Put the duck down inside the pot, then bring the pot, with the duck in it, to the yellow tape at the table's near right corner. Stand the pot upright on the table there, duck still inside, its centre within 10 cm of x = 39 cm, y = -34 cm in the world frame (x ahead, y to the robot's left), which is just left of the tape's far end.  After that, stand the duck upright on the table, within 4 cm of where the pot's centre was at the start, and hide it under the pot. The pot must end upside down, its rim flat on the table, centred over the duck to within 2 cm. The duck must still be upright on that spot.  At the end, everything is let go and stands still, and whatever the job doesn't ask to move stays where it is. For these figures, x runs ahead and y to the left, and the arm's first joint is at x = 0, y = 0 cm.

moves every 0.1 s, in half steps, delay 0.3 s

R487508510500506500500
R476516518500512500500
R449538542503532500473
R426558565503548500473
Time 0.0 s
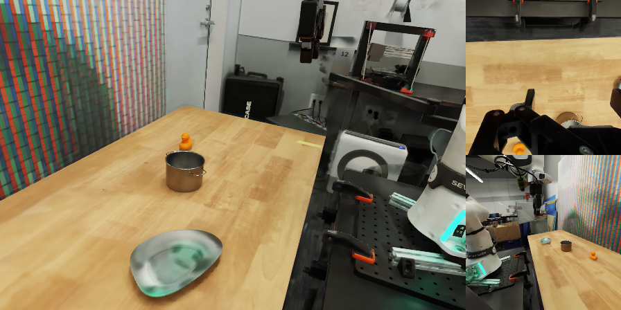C526 R540525411510599493463498407083e641431369

R402582590504566499475
R384598603504576499485
R370608611503582498494
R364612613503586498500
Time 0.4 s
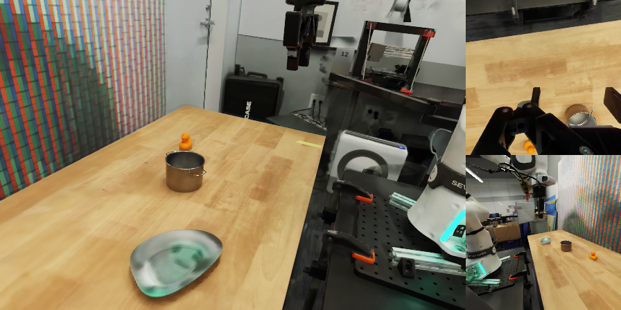C526 R534530416507600494450499413067e634430372

R360614613502586499500
R360612613503588500500
R360612613503588500500
R360612613503588500500
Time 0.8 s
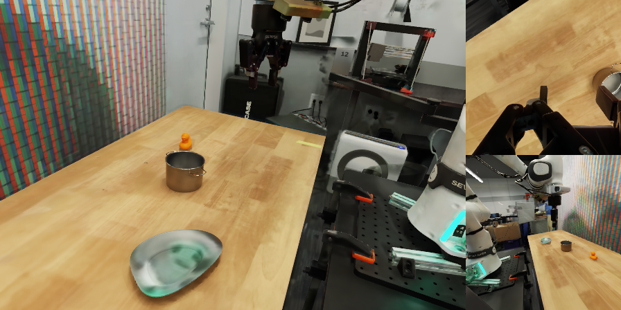C526 R519545432504600496420501440056e612429382

R360612616503588500500
R361612618504588502500
R367606613504582502500
R376600604504578502500
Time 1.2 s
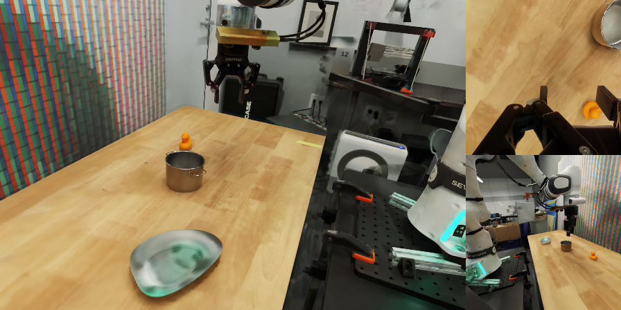C526 R498563449502600497401501485056e586438397

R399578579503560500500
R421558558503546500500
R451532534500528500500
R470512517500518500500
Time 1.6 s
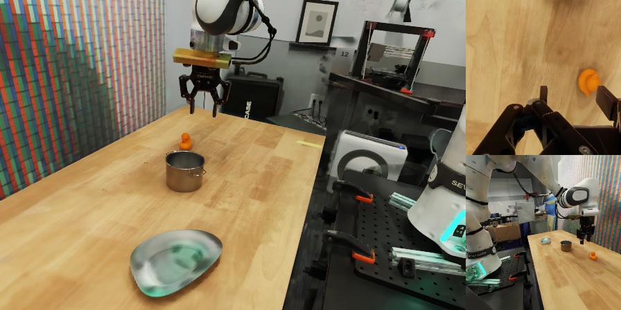C526 R485576462501600499402501519056e571450406

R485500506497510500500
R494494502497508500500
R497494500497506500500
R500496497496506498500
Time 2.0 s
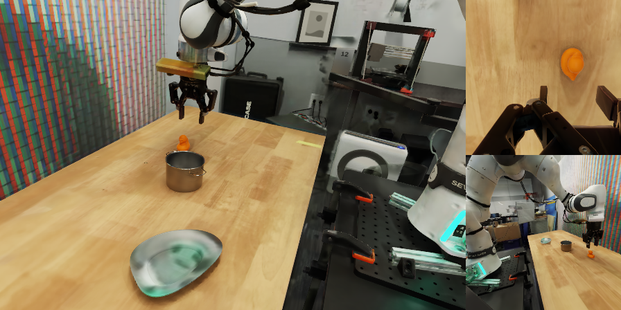C526 R477583468500600501405500532056e564458409

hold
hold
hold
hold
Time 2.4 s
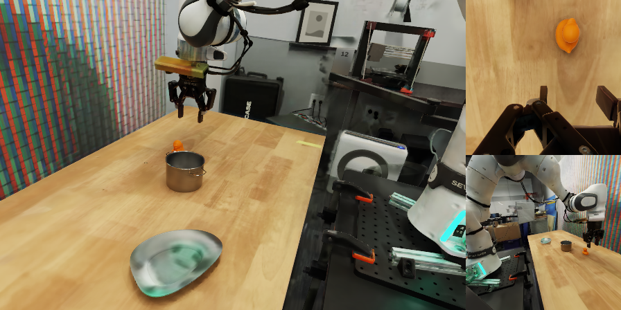C526 R477582468500600500406500534056e563459409

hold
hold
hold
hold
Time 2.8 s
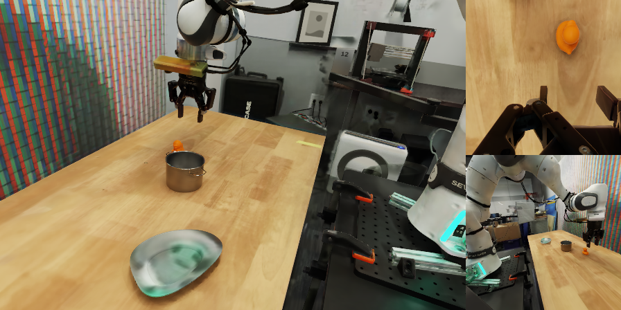C526 R477582468500600499406500535056e563459409

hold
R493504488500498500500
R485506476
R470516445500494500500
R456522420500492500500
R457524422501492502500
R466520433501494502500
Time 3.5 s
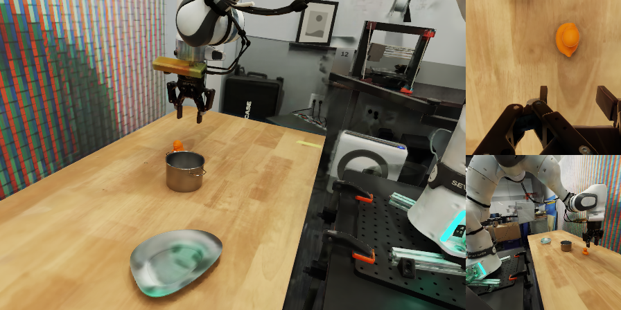C526 R476582466500600499406501534056e562459408

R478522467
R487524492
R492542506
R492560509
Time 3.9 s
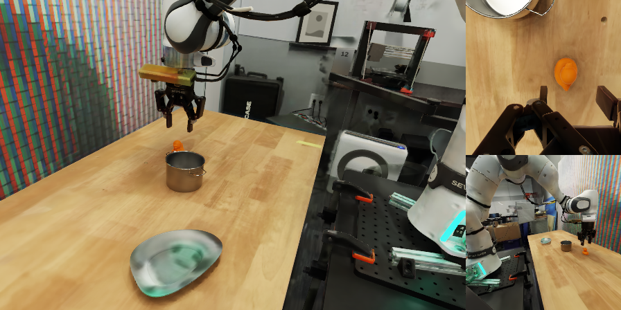C526 R471585454502600499405502531056e559460405

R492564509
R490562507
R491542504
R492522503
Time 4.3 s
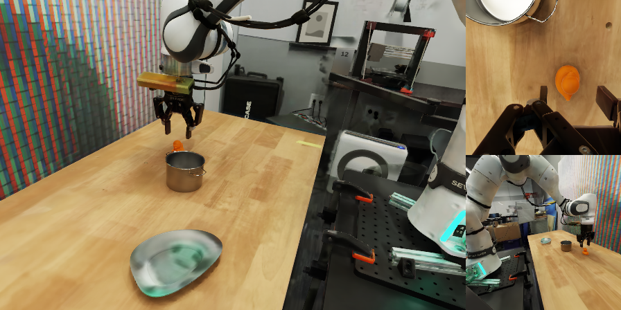C526 R471592453503600499405503531056e557463405

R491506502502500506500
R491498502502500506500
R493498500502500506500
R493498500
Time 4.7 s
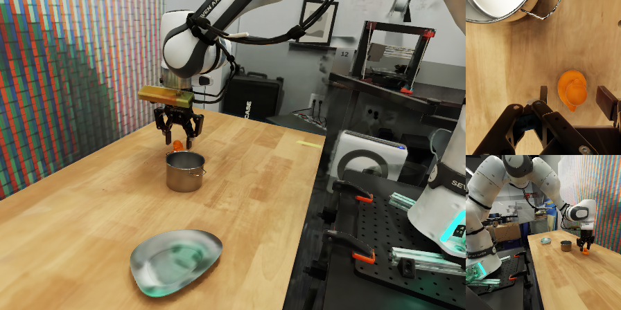C526 R471598454503600499405503531056e555466405

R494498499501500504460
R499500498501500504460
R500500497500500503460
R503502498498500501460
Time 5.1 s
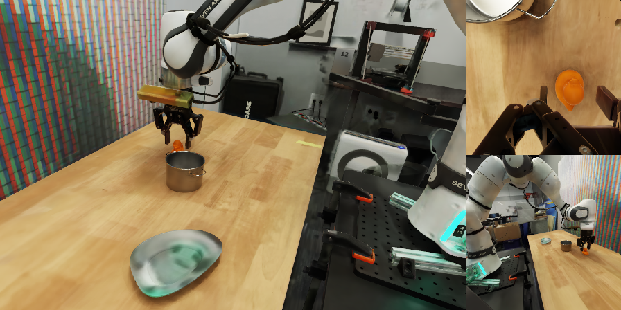C526 R470597454502600500405501531055e555466405

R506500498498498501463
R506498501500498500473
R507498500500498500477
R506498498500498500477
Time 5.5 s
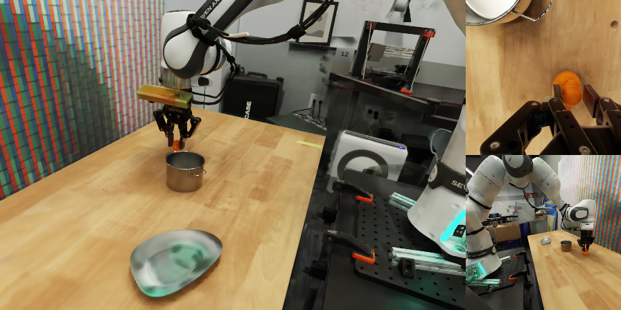C526 R469597454500600500405500531025e556466406

R506498498502498499477
R506498498
R506498498
R504498499
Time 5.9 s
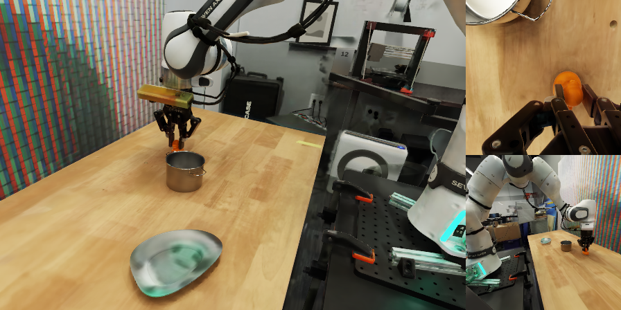C526 R469597454499600500405500531023e556466406

hold
hold
R500500500
hold
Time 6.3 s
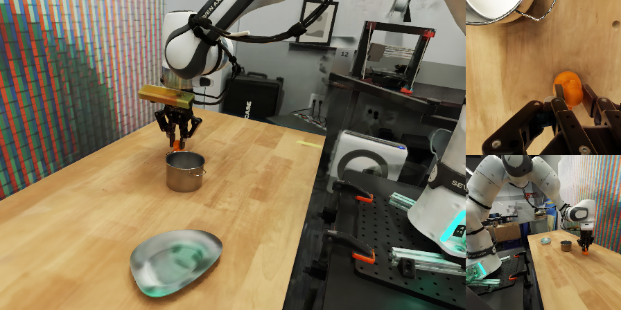C526 R470597454500600500405500531023e556466406

hold
R498486501
R498474501
R498436501
R501400502
R508380491499494498490
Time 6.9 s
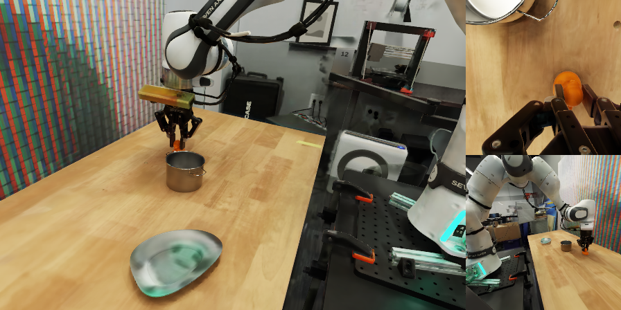C526 R470597454500600500405500530023e557465406

R515372484498486497490
R525402459498466497490
R531434437499450496490
R537470413499430496490
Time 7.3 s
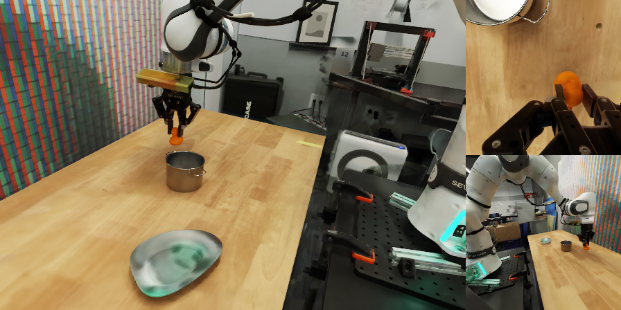C526 R468583453499600500404499528023e560459404

R541490398499418496490
R540496393499412498490
R537496395498408501490
R536492401500410503490
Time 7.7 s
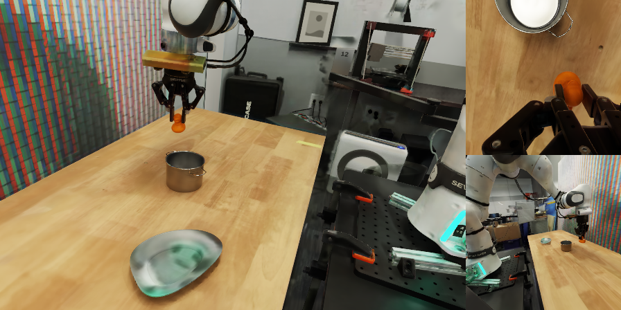C526 R471575445500600500400500503023e566452400

R534490405500410503490
R530488423501424504490
R522488439501438504490
R515488467501460504490
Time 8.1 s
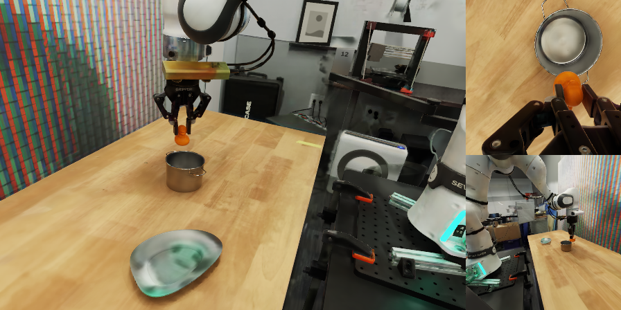C526 R476576428502600499410501457023e570447396

R506490488501476504490
R500490503501488504490
R494492509501494504490
R493492510
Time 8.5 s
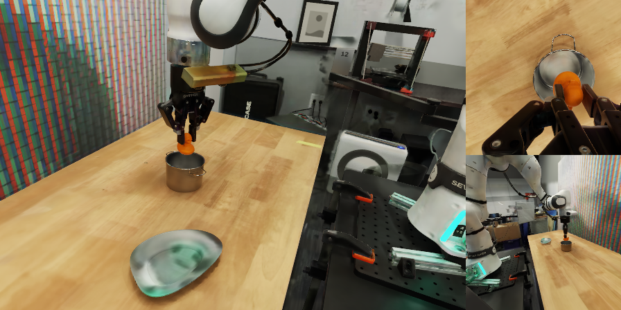C526 R480575416502600499428501431023e574443393

R490492510
R490492510
R492492509
R493494508
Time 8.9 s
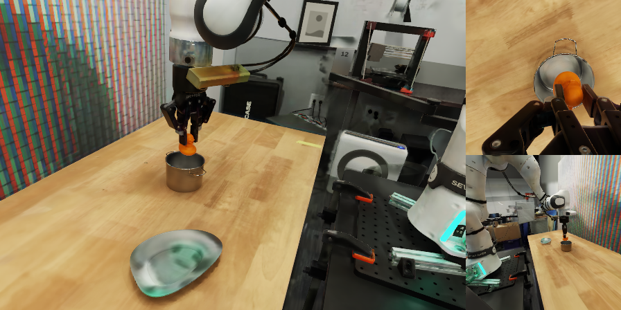C526 R481575416501600500429501429023e575442393

R495498504
R496500501
R496502498
R496502498
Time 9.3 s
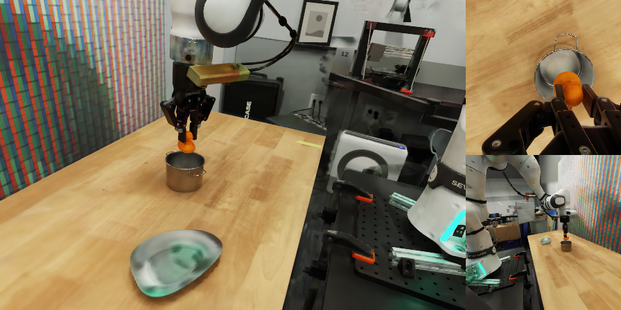C526 R480574418500600500429500429023e576442393

hold
hold
hold
hold
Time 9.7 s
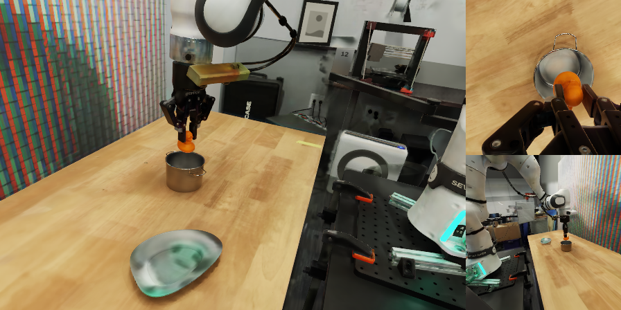C526 R480574417500600500430500429023e576442393

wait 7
R497516502
R494528502
R495560504
R497588502
R498602504
R501608504502502499490
R500586507
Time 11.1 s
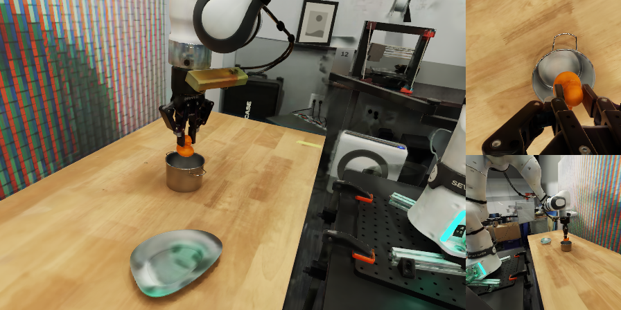C526 R479580417500600499430499429023e572445395

R498562507
R496532505
R500512503
hold
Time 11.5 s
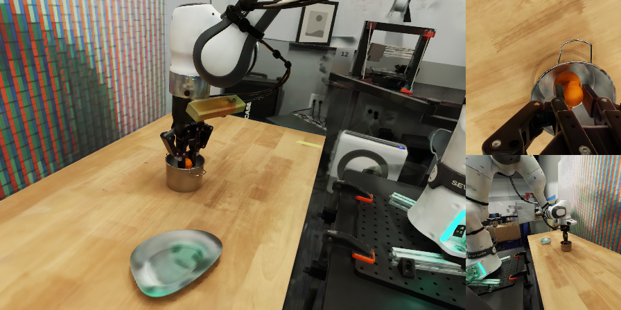C526 R480593417501600498430499429023e567450397

R500496503
R501496502
R501496502
hold
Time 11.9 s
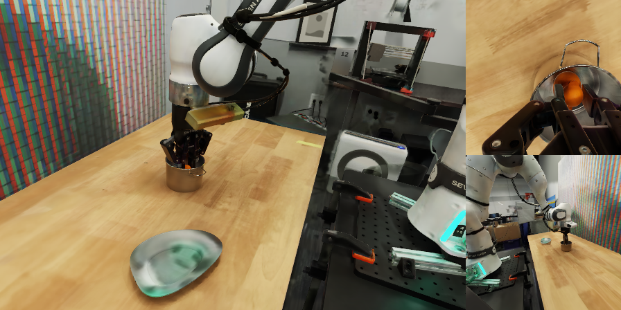C526 R480597417501600498430499429023e564452398

R503496500
R503496500
R503496500
R506496501
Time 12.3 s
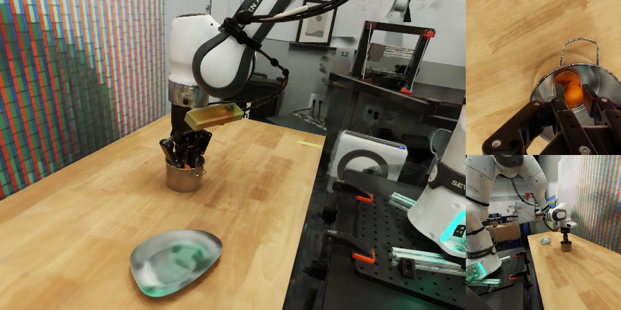C526 R480597418501600500429500429023e564452397

R504496499
R504496499
R504496499
R504496499
R506498498
R504500499
hold
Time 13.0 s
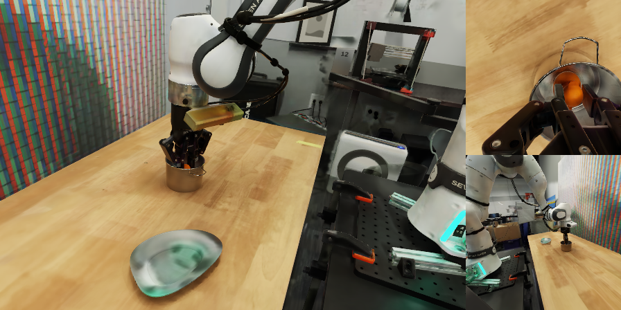C526 R480596418500600500429500430023e564452397

hold
hold
R500500500500500500520
R500500500500500500520
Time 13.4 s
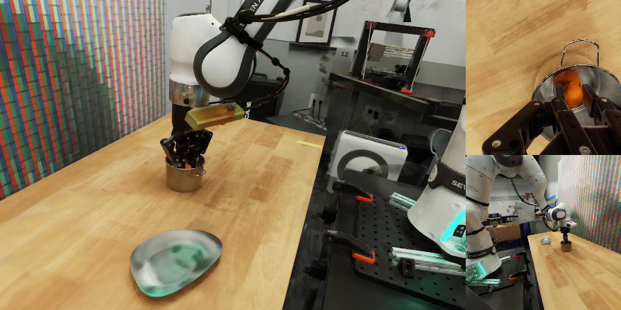C526 R480596418501600500429500430023e565452397

R500498500500500500520
R500498500500500500514
R500484500500500500505
R500468500
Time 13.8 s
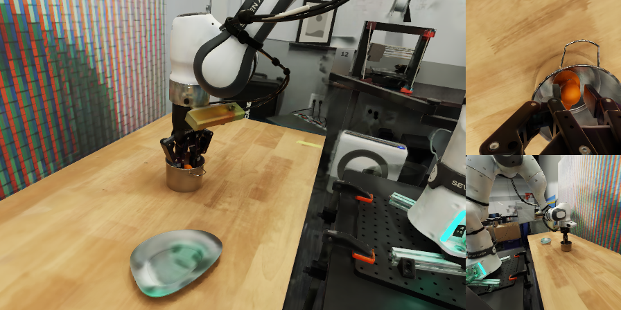C526 R480596418501600500429500430033e565452397

R500440500
R503414498
R493424510
R482442523
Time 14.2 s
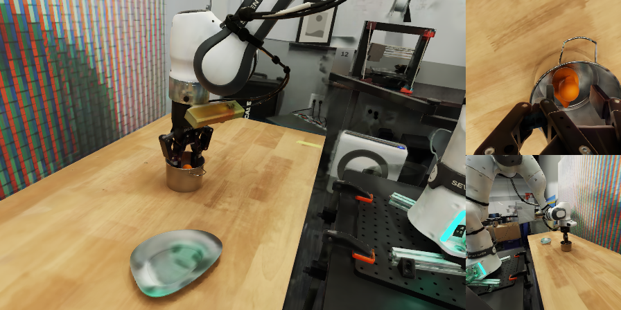C526 R480594418499600500429500430043e566451396

R456472548495500496528
R429494569495498496528
R429510565495496496526
R435524553494496495518
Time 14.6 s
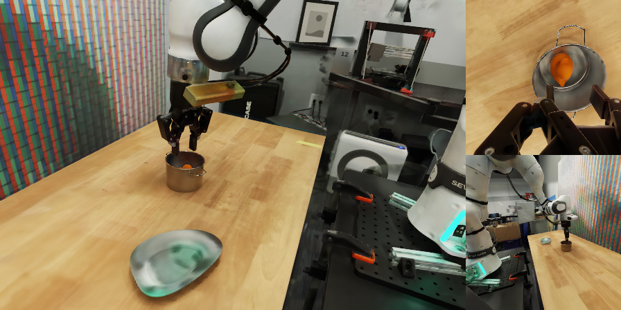C526 R478583420499600502429500430044e570447395

R455548526494496495509
R469564505494496495500
R481572494494496495500
R486574491493496498500
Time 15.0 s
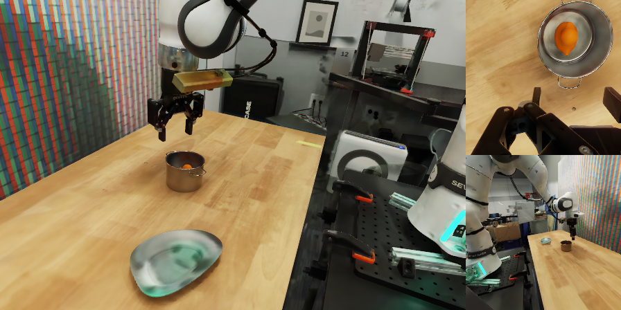C526 R471581429499600503428501430071e567450398

R487556492496496501500
R488540494
R486524495
R486516495
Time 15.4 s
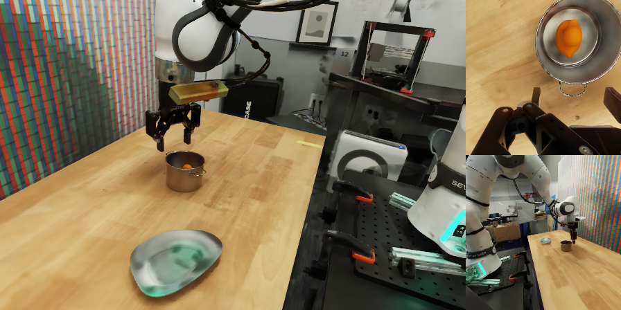C526 R471588429501600501428502430071e563454400

R488514497
R488514497
R488514497
R488514497
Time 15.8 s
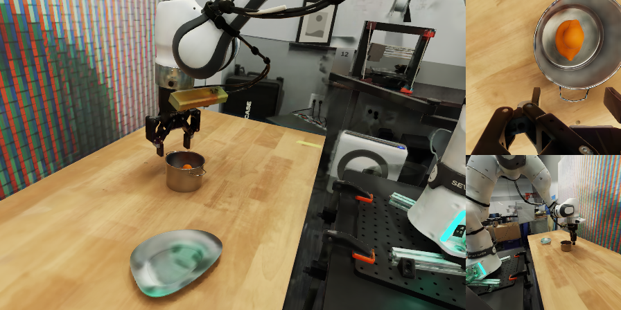C526 R471591429500600501428501430071e562456400

R488512497
R489508498
R492504499
R496500498
hold
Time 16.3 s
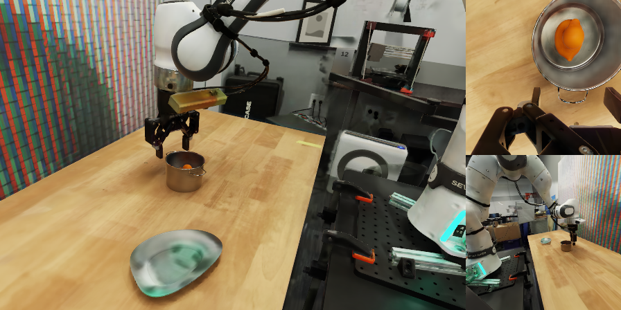C526 R470592429500600501430501429071e561456401

hold
R503498498
R504498499
R504498499
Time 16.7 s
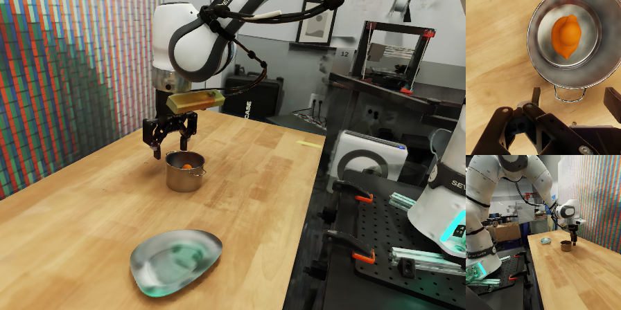C526 R469593429500600500429500429071e561457401

R504498499
R504498499
R504498499
R504498499
R504498499
R504498499
R504498499
R504498499
R504498499
R504498499
R504498499499500498460
R504498499499500498460
R503498500499500498460
R503498500500500500460
R501498502500500500460
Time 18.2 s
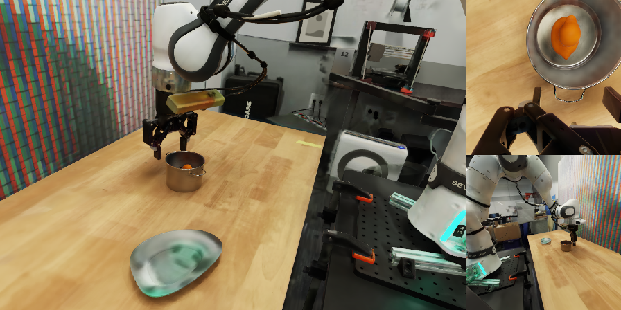C526 R469593429500600500429500429065e561457401

R501496502500500500460
R501498502500500500464
R501498502500500500464
R501498502500500500464
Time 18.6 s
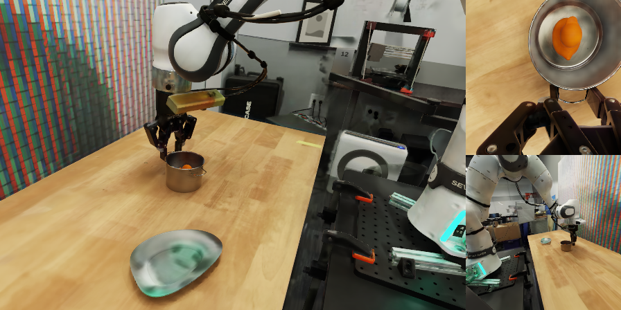C526 R469593429500600500429500429036e561457401

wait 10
R499492498
R499484498
R505464504500502500490
R510448507500504500490
R532450523500514500490
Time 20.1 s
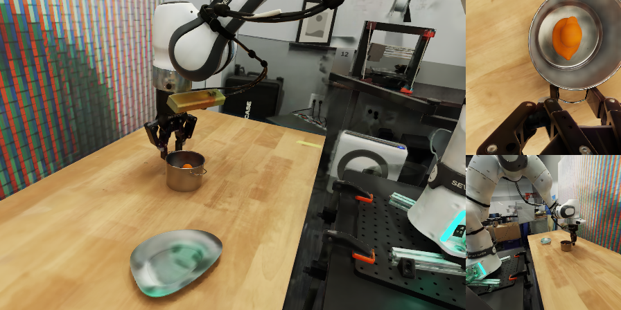C526 R469592429500600500429500429036e561457401

R556458538500524500490
R589476563500540500490
R614490580502552499490
R633496596503562500490
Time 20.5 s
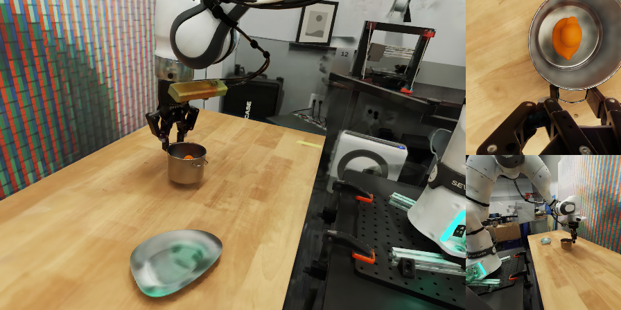C526 R471586431500600499427500431036e564453400

R639498604504570502490
R643498606504574505490
R644496607504574505490
R643496606504574505490
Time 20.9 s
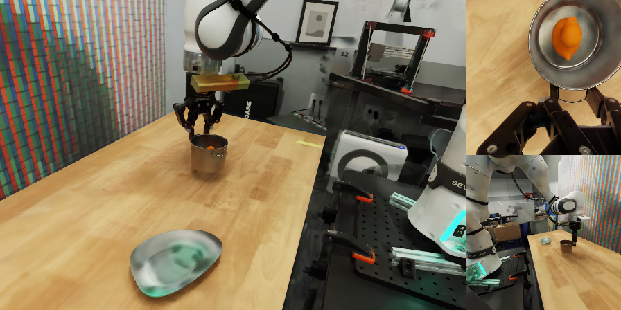C526 R491585446502600498411501454036e572447402

R641494607505574504490
R637494608505576504490
R635494609505576504490
R632496611505576504490
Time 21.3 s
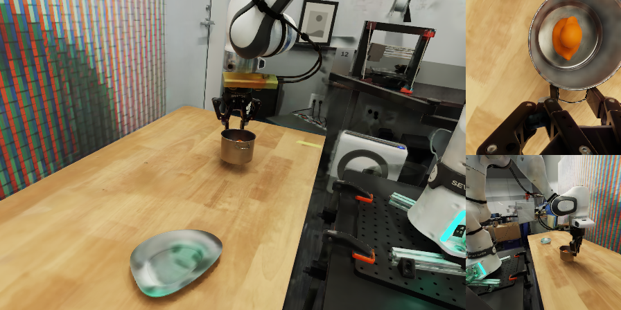C526 R512585461502600497401502484036e580443405

R632496614507574502490
R630498615507574502490
R628498617507572502490
R612502608506566501490
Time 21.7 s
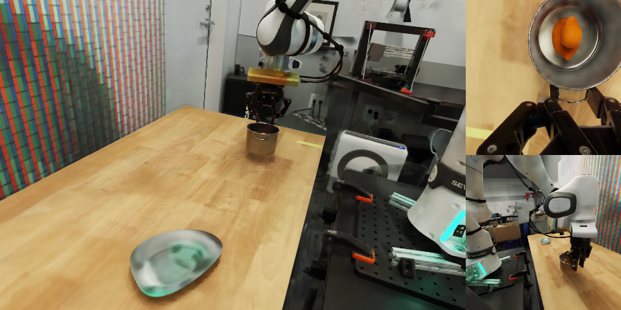C526 R536585478501600497402502522036e586441408

R598508602507560500490
R569522586506546498490
R544538577506536498490
R517550560505524496490
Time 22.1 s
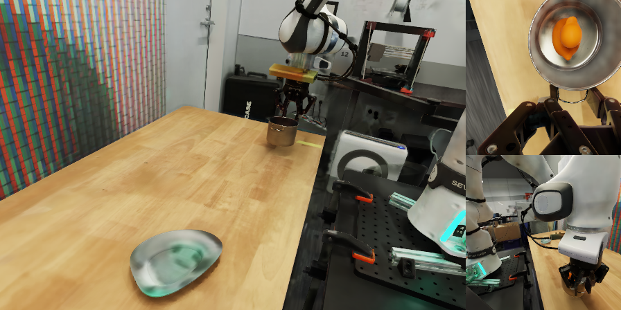C526 R560584494499600497418501557036e591441413

R501560549505516496490
R491554539506510495490
R488546531508506497490
R487532530506504498490
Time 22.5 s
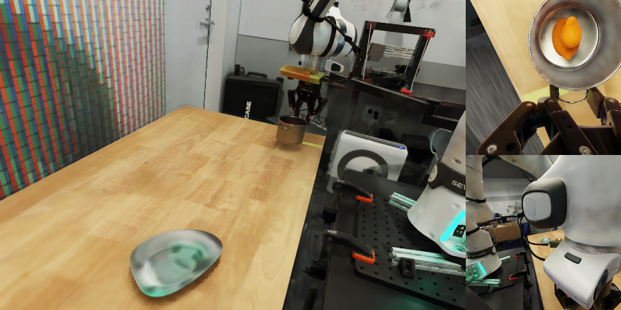C526 R567586499499600497425501567036e592442416

R484520529506504498490
R485512531507504500490
R484510532507504500490
R485510531507504500490
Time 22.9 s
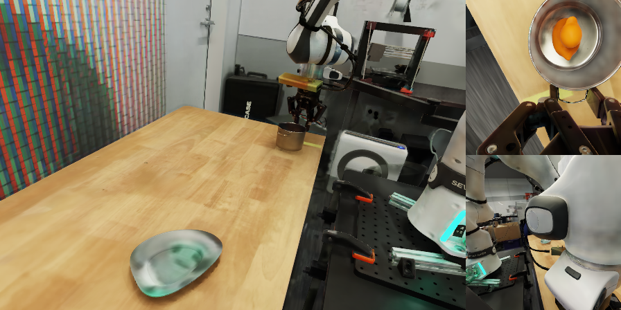C526 R568592499500600497427502568036e589445419

R486510528507504500490
R488510524
R493510518
R498508511
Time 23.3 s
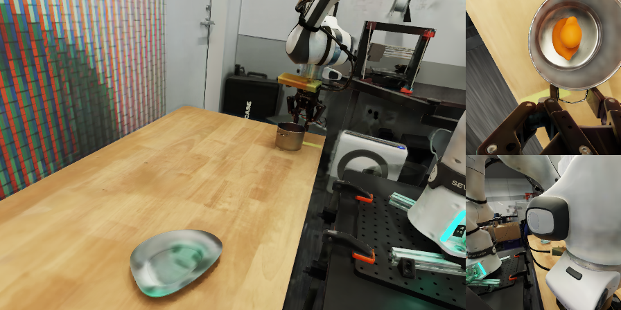C526 R567592500500600498427501568036e589446419

R500504507
R501500502
hold
hold
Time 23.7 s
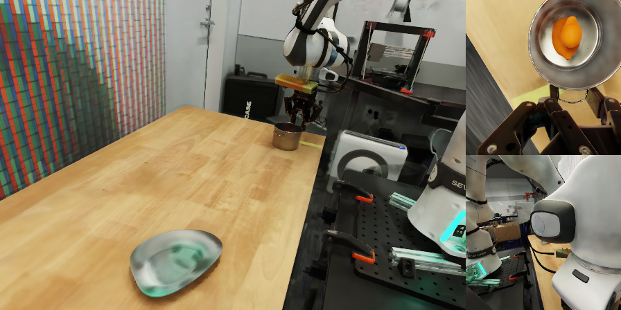C526 R566593503500600500428500569036e588447420

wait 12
R502500496499500498514
R502500496499500498509
R502500496497500500509
hold
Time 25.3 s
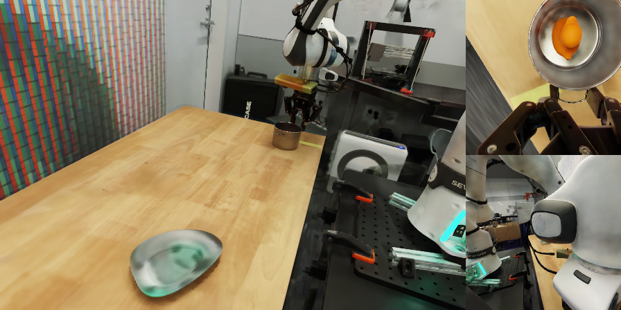C526 R566593503500600500428500569036e587447421

R501482502
R500468503
R497444500
R496422498
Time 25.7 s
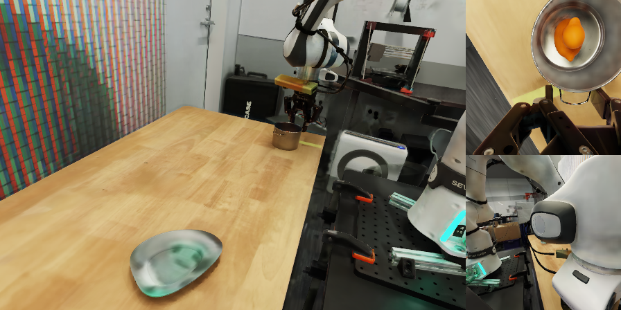C526 R566593502500600500428500569045e588447420

R477428475498498501500
R456442453
R442464431498496501500
R436480420
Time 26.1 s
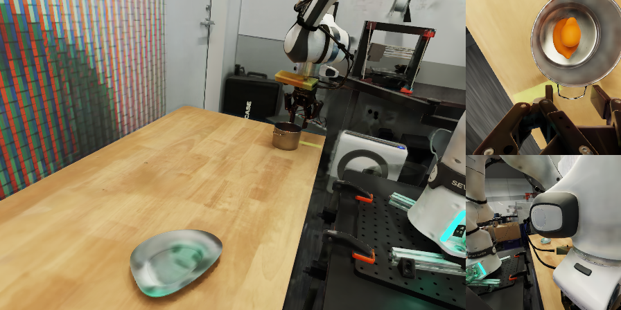C526 R565588503501600500428500569045e589445418

R456494440
R477500465500498500500
R493520488
R503540500
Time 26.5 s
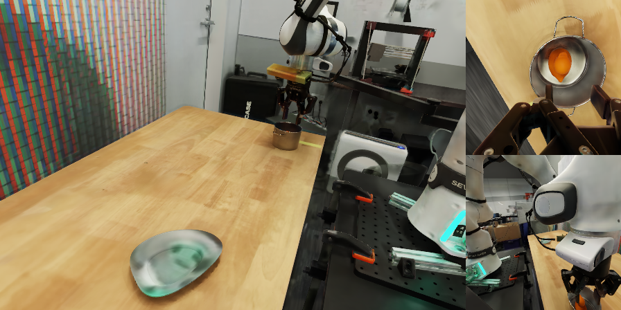C526 R557585495501600500426501568045e589442414

R501556504
R498568507
R498556507
R496540505
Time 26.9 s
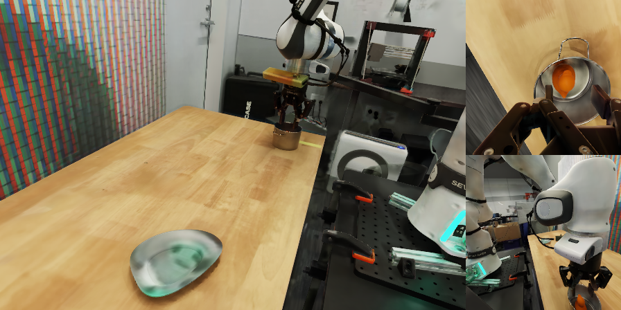C526 R555588491502600499426502567045e587443413

R496520508
R493506510500498507500
R493500510500498507500
R493498510500498507500
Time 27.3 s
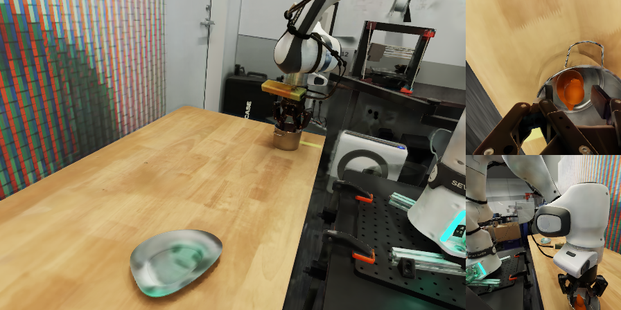C526 R556596490503600500426503567045e584446416

R493498510500498507500
R493498510500498507500
R494498509
R496498508
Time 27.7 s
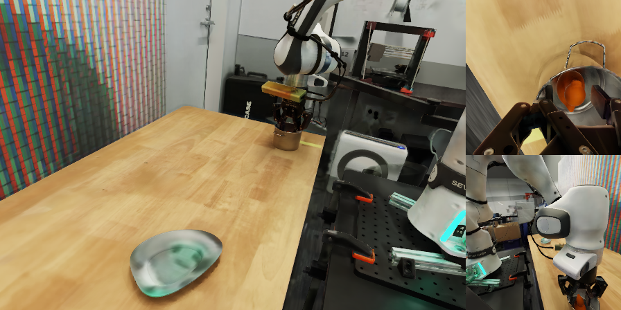C526 R556597490502600499426502568045e584446416

R496498505
R497500502
hold
hold
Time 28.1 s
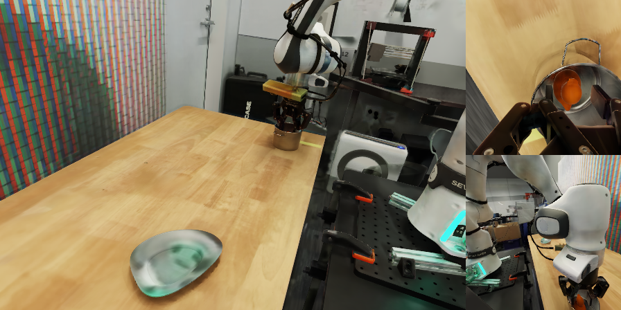C526 R556596491500600500426500567045e584446417

hold
R500502500500500497460
R501502502500500497460
R501502502500500497460
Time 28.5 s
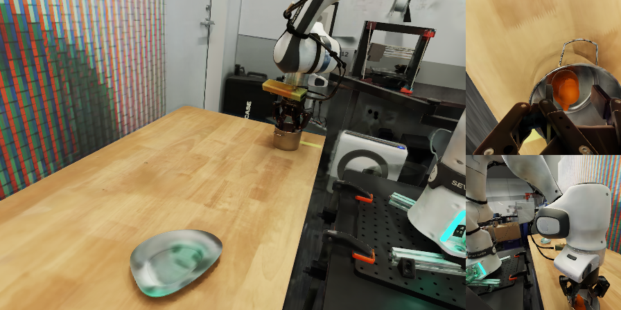C526 R555596491499600500426500567045e584446417

R500502500500500497466
R500500500499500498475
R502500499499500498477
R502500499499500498477
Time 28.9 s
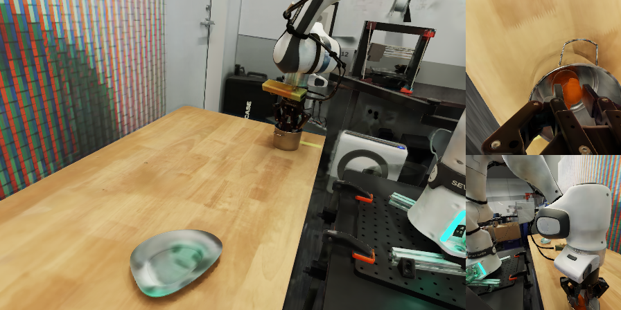C526 R555596491499600500426500567023e584447417

R502500499499500498477
hold
hold
R503500498
R503500498
R503500498
R503502498
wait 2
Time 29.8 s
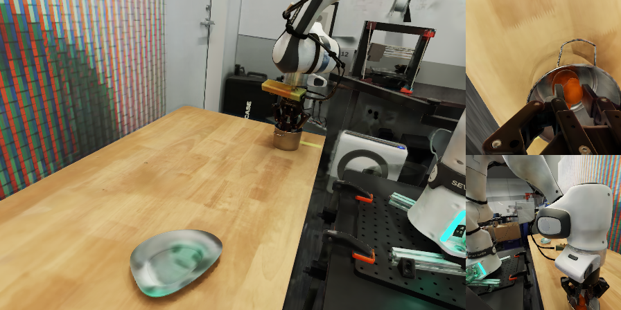C526 R555596492500600500425500567023e584447417

R504488499
R502476499
R502440499
R497402500
R490376493
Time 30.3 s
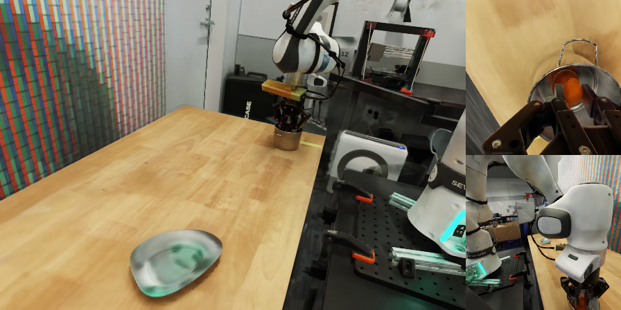C526 R555596491500600499425501567023e584446417

R483364483502502506490
R464390457502502506490
R446422433502502506490
R415460399
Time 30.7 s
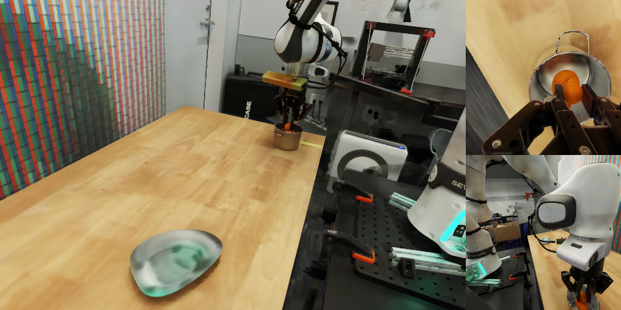C526 R555587493503600499425503567023e586443413

R394486377
R378498361
R367500357
R367500360502500506490
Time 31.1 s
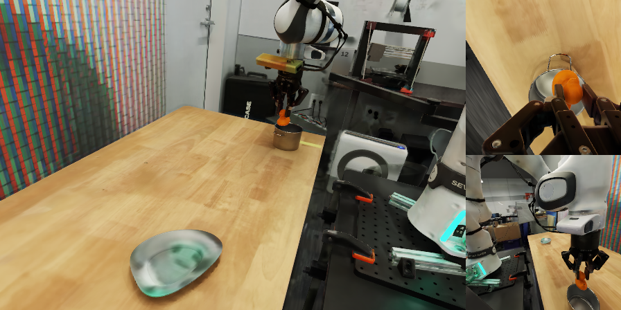C526 R546577485502600500426502567023e591438405

R367498364503500508490
R368498369503500508490
R368502371503500508490
R363504375503500508490
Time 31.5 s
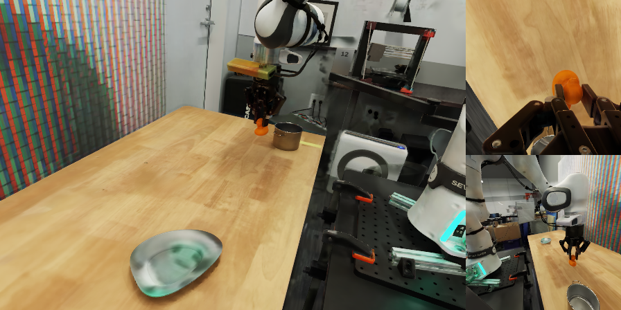C526 R526579464503600498426504567023e586438399

R358508379505500506490
R353520382504500505490
R352530383
R367554397
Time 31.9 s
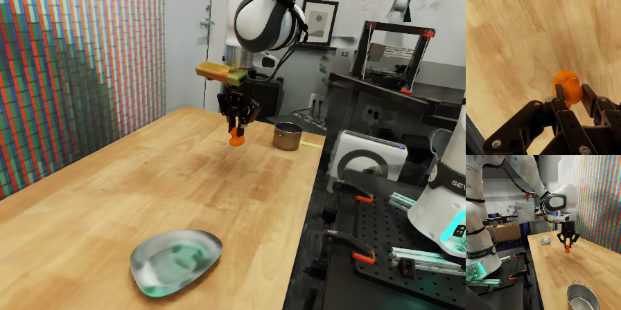C526 R508579442502600499426503567023e581439393

R383574412
R413582443
R432580465
R452562486499502506490
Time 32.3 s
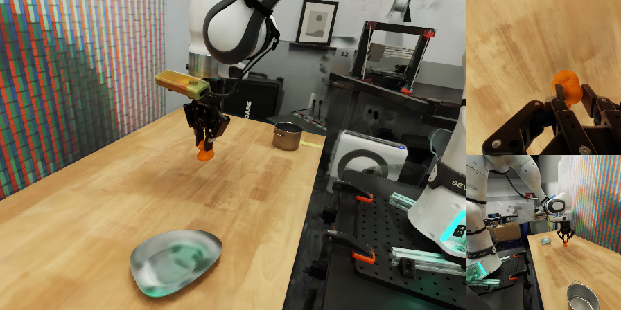C526 R489584423502600500425501566023e572444389

R466542495499504508490
R475518496497504510490
R480502493497502510490
R500500500500500500490
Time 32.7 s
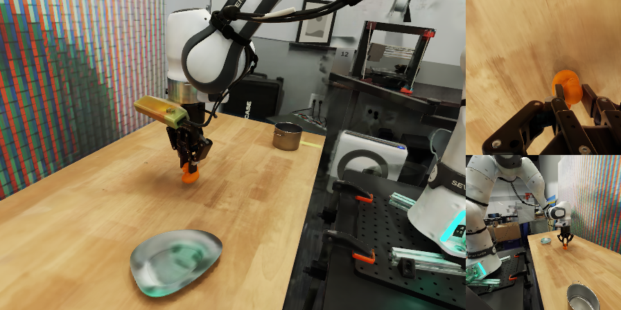C526 R482597418504600501425502566023e562452388

hold
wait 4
R499500498500500500535
R499500498500500500535
R499498498500500500535
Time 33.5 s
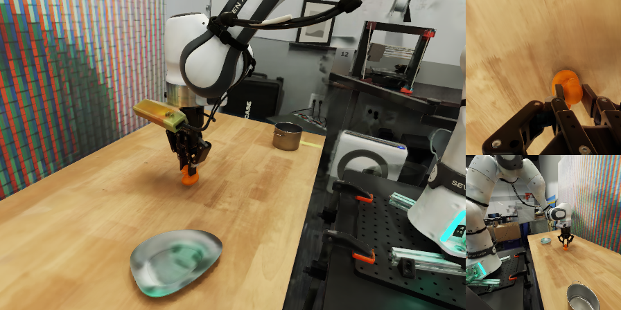C526 R482597418505600502425503566023e561453388

R499498498500500500534
R497484500500500500526
R497470500500500500517
R500438503501500502515
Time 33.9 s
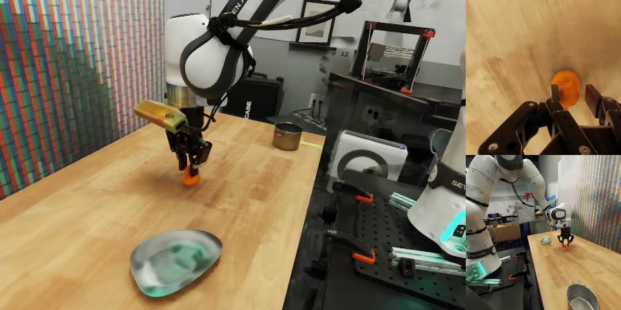C526 R482597418505600502425503566036e561453388

R504406505501500502507
R527394520505500496506
R549394536508500494500
R583420565514502489500
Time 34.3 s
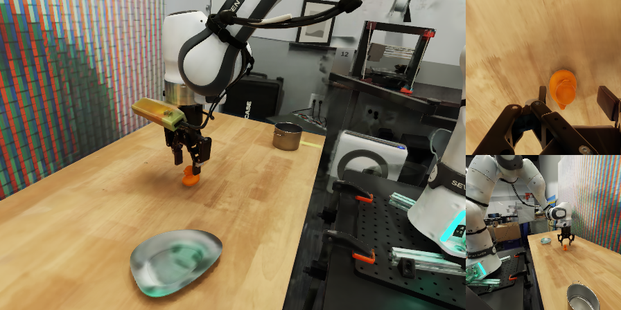C526 R481593419506600503425503566065e563451387

R613450586520502483500
R638472602525502479500
R648482610525500477500
R651482610528500477500
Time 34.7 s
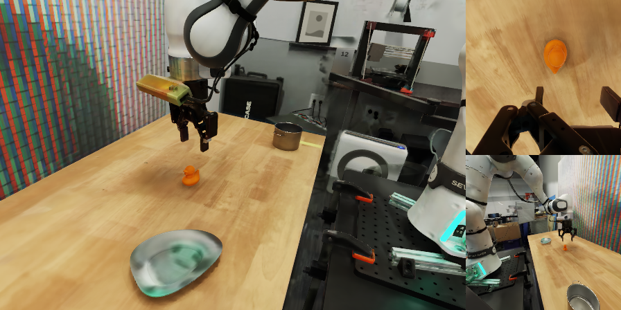C526 R487582427510599509425502566065e568446387

R650480608528500477500
R647478608528500477500
R644480605526500478500
R638482599525500479500
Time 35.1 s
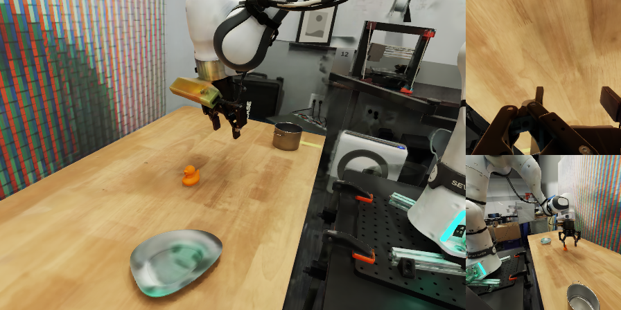C526 R507580448524594524426502567065e572444388

R631484593523500481500
R607486570518500484500
R584490553513500488500
R549496523507498492500
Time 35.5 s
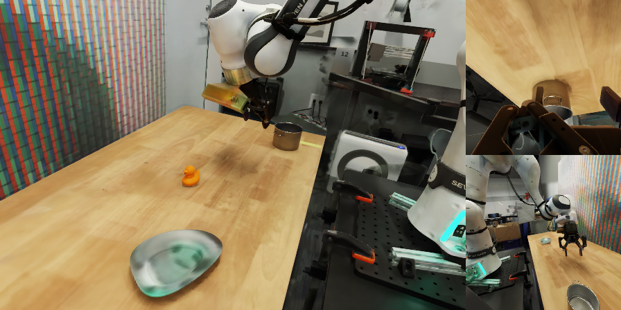C526 R531577471538583541427500568065e574442390

R526500505
R511504492
R503504488
R502506486
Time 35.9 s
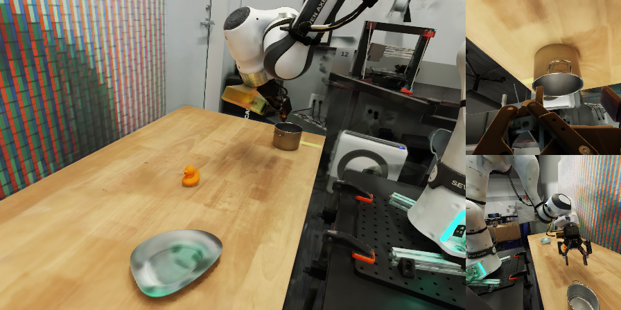C526 R541576479543578546427500569065e575442391

R503504488
R503504488
R504504489
R504504489
R501502492
R500500493
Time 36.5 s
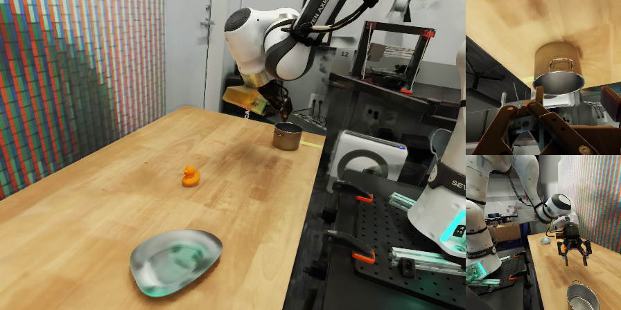C526 R542576479544577546427500568065e575442391

R498498497
R498498497
R498498497
hold
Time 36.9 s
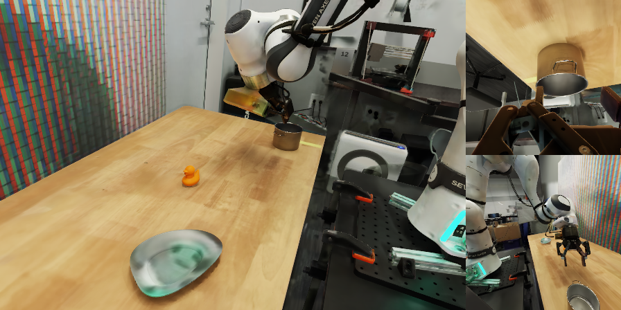C526 R543576478544577546427501568065e575442391

hold
R501508502503500498500
R502518503507500492500
R506544508520502480500
R507568512531502472500
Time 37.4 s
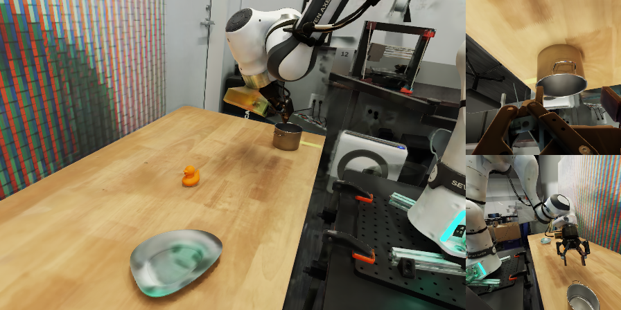C526 R542576477543578546427501568065e575442391

R510580520537504465500
R510580530537502465500
R509560543530502473500
R511542549521502482500
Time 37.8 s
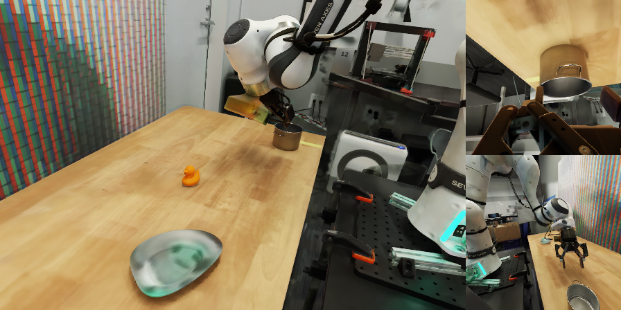C526 R545582476548570552427501568065e569446389

R508522544513502488500
R505508536510502493500
R500504527508502494500
R498504521506502495500
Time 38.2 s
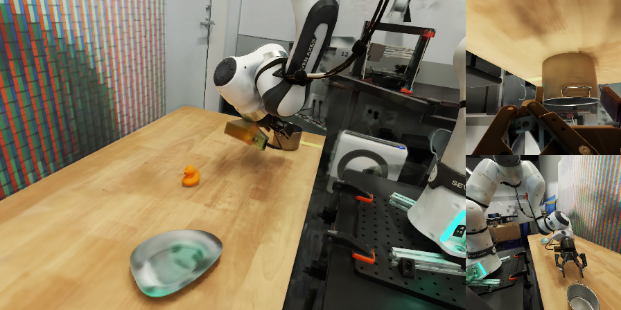C526 R547589480555560558427501568065e559455387

R497506517506502495500
R497506517506502495500
R497506517506502495460
R496506515506502495460
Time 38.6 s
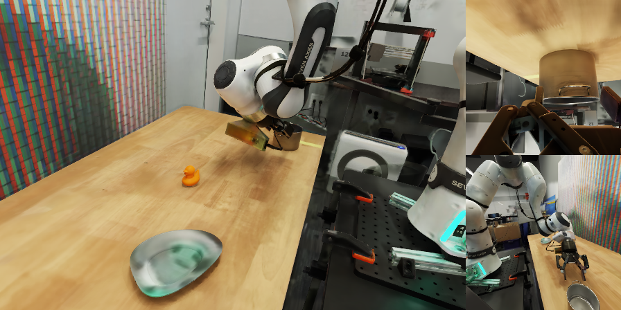C526 R548589481555559559427501568065e558456387

R498508514505502496460
R497508510502502496460
R498506504500500497460
R499504498499500498465
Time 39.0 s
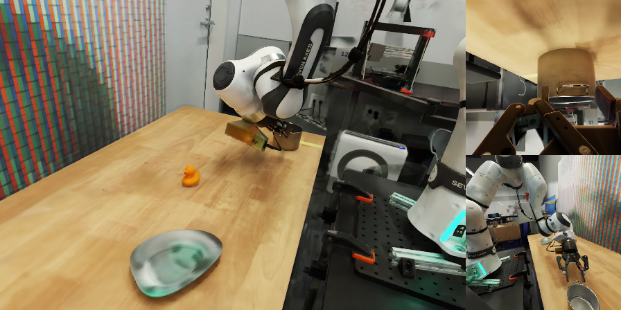C526 R548589482556558559427500568049e557457387

R499504496498500501466
R501504494498500501466
R501504494498500501466
R501504494
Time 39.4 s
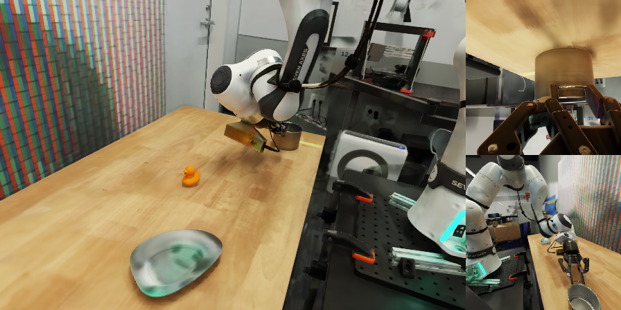C526 R547589484557556560427500568034e556459387

R501504494
R501504494
R501504494
R501504494
R501504494
R501504494
R501504494
R501504494
R501504494
R501494494
R501484494
R498454491497500502490
R496424491495500504490
R481386474485500513490
R468358457475498521490
R447346428458496534490
R435346399443496544490
R423370373429496555490
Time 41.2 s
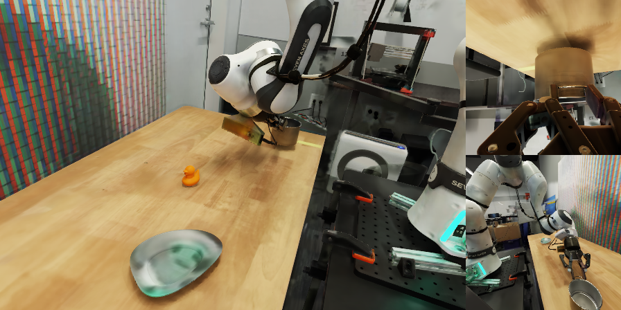C526 R544583484555558560427499569034e561454387

R415396359424496561490
R409434353422494563490
R404462357423492564490
R399486366426490565490
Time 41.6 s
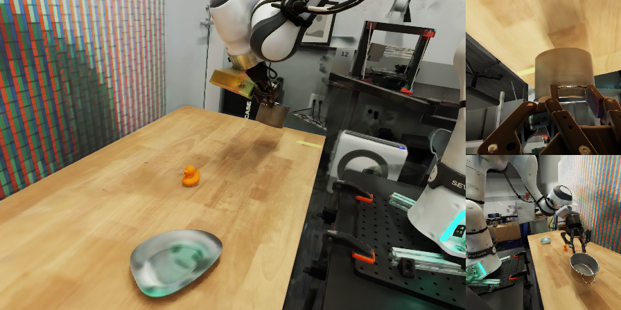C526 R530563474539581544427498569034e580439388

R396498373430492564490
R410502395443492557490
R421500414452494550490
R447498442467496537490
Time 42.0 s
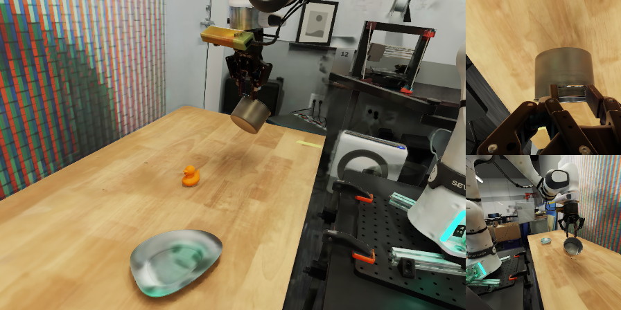C526 R514556453510599508426502568034e594433389

R465500463479496525490
R483502483489498516490
R491504492493498510490
R496506495496500508490
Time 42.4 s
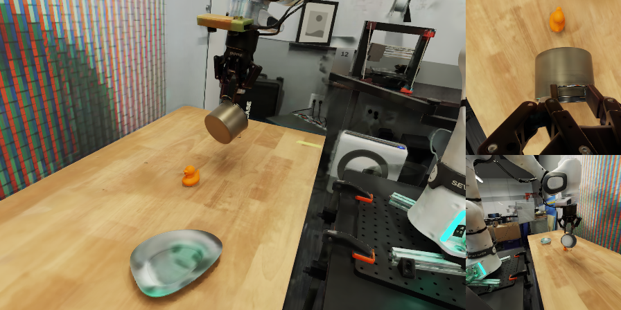C526 R502556440488598484425501566034e594433390

R498506497498500507490
R498506497
R498506497
R499506498
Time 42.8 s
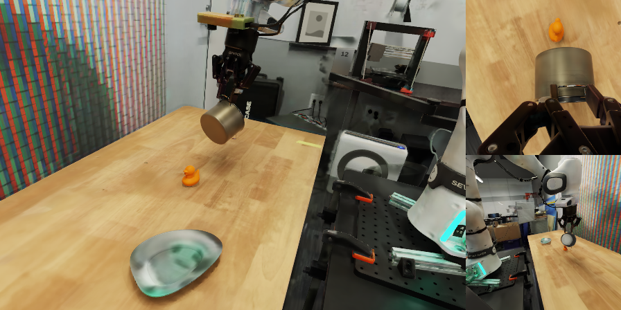C526 R501556439484597481424501565034e594433390

hold
hold
hold
hold
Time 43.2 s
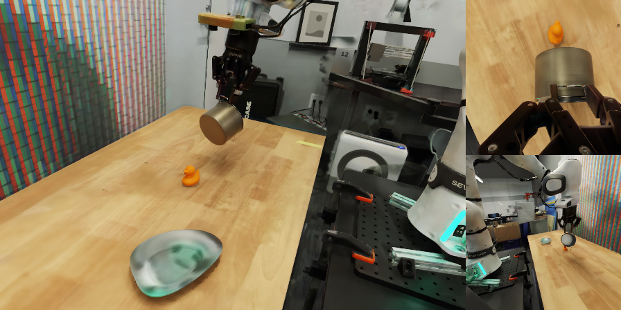C526 R501556439482596480424500565034e594433390

hold
hold
hold
hold
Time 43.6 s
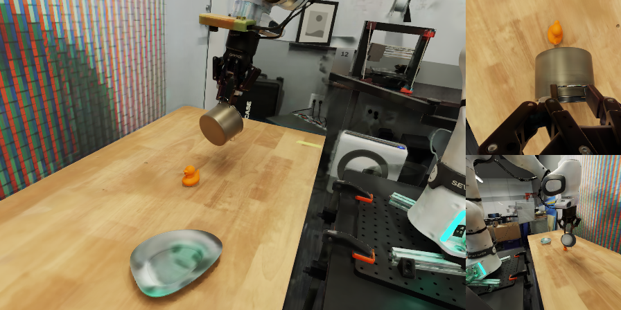C526 R501557439482596480424499565034e594433390

hold
hold
hold
hold
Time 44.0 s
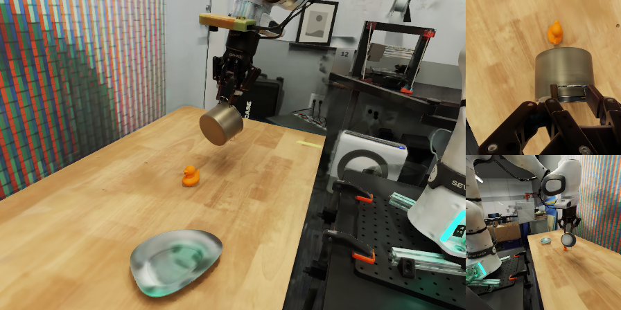C526 R501557439482596480424499565034e594433390

R495498494494500505490
R490498487489500508490
R480498473474500522490
R470500460463498530490
R462500449446498542490
R453498440440496550490
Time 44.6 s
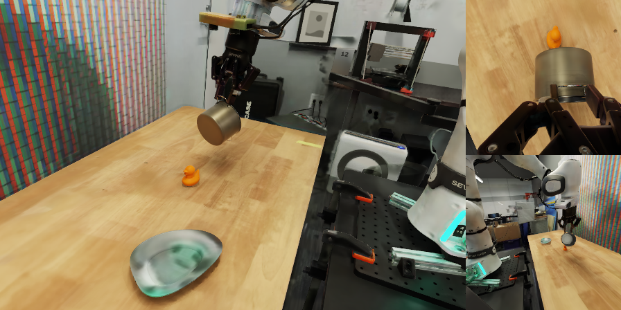C526 R498556437476594476425498566034e593433390

R445498436434496556490
R438500436433496557490
R440518445439496552490
R443536453447496546490
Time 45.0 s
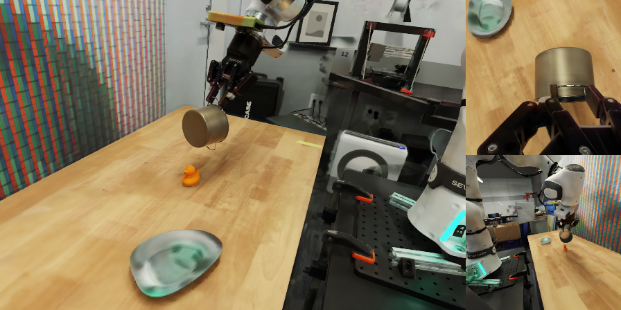C526 R494556428458578454426499567034e590434392

R456568468461496531490
R466590478473494520490
R476600488483494510490
R482600493488496507490
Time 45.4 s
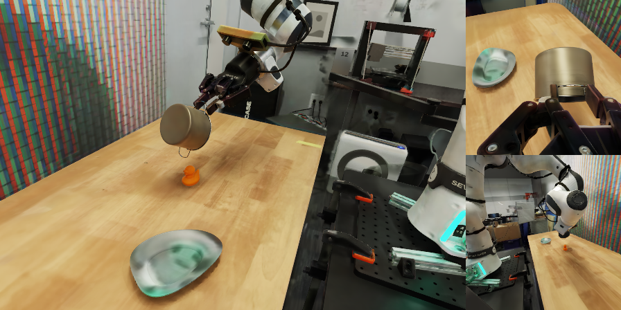C526 R486558419440548436426498567034e581440398

R485582496491496504490
R488562497492496503490
R489534498492496503490
R490512497491498502490
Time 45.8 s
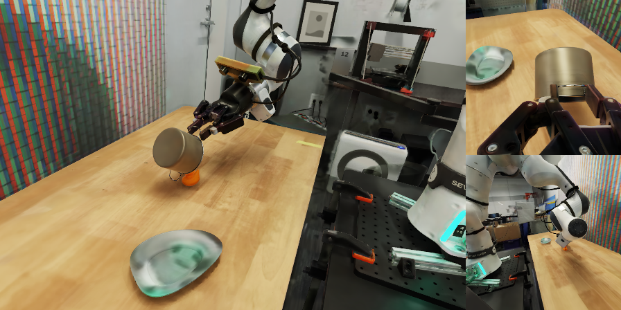C526 R484575417438540432425498567034e569451404

R497508502491498502490
R502512506493498500490
R512522513494498499490
R520532520
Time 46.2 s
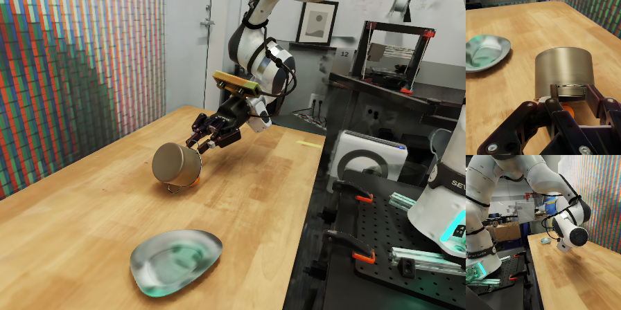C526 R484580418439541432425498566034e565455406

R526546525499498496490
R531558529500498493490
R533568528503496490490
R533574525504494489490
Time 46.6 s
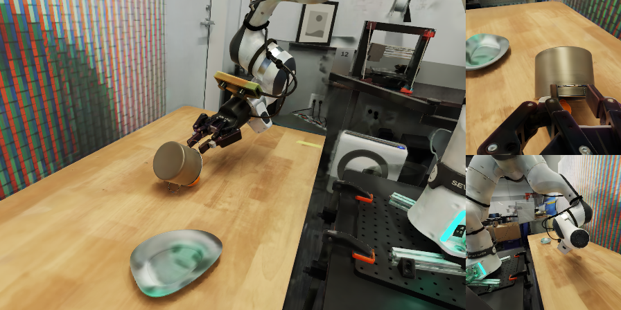C526 R485581420438540432426497567034e564456407

R531578522506494488490
R530582517505492486490
R526582511507492485490
R523580508507492485490
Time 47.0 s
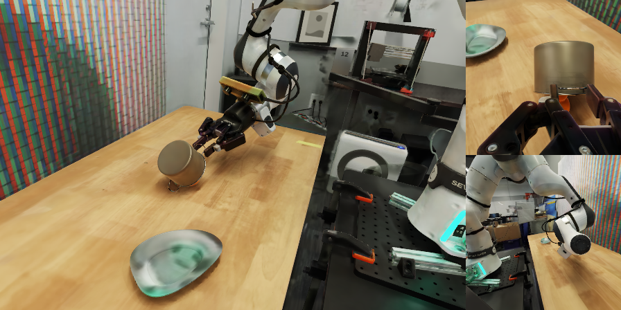C526 R488587425437542434427497568034e563459410

R520574503505492486490
R517568500503492488490
R514558495502492489490
R512550493502494489490
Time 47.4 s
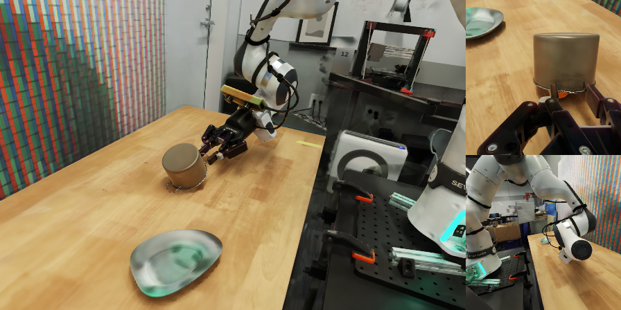C526 R490594428438546436427497568034e561463411

R511540492501494492490
R510532490501494492490
R509528488500494493490
R508526487500494493490
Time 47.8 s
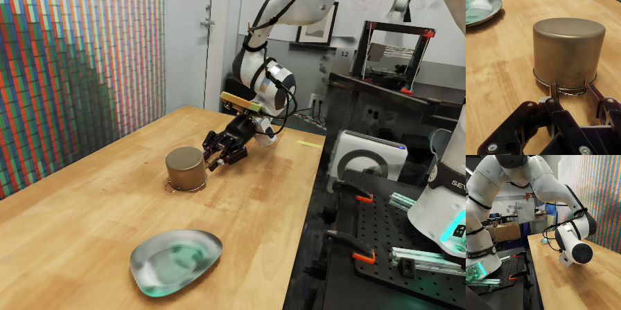C526 R491598429439548436426497568034e560465412

R508526487500494493490
R508526487500494493490
R509524488500494493490
R507518492498496494490
R505510496
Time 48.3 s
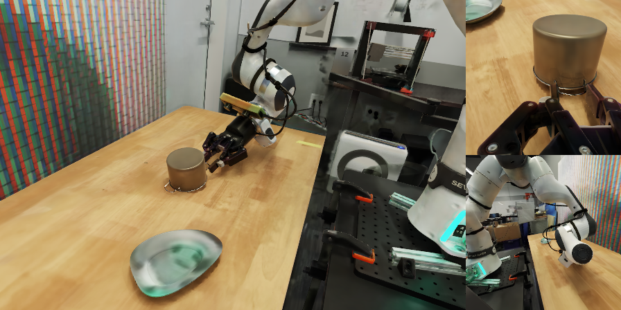C526 R491599428440548436426497567033e559466412

R504502502
R502496503
R501492504
R500492503
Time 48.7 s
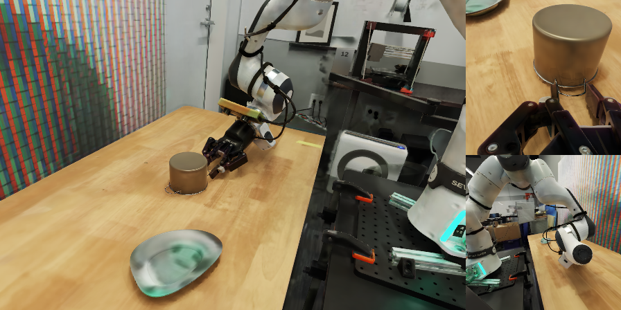C526 R492602427443550435424498565033e558467412

R498490504
R497490502
R497490502
R497490500
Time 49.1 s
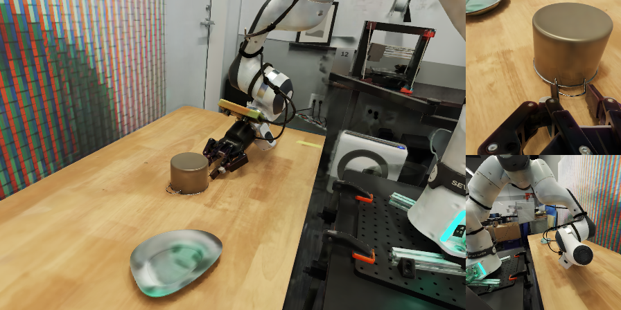C526 R492603427443550435424500565033e558467413

R497490500
R496492498
R496492498
R498492497
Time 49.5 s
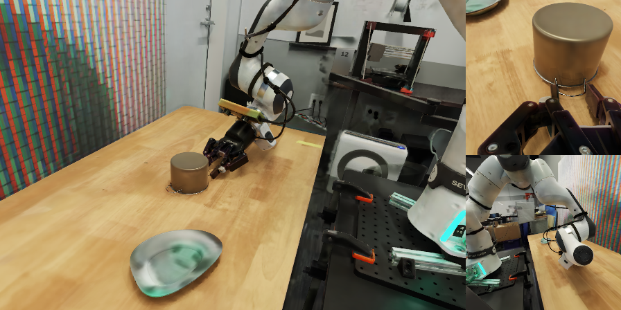C526 R492603428443550435425500566033e559467413

R498492497
R499492496
R499492496
R500494497
R502494496498500501521
R502496496498500501521
R502494496498500501521
R503496498500500500515
R508488504500500500536
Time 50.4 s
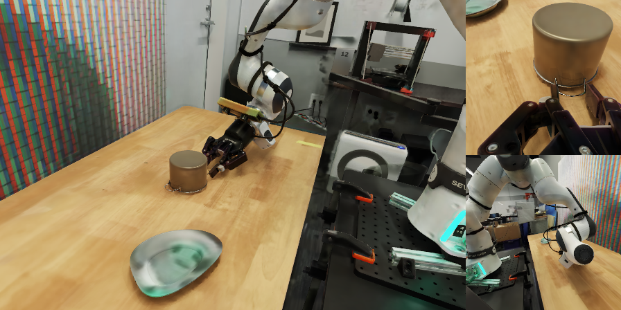C526 R491602428443550435425499566036e559467413

R514482509500500500528
R527458523500500500527
R539436536500500500518
R544428542500500497510
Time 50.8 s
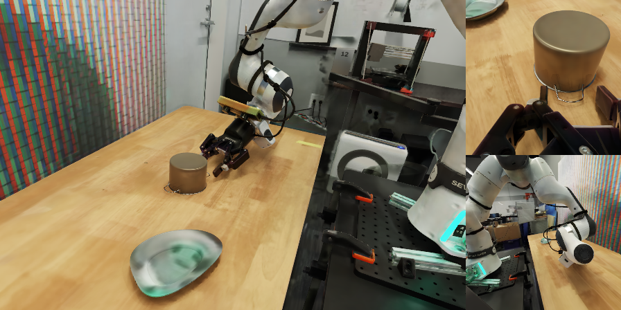C526 R491600427442549435425499566060e560466413

R544426542
R533448525
R524470512
R516492501
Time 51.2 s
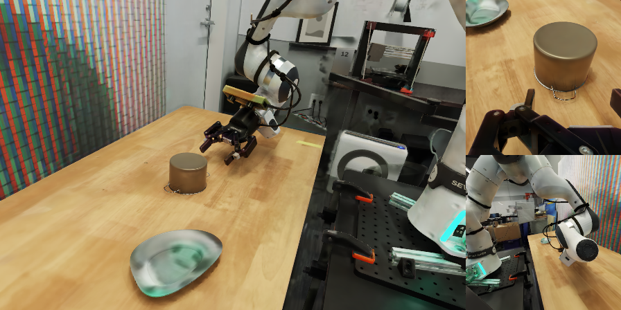C526 R495593432442549435425499566083e563462413

R512504496
R510508497
R509508498
R506506501
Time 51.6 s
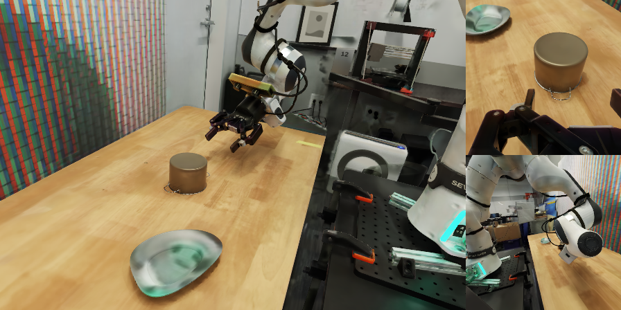C526 R497586435442549435425499567083e567457413

R504504502
R502504503
hold
hold
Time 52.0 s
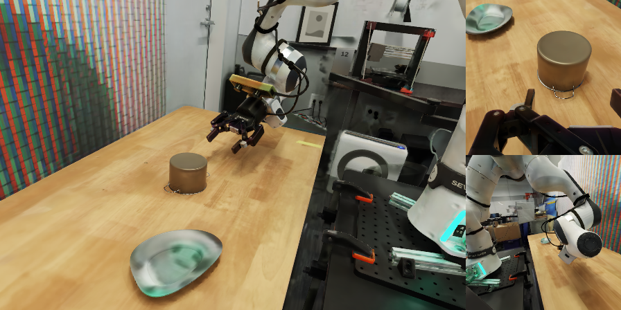C526 R498587434442549435425500566083e567457413

hold
hold
hold
hold
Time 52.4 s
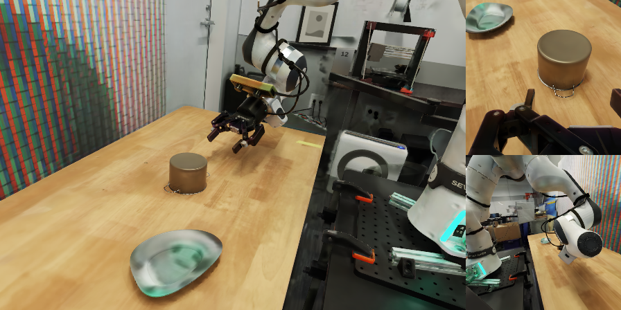C526 R498587435443550435425500566083e567457413

hold
hold
hold
hold
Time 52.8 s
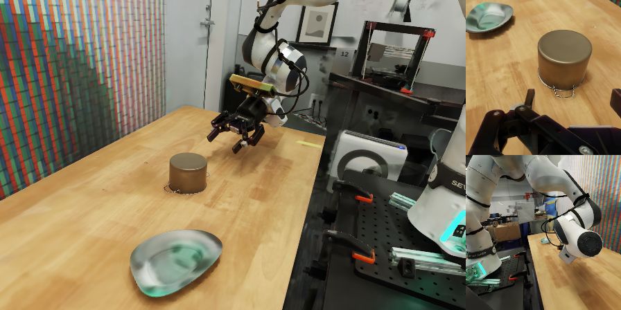C526 R498587434443550435425500566083e567457413

hold
hold
R497500502
R497500502
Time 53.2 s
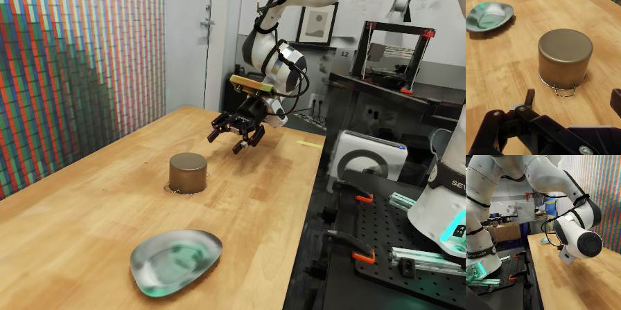C526 R499587434443550435425500566083e567457413

hold
hold
hold
hold
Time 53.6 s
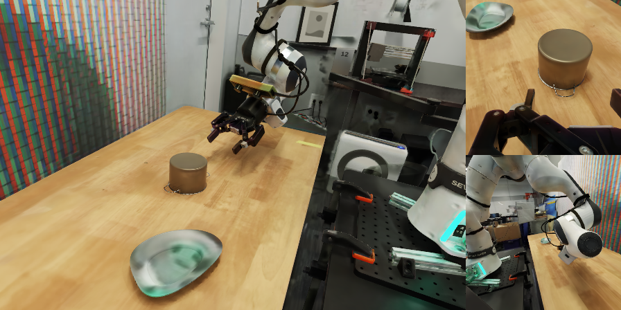C526 R499587434443550435425500566083e567457413

hold
hold
hold
hold
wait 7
done
